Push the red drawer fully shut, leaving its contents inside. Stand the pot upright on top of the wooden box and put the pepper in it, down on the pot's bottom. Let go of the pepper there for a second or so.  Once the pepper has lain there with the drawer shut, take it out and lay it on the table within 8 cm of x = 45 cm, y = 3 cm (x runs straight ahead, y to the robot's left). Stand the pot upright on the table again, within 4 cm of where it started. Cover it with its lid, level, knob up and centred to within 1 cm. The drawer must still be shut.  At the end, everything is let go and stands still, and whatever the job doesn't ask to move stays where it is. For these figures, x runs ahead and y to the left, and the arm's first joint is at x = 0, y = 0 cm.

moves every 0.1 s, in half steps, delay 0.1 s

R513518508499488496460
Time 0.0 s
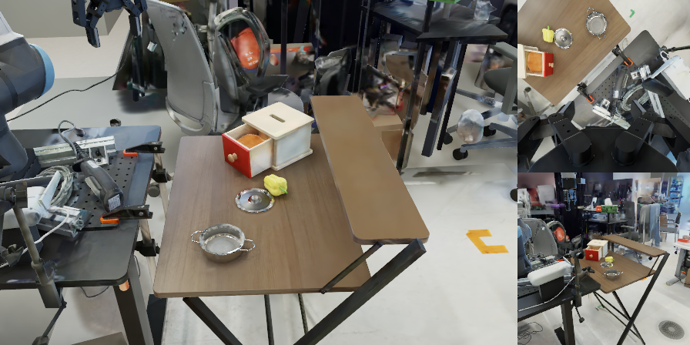C534 R432576474499600501434500425085

R524536518499478491460
R545568535499458484460
R554588546501446480460
R561602553502436477460
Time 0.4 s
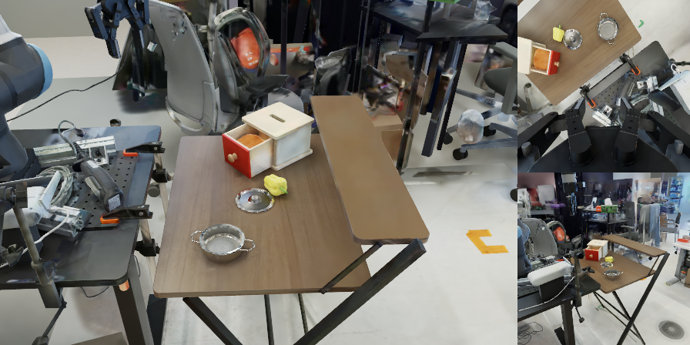C534 R439586479508600501452505412042

R561602553502436477460
R562602555499436477472
R562604555499438477486
R559604554499438477500
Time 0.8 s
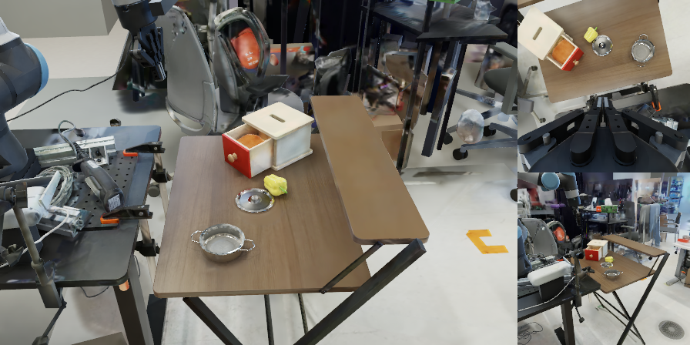C534 R449601487521598506486509401002

R559604554500438478500
R558604556500436478500
R558606556500436478500
R558604556500436478499
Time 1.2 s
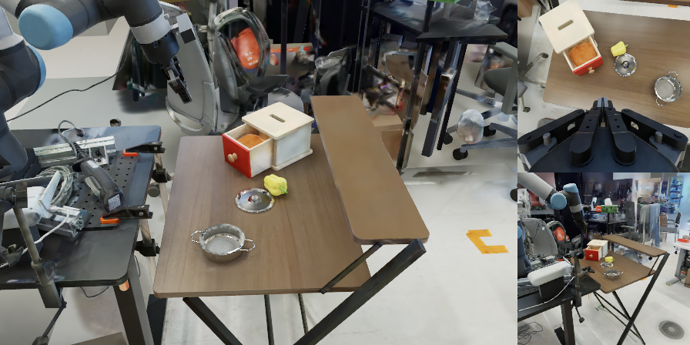C534 R463621498532593517531507405001

R558604556500438478499
R545586547500448481499
R534568538500460486499
R515534519500480493499
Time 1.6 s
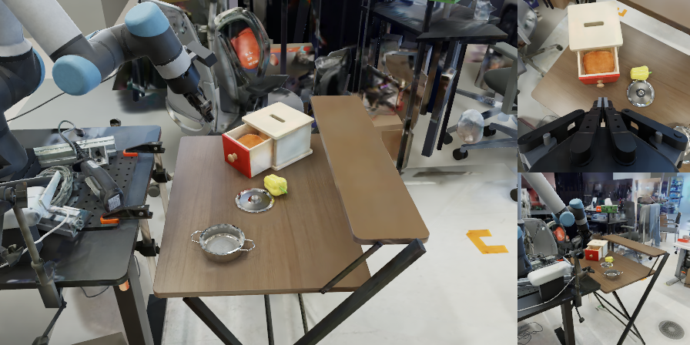C534 R472636506536589529561500421001

R504516509502492499499
R497502502
R497504502
hold
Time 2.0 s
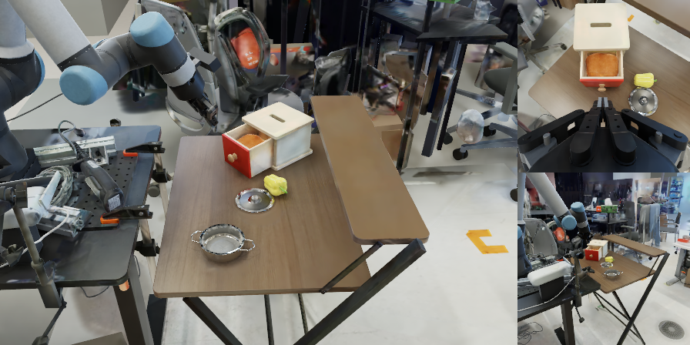C534 R473638507536588530564500423001

R497504502
R497502502
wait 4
R498528501498500501499
R498554501
R497598499495500503499
R494622499496500505499
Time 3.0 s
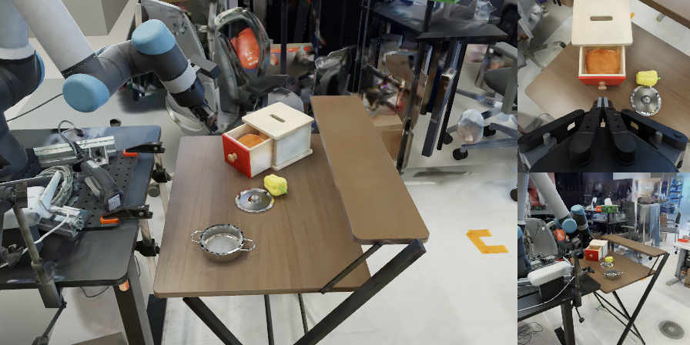C534 R473646507535589529564500423001

R498644501494500506499
R502644506496502505499
R526610526
R546576542
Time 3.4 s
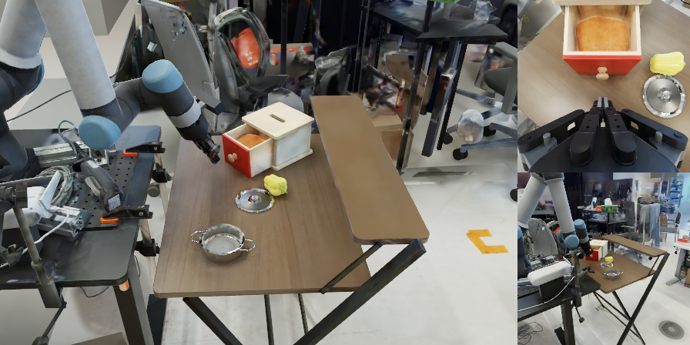C534 R473671508533591527564500423001

R553530542
R542512532
R538496530
R545496535
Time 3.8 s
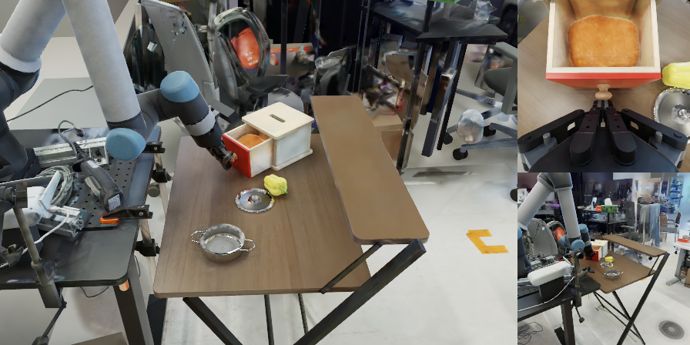C534 R481675515533591527564500423001

R549494539
R552494540
R553494542
R552496540
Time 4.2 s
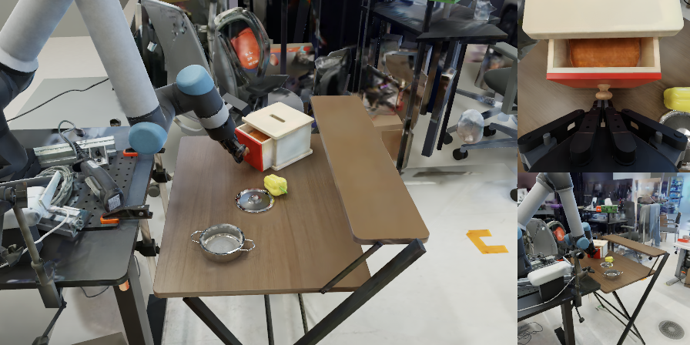C534 R490674523533591527564500423001

R542498532
R532498524
R520498516
R514498510
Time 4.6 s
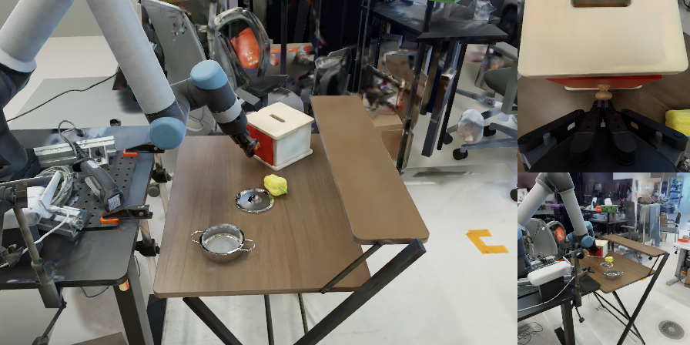C534 R496673528533591527564500423001

R508500505
R504502502
hold
hold
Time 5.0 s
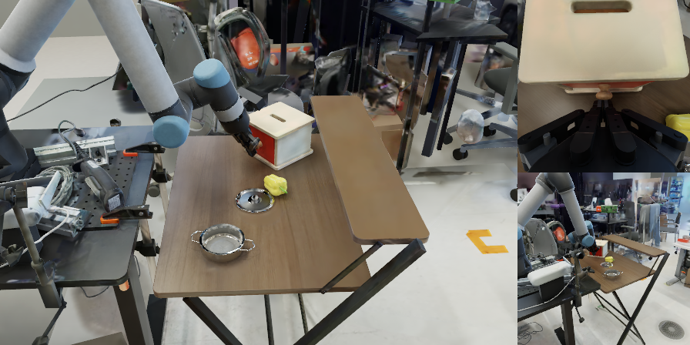C534 R497673528533591527564500423001

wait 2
R492496491
R482492483
R469470453499508506533
R463450429495518510533
R465444391491530515532
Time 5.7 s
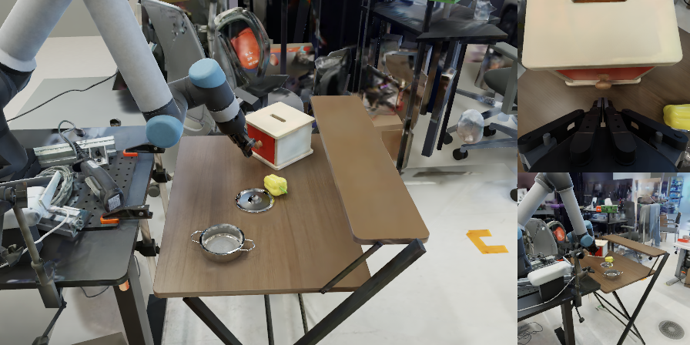C534 R492669521531592524560501420015

R472454373488534518519
R479468358487538520508
R478474357487538520500
R479482354489538519500
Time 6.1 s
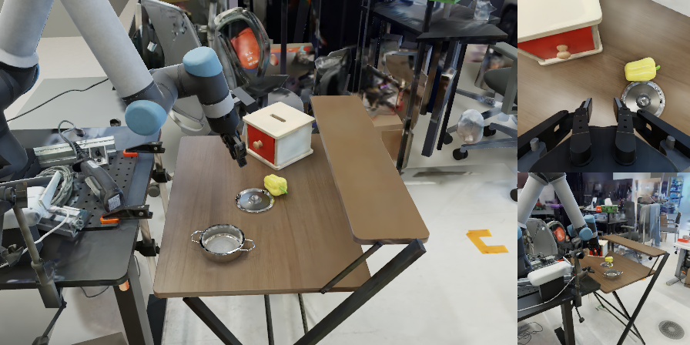C534 R488664501524596512544501410034

R479486354489538519500
R481494353487538520500
R482496354487538520500
R483508356487538520500
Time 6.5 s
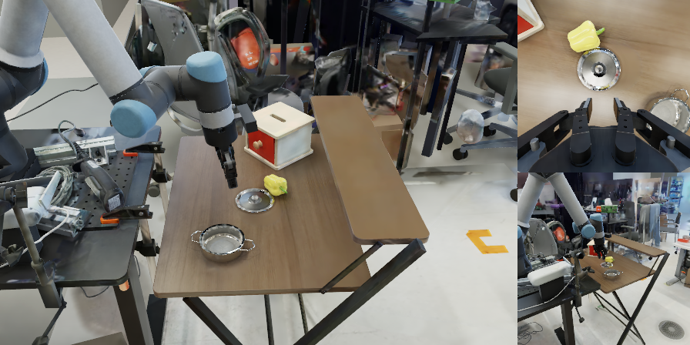C534 R484662475513599500521498402034

R484516358488538518500
R491536398490530514500
R495548437494520509500
R499536479498508504500
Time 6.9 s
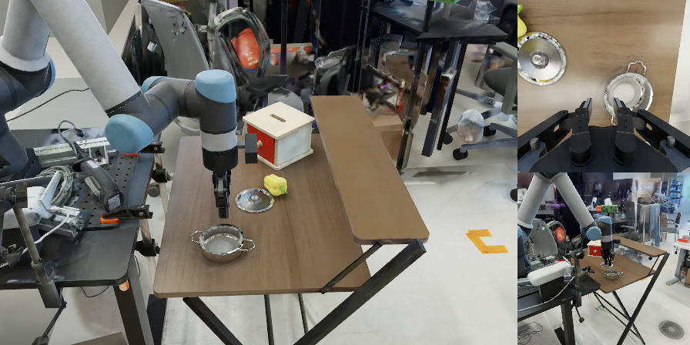C534 R482668453500600492500492400034

R500514488
hold
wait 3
R499514498500502500500
R499528498500504500500
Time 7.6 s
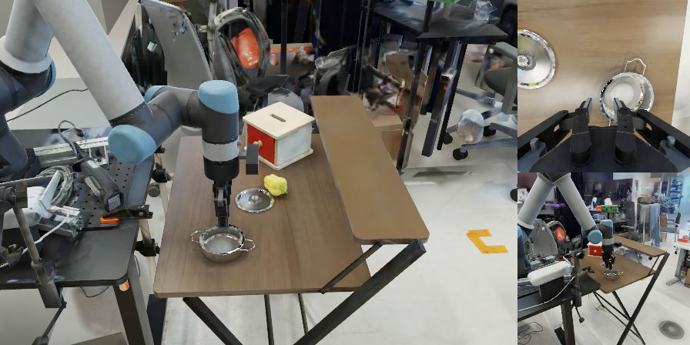C534 R482670452500600491499491400034

R497534499
R498528501
R500518500
R498514501
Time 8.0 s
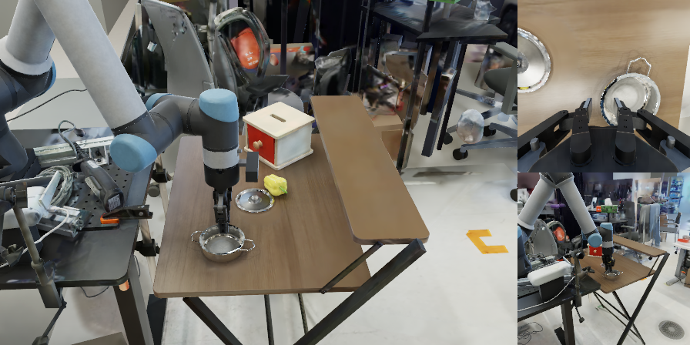C534 R481676452500600491497491400034

R499508498
R498506501
R498502501500500500466
R498500501500500500466
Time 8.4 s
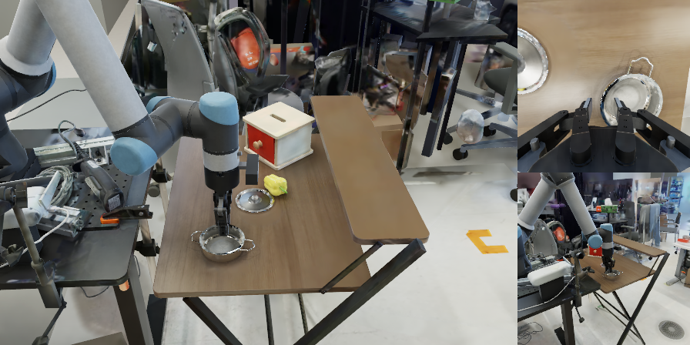C534 R482676452500600491497491400032

R498500501500500500467
R498500501500500500482
R498500501500500500492
R498500501500500500492
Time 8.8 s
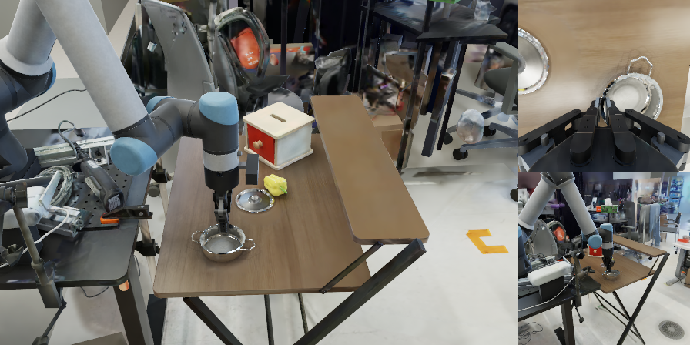C534 R481676452500600491497491400008

R498486501500500500492
R498470501
R507432522
R514404543
R530396586
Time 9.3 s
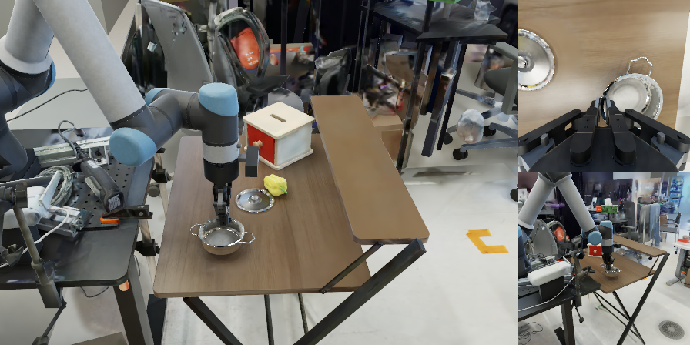C534 R482667455500600491497491400008

R538410609
R547428631
R549436635
R550446639
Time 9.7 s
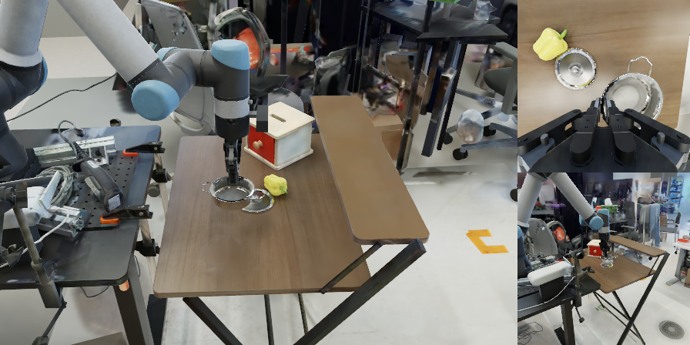C534 R489653477499600491497491400008

R550450639
R551456641
R550460644
R550468644
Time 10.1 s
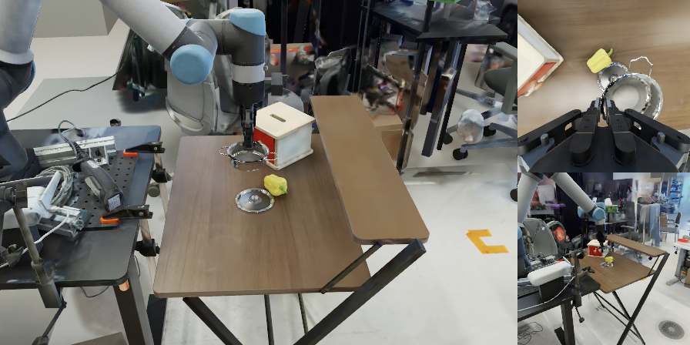C534 R498645502500600491497491400008

R549472645
R550478646
R550480646
R550488646
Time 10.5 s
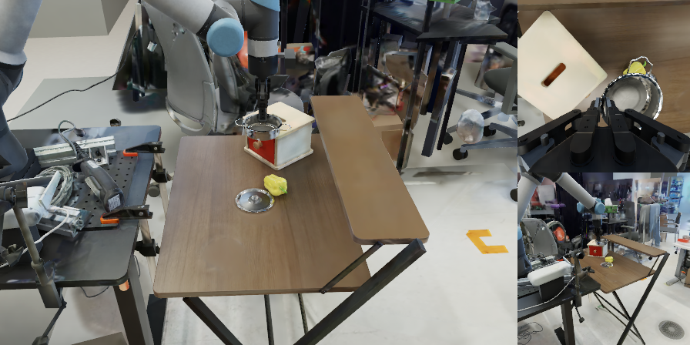C534 R505641525500600491497491400008

R550492646
R541512626
R534528604
R517540556
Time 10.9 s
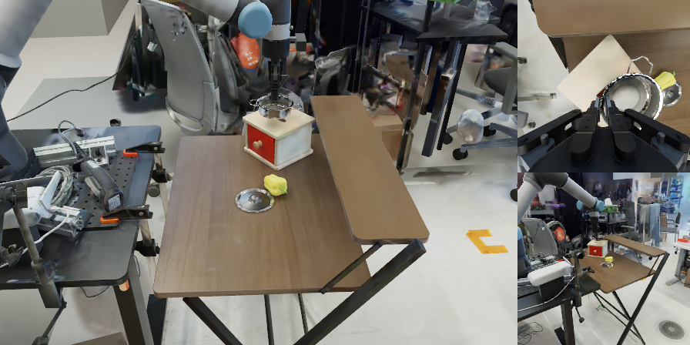C534 R514642551500600491497491400008

R507538526
R499528503
R501520502
R499510503501500502526
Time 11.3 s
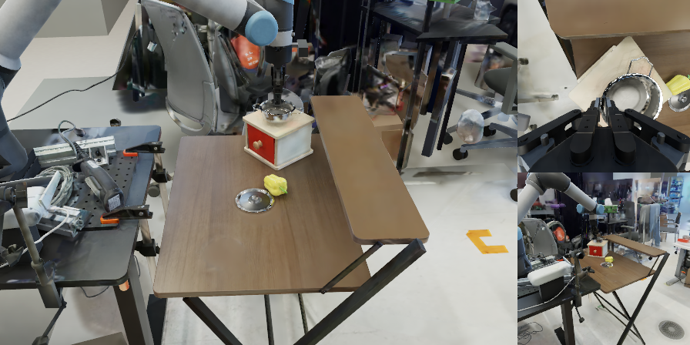C534 R515647554500600491497491400008

R498506501501500502526
R498504501501500502526
R500502500500500500515
hold
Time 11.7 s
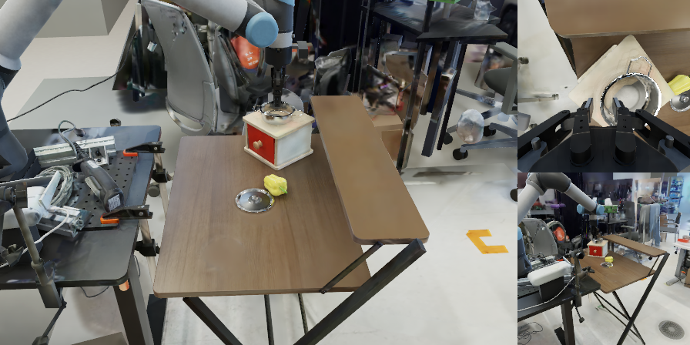C534 R515647554500600492497492400034

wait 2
R500488500
R500476500
R499444477500514500534
R501420454502528499534
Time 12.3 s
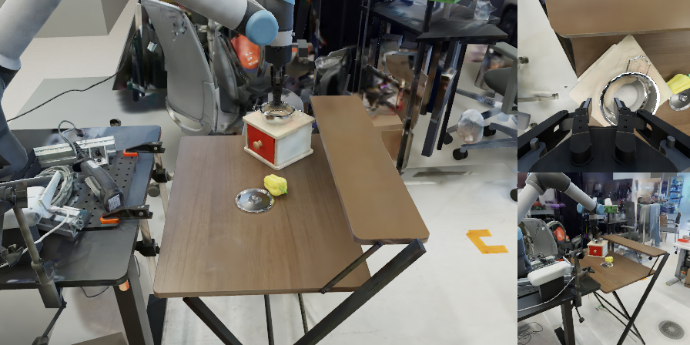C534 R514645553499600491496491400035

R499430407502544496532
R497460378504550495520
R496496357505554497509
R497508356505554497500
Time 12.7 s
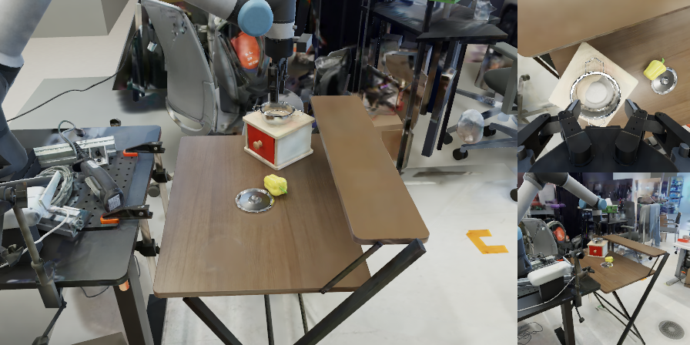C534 R514637534498600494466493406067

R496530362505554497500
R495540365504554495500
R495560375505554497500
R496570381503554498500
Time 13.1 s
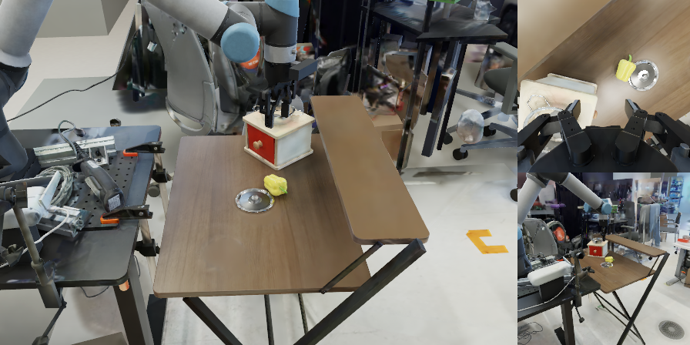C534 R513643512498600497440496420068

R496596402503554498500
R496612421503554498500
R498606456503540498500
R499588479503526498500
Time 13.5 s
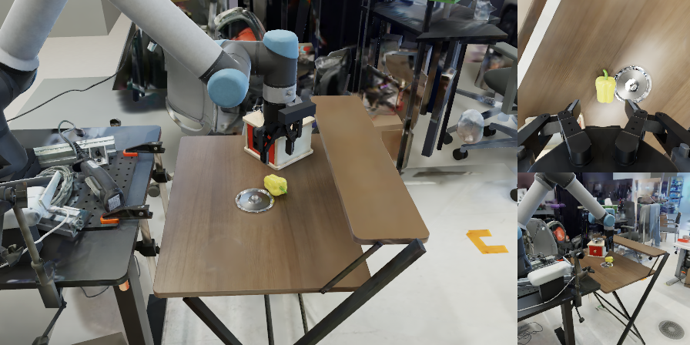C534 R513660495499600499417499444068

R498548497502510499500
R496522498
hold
hold
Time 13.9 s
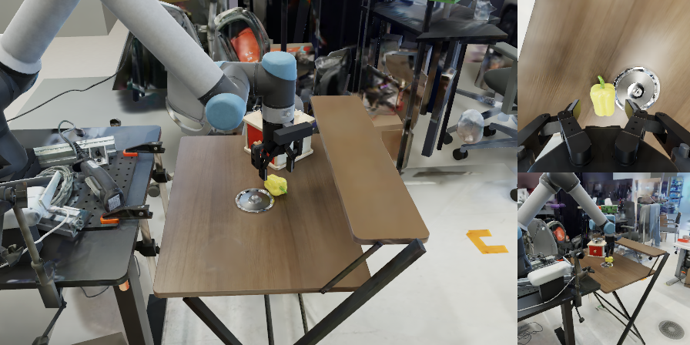C534 R513669494500600500413500450068

hold
R499512498500494500500
R498524501500488500500
R498530501500488500500
R498526501
R498520501
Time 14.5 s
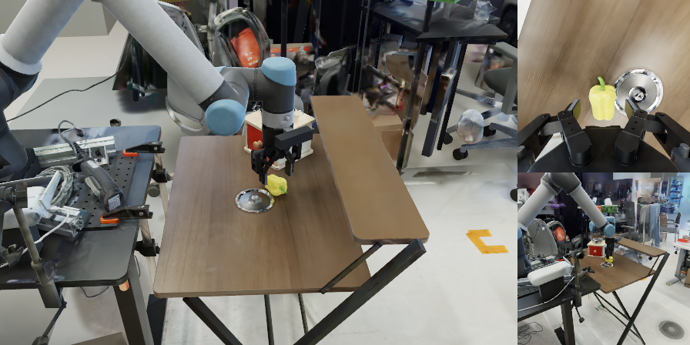C534 R513672494500600500416500446068

R498516501
R498508501
R498504501
R498502501500500500460
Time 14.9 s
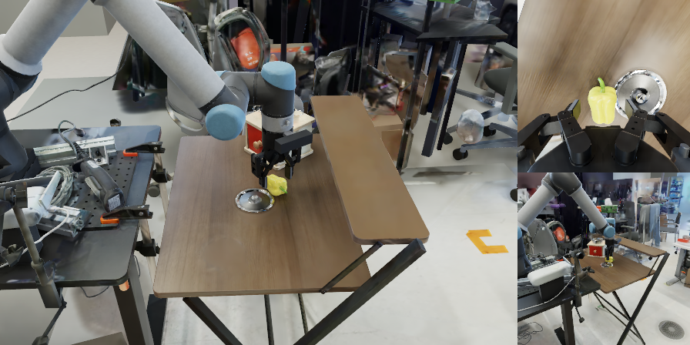C534 R513674494500600500416500446068

R498500501500500500460
R500500500500500500460
R500500500500500500460
R500500500500500500461
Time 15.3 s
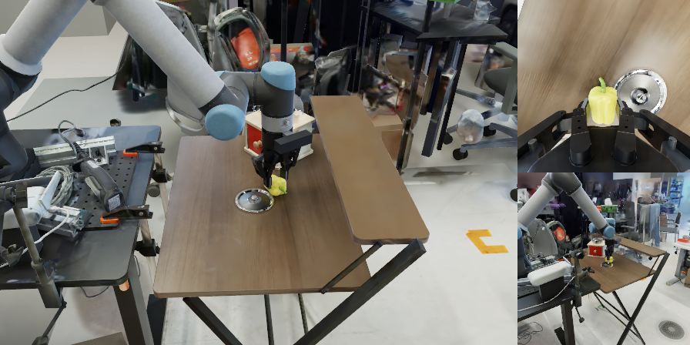C534 R512675494500600500416500446037

R500500500500500500463
R500500500500500500463
R500486500500500500463
R500470500
R500424507
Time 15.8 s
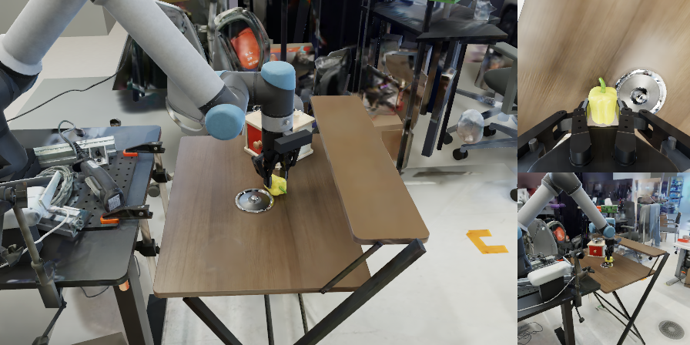C534 R512673494500600500416500446037

R500386512
R503358534
R506354553
R508366586
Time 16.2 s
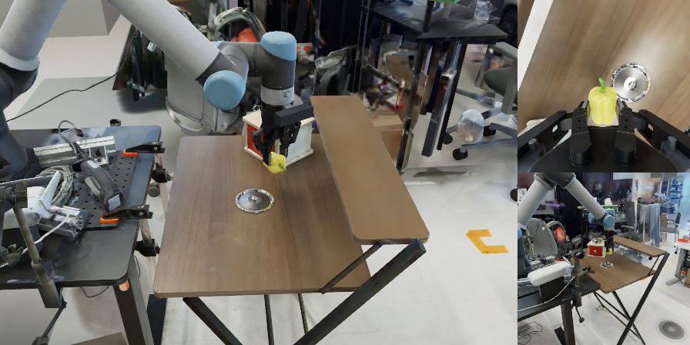C534 R512652498499600500416499446037

R509376602
R510402625
R509416635
R509444647
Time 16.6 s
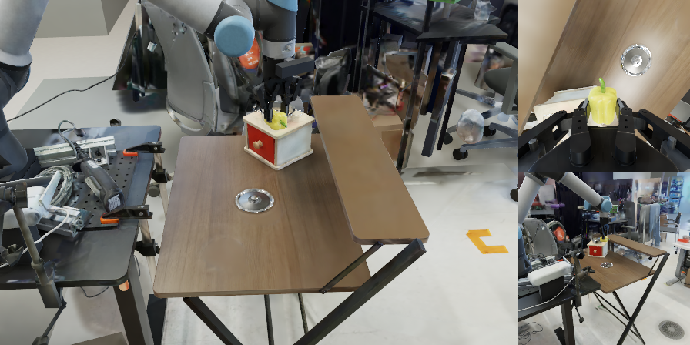C534 R513634519499600500416500446037

R507462650
R507500622
R506524589
R503526541
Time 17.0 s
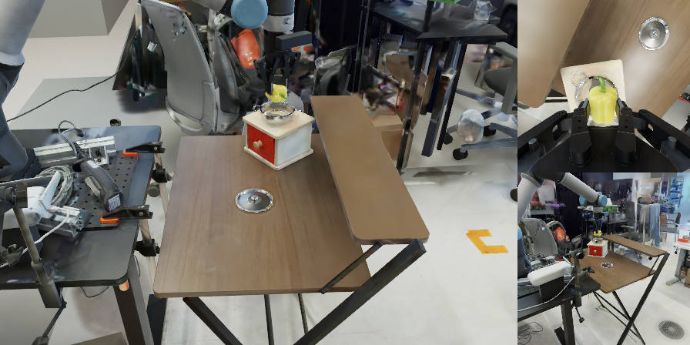C534 R514631539500600500416500446037

R503510519
R502498503
R504496502
R501496502
R501496502
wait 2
R501516502
R502534503
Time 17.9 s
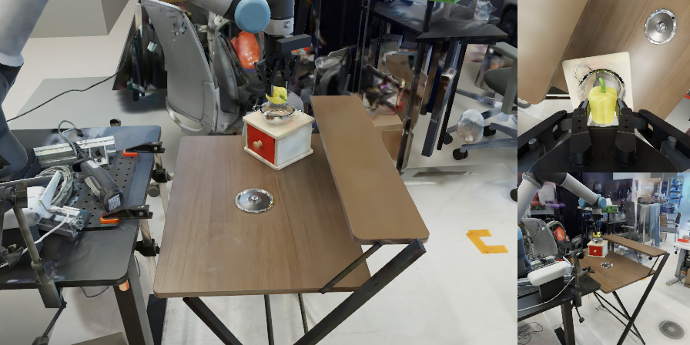C534 R514634543500600500416500446037

R501550502
R500552500
R497546499
R497536499
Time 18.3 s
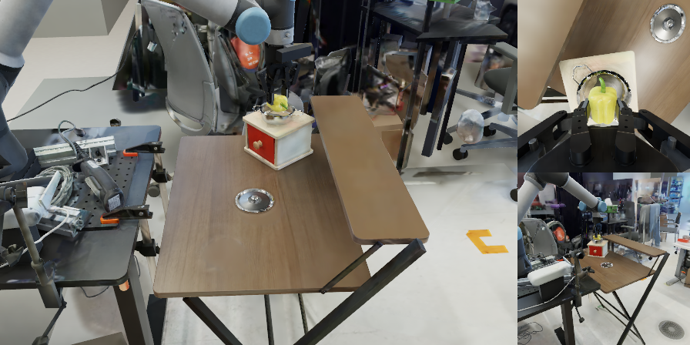C534 R515642544501600500416501446037

R496524498
R496518498
R496512498499500503514
R497510499499500503507
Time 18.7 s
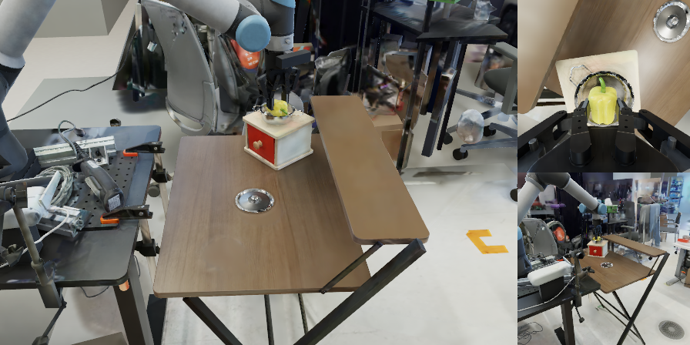C534 R515644544501600500416501446037

R497508499498500501507
R497506499
R497504499
R497504499
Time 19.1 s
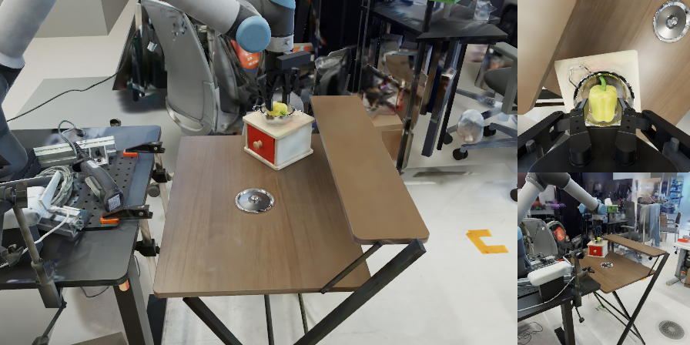C534 R515645544500600500416500446044

R497504499
hold
R499496498
R499488498
R500480500
R502472499
R503476501
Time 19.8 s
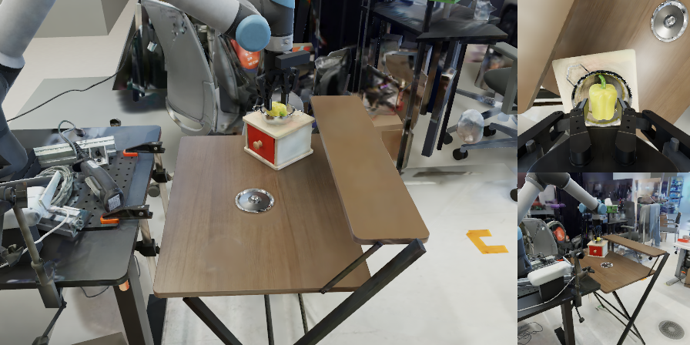C534 R514644543499600500416499446044

R503480501
R504486499502500499524
R504486499502500499524
R504488499502500499523
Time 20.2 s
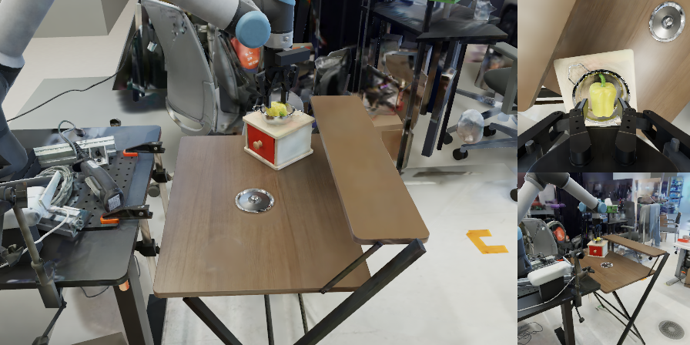C534 R514642543499600500416499446051

R506488501501500497510
R506488501
R504492499
R502496499
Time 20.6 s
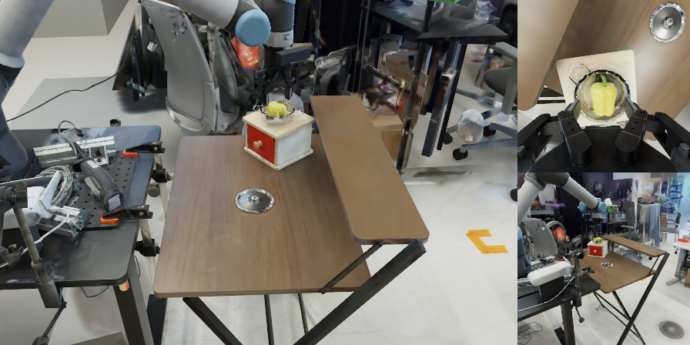C534 R514641543500600500416500445068

hold
hold
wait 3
R501504497500500500477
R499508496500500500477
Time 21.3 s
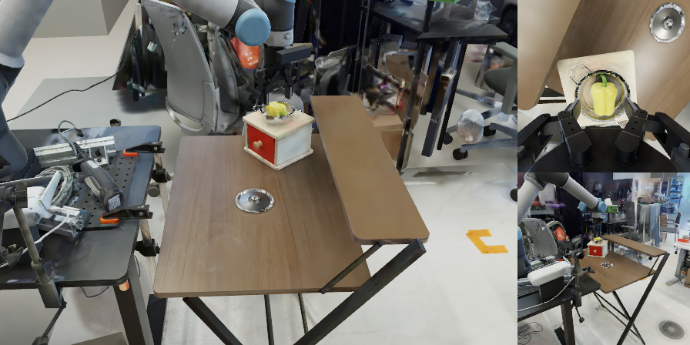C534 R514641543500600500416500445067

R499518496500500500479
R498526497498500501494
R496528498
R494528499
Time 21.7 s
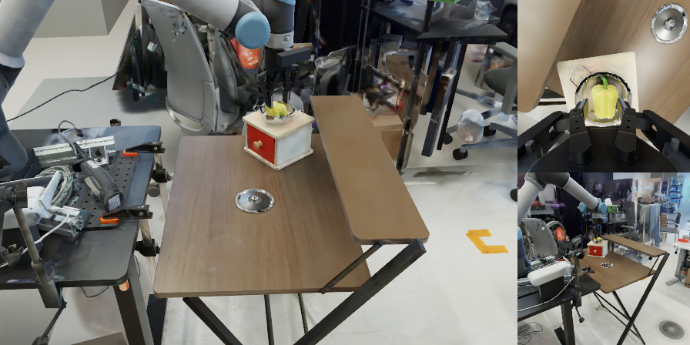C534 R515643543501600500416501445045

R496522501
R496520501
R493516500
R496514501
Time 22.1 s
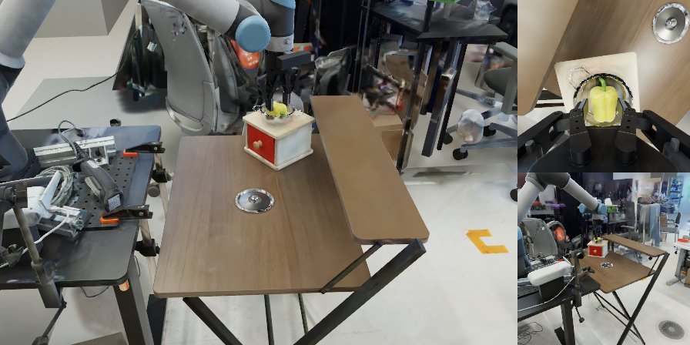C534 R515644543501600500416501445045

R493512500
R496510501
R496510501499500503460
R498506501501500502460
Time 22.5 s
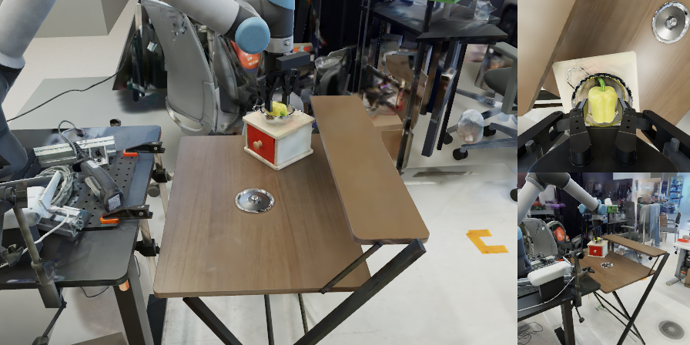C534 R514645543500600500416500446043

R498502501500500500460
R497504499500500500463
R497504499500500500463
R497502499501500502463
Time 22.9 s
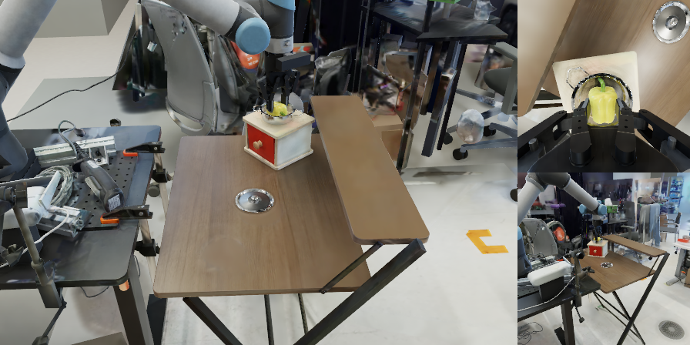C534 R515645543501600500416500446037

R496502501
R496502501
R497504499
hold
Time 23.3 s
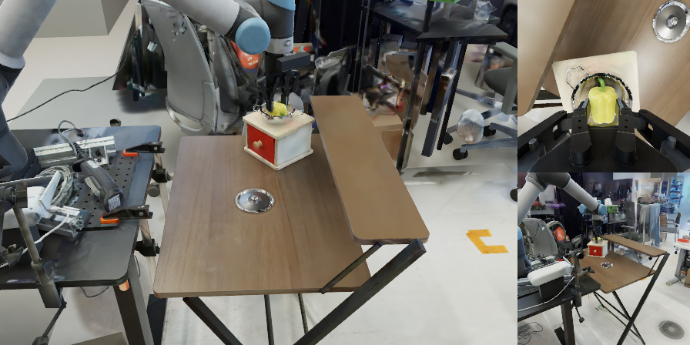C534 R514645543500600500416500446037

R497488499
R497474499
R493432493
R491396487
R461412447
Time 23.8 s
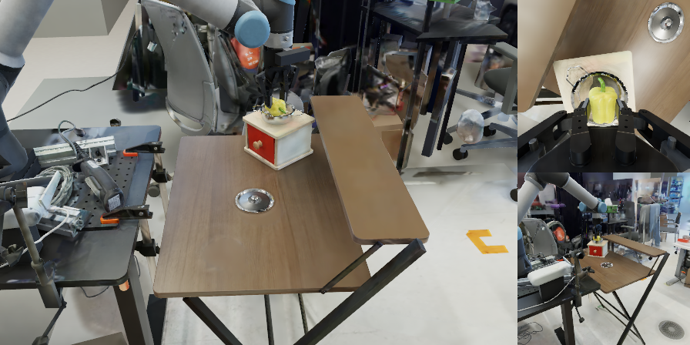C534 R513637542499600500416499446037

R434452414
R411506389
R414524389
R413544392
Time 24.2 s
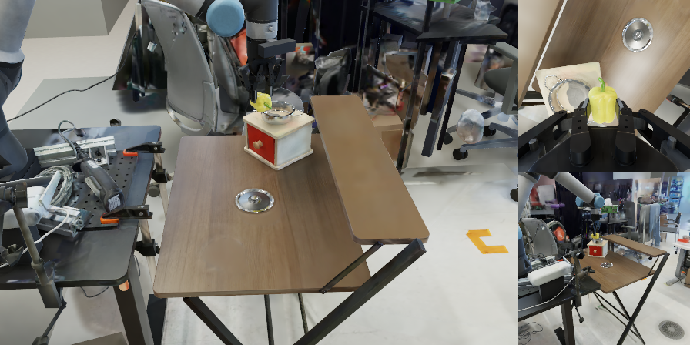C534 R499634525499600500416499445037

R416550393
R418558396
R418562396
R420566399
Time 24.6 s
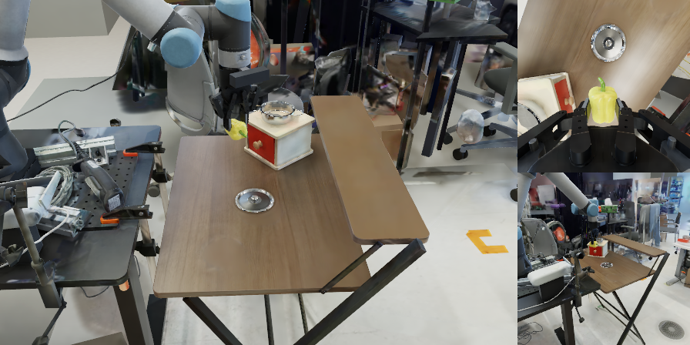C534 R485644508499600500416499445037

R421570401
R425578403
R425584406
R443584427
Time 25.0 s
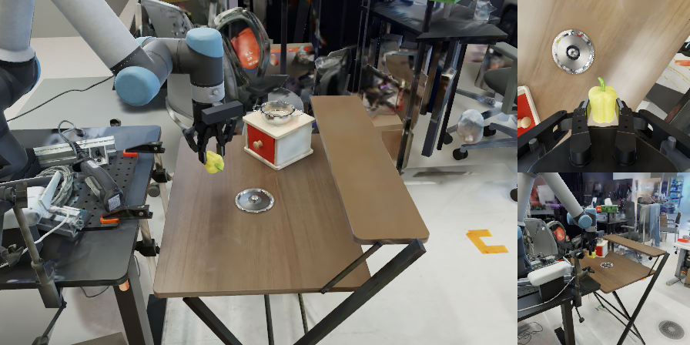C534 R471657490500600500416500445037

R458580446
R482560476
R491546489
R500526500
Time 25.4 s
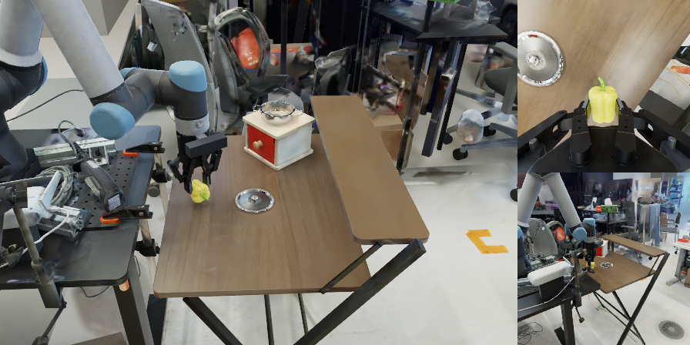C534 R464671482500600500416500446037

R500518500
R500506500500500500525
R500502500500500500525
R502500499500500500525
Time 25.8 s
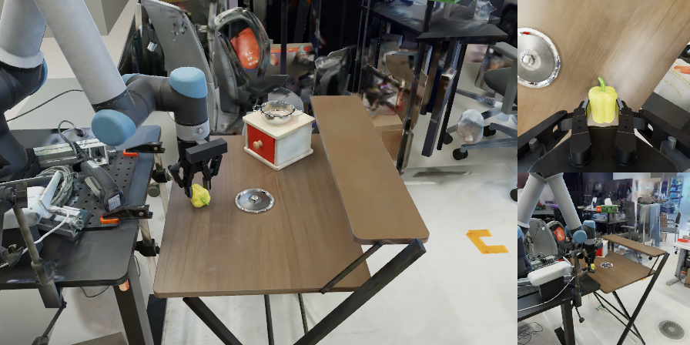C534 R464673482500600500416500446043

R502500499500500500519
R502500499500500500507
hold
hold
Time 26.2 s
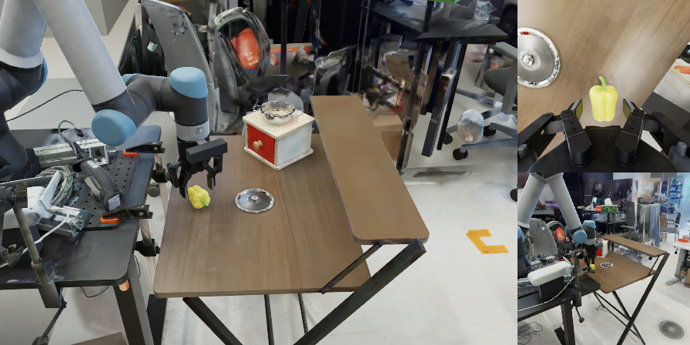C534 R464673482500600500416500445062

R502486499
R500474500
R511438514499498498472
R525412527501498497472
R551402560502494496474
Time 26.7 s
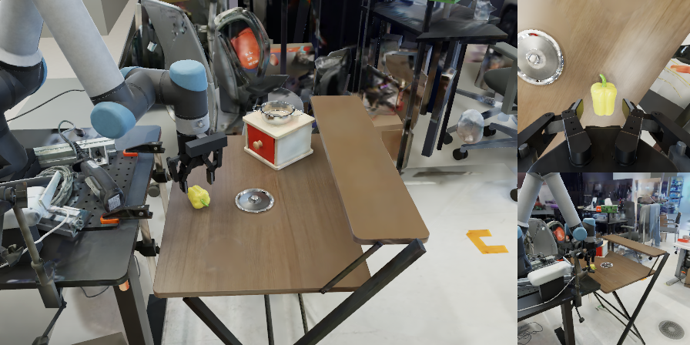C534 R465665484500600500417500445045

R568414582502492496489
R581426602501490494500
R582430604501492494500
R583436606504492495500
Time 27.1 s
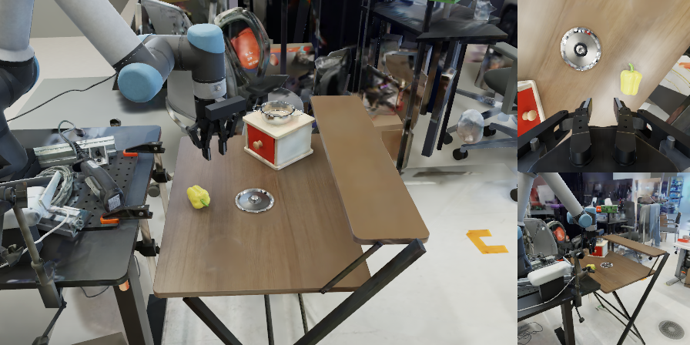C534 R476652497502600501419502441034

R584442607504492495500
R585450609504490495500
R586454611502490496500
R587464613502492496500
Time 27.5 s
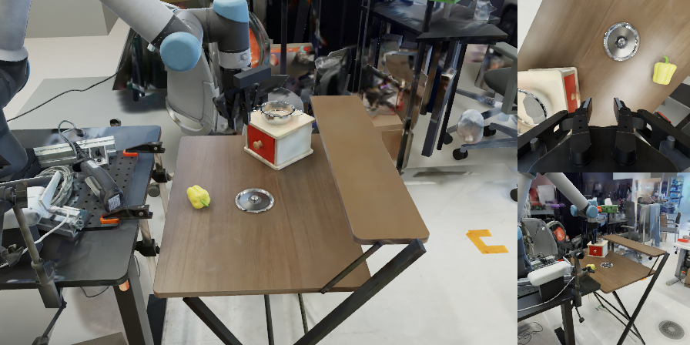C534 R491642516504600504423506437034

R586472614502492496500
R562506584503494498500
R538532554
R513534520
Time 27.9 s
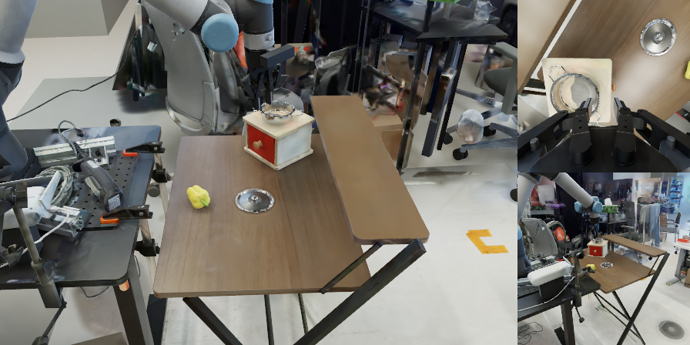C534 R505639533506600505426508434034

R508514512
hold
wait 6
R499514503
R499530503
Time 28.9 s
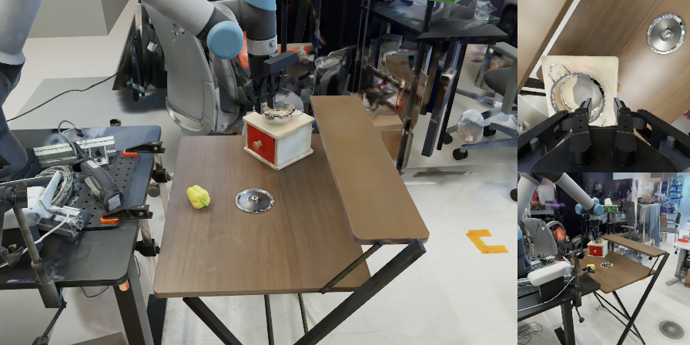C534 R506643535506600506426508434034

R499534503
R498530501
R497520499
R496516501
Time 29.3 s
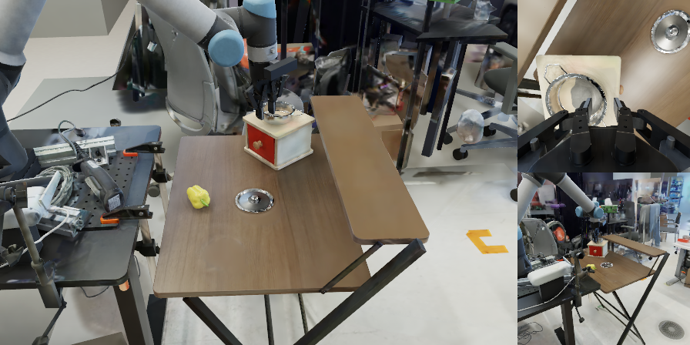C534 R507648536506600506426509434034

R494510499
R494506499
R496504498500498500466
R496502498500498500466
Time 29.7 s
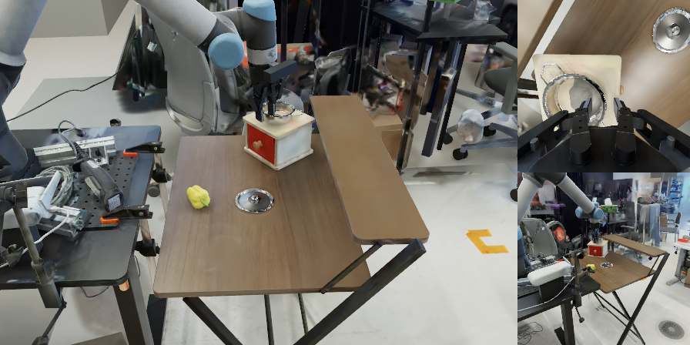C534 R506648536506600506426509433032

R496502498500500500467
R497500499500500500482
R499500498500500500492
R499500498500500500492
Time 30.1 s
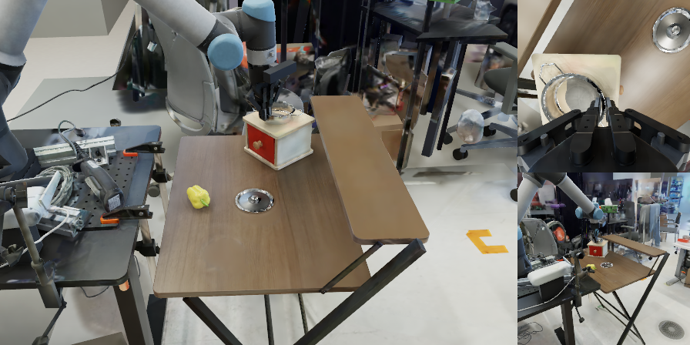C534 R506649536506600506426509433008

R499484498500500500492
R499470498
R487456458
R477452417
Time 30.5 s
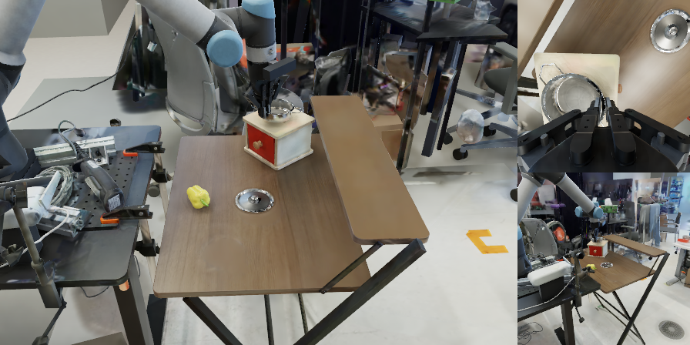C534 R505645535506600506426508433008

R463464374
R458482362
R455500353
R456506352
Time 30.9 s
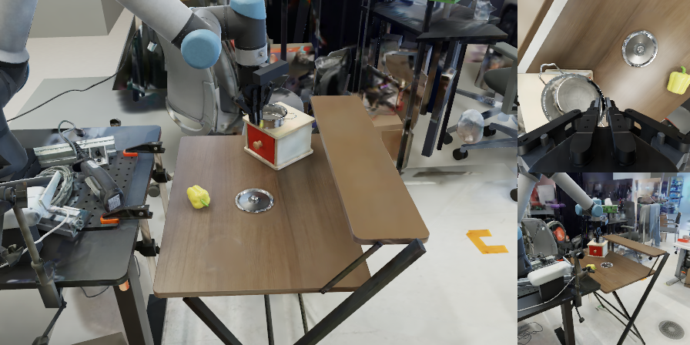C534 R497642511506600506426508433008

R456510352
R457514354
R456518355
R456522355
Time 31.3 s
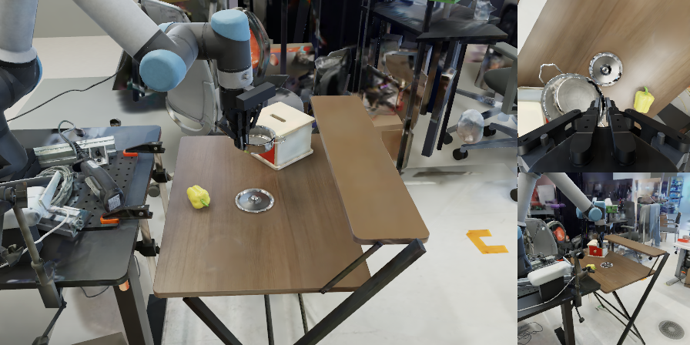C534 R490645488506600506426508433008

R456528355
R457532356
R458538358
R457546361
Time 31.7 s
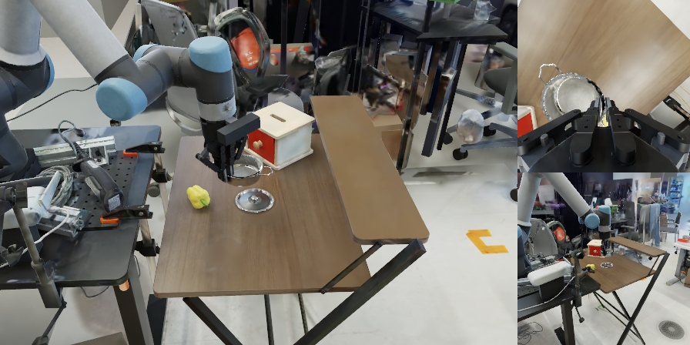C534 R481651458506600506426509433008

R458562365
R459574371
R471586407
R481592438
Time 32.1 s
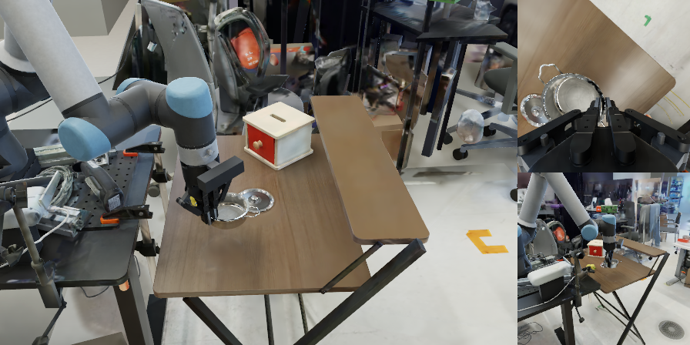C534 R474664436506600506426509433008

R492574477
R495554489
R500528500
R500520500
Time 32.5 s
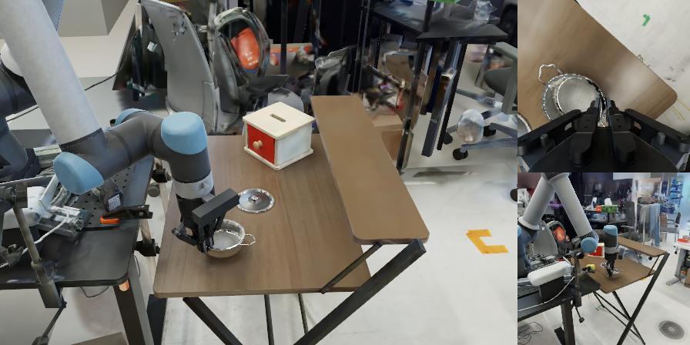C534 R473675433506600506426509433008

R502506499500500500526
R502502499500500500526
R502500499500500500526
R502498499500500500515
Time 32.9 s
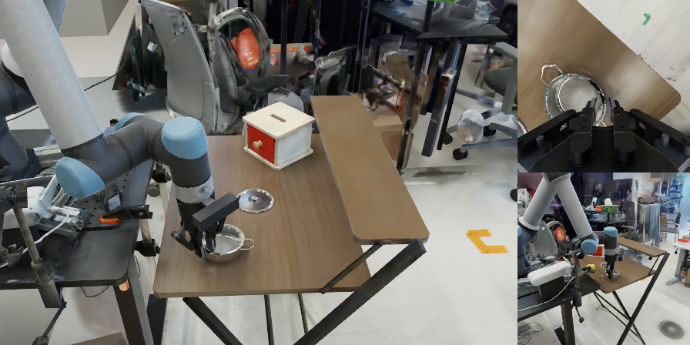C534 R473676433506600506426509433031

hold
hold
hold
hold
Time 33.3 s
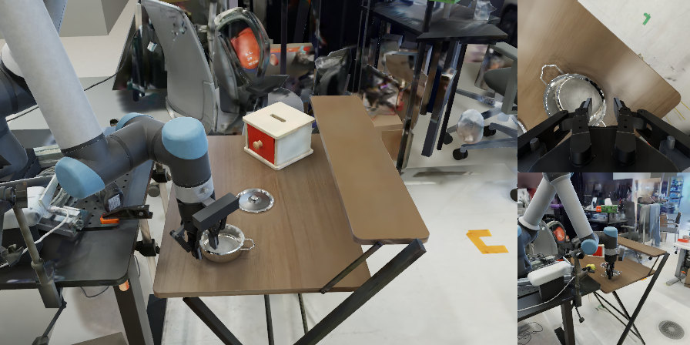C534 R473676433506600506426509433034

R502486499
R502474499
R513448520
R522432541498500501500
R543438581497500502500
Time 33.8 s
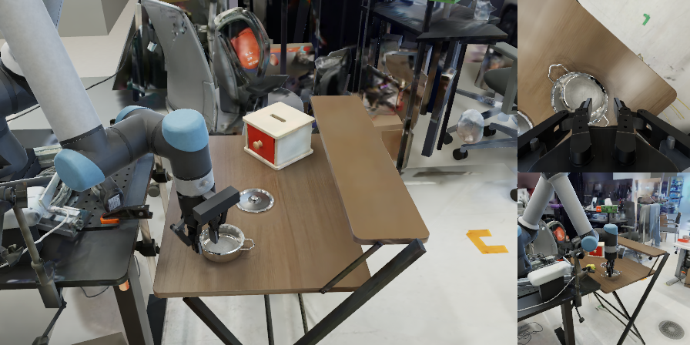C534 R474669436506600506426508433034

R553456604495500503500
R563478623495500503500
R563486623495500503500
R565498625495500503500
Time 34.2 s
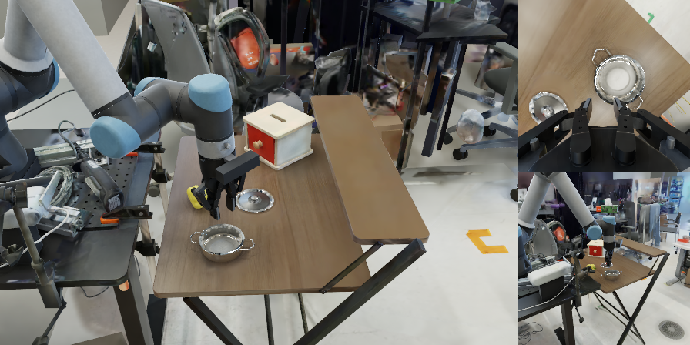C534 R485663456504600503426505433034

R563506623496500505500
R561522623496500505500
R559532619496500505500
R540548584
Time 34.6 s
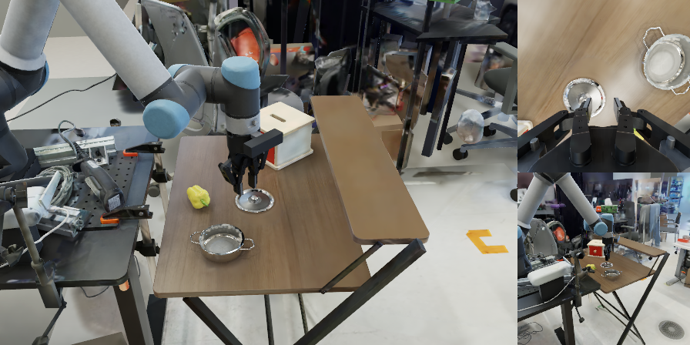C534 R496665478501600501426501433034

R523556547
R506542513
R502520506
hold
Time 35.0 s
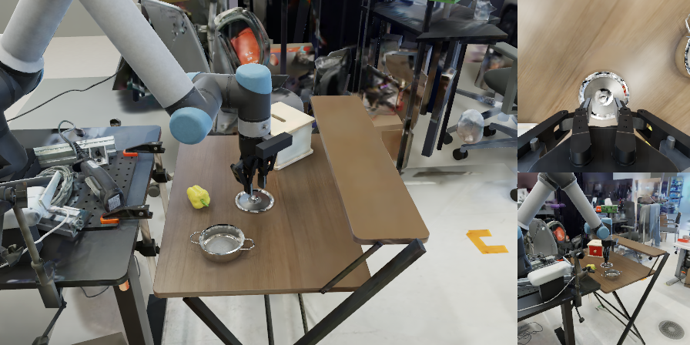C534 R499672484501600500426501433034

hold
R497514499
R496526501
R496530501
R496526501
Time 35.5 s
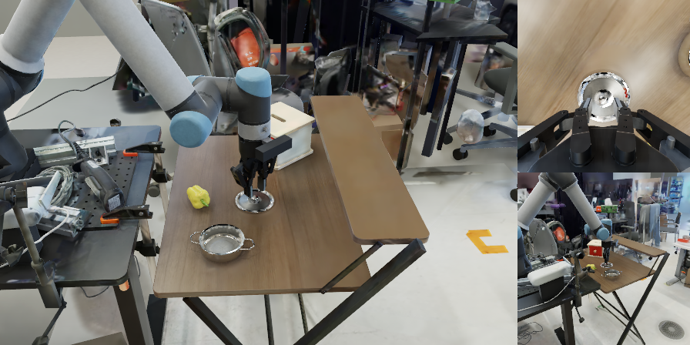C534 R499675484501600500426501433034

R496518501
R496514501
R497508499
R497506499
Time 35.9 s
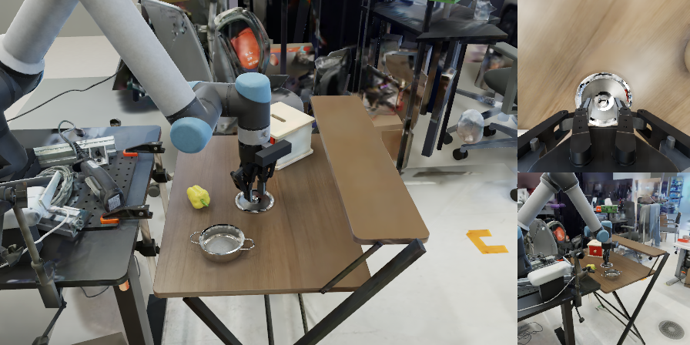C534 R499677484501600500426501433034

R497504499
R497502499
R497502499499500503466
R497500499499500503466
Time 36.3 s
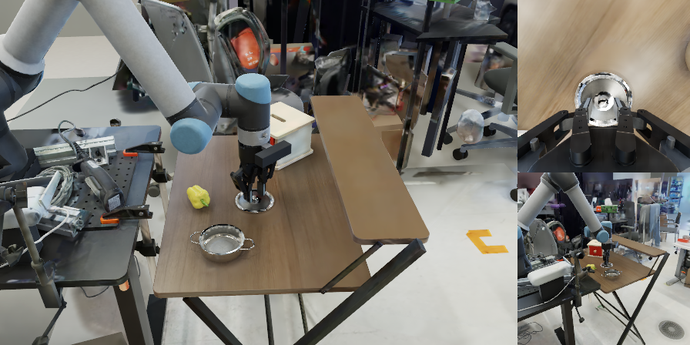C534 R499678484500600500426500433032

R500500500500500500467
R500500500500500500482
R500500500500500500484
R497500499500500500484
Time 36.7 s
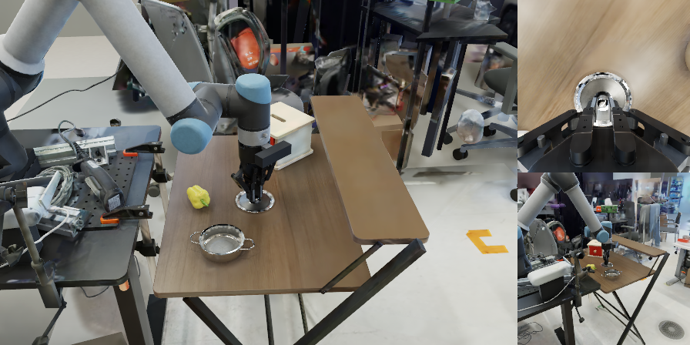C534 R499678484500600500426500433016

R500500500500500500484
hold
hold
hold
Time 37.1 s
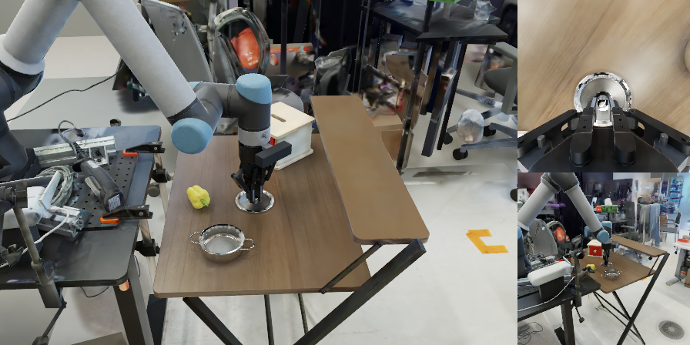C534 R499678484500600500426500433016

hold
R500484500
R500470500
R485444462
R469428427
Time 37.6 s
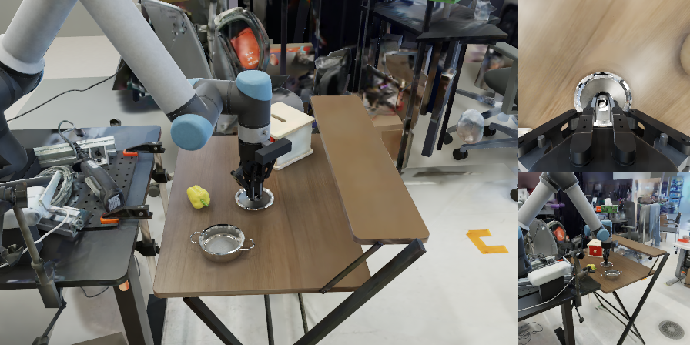C534 R498674483499600500426499433016

R453430383
R449446371
R443468358
R443478358
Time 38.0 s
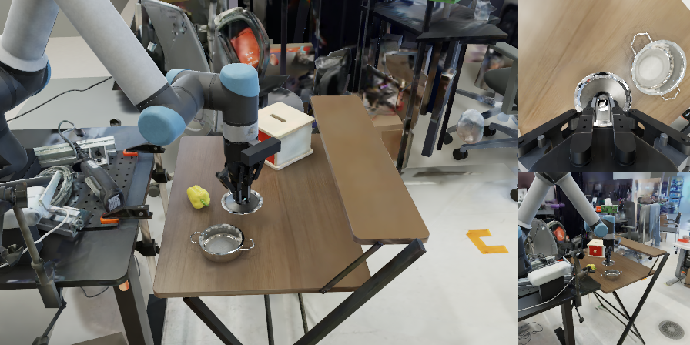C534 R489664461499600500426499433016

R449500373
R458518391
R477530439
R490534470
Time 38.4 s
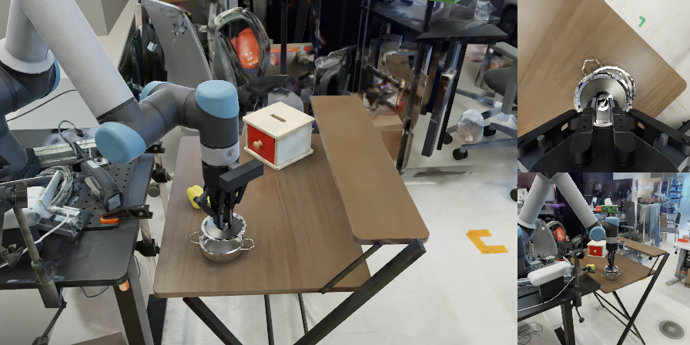C534 R481666442500600500426500433016

R498526497
R499518498
R499508498
R500504500
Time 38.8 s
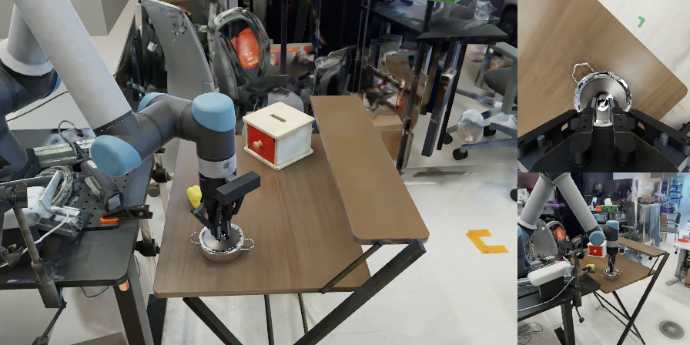C534 R480670441500600500426500433016

R502500499500500500518
R502498499500500500518
R501498497500500500518
R502498499499500498509
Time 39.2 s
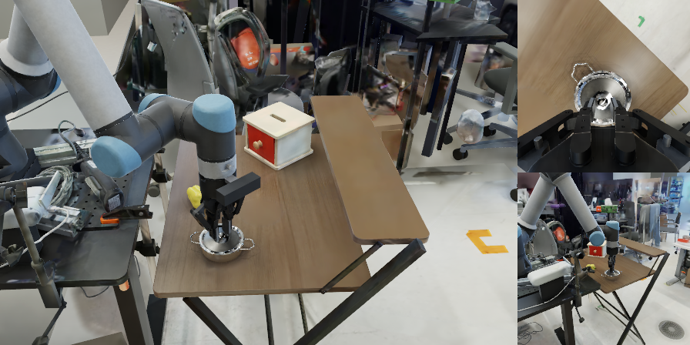C534 R480670441499600500426500433034

hold
hold
R500484500500500500540
R500470500500500500540
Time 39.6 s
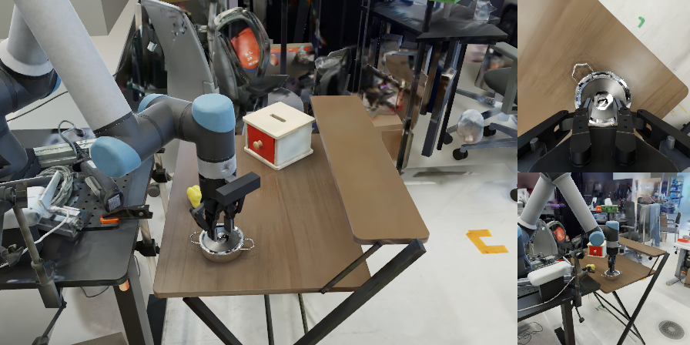C534 R480670441500600500426500433034

R502426499500500500540
R502392499500500500538
R503384498499500498526
R503402498499500498514
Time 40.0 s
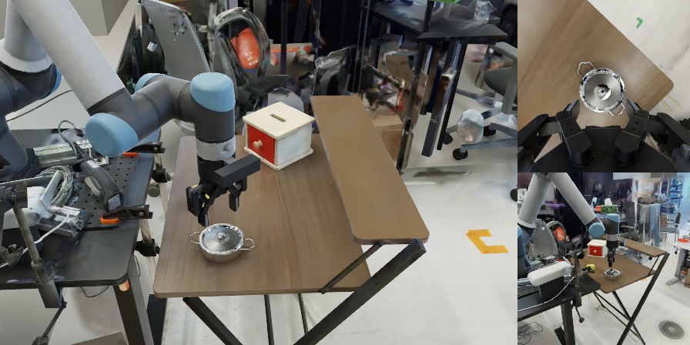C534 R480657441499600500426500433076

R503446498
R503474498
R503496498
hold
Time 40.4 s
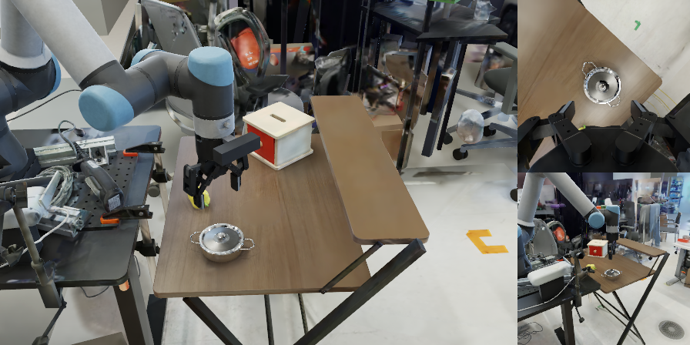C534 R480648441499600500426500433085

hold
hold
hold
hold
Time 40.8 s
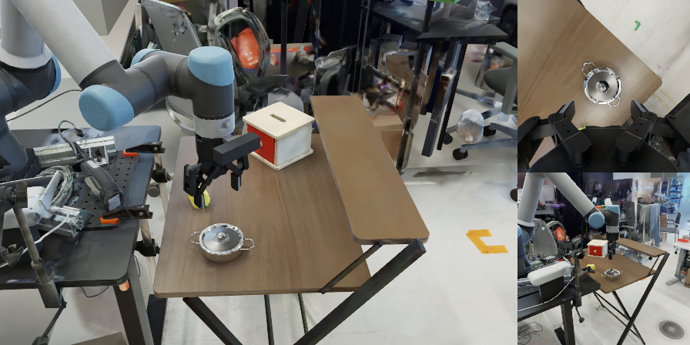C534 R480648441500600500426500433085

hold
hold
hold
hold
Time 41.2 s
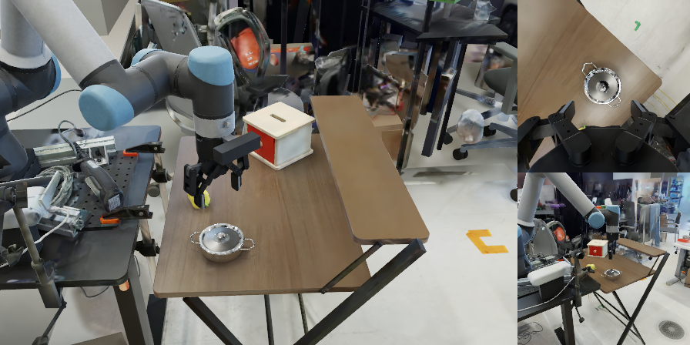C534 R481648440500600500426500433085

hold
hold
hold
hold
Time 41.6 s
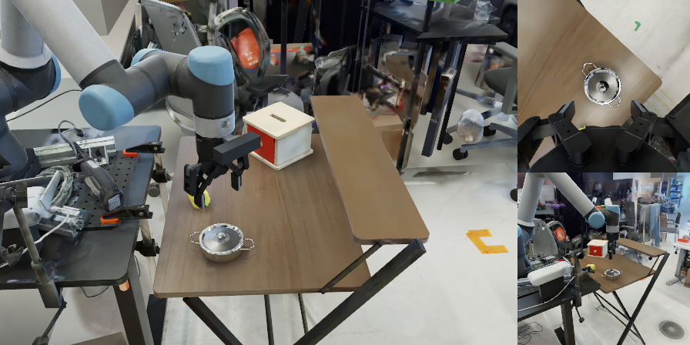C534 R481647440500600500426500433085

done
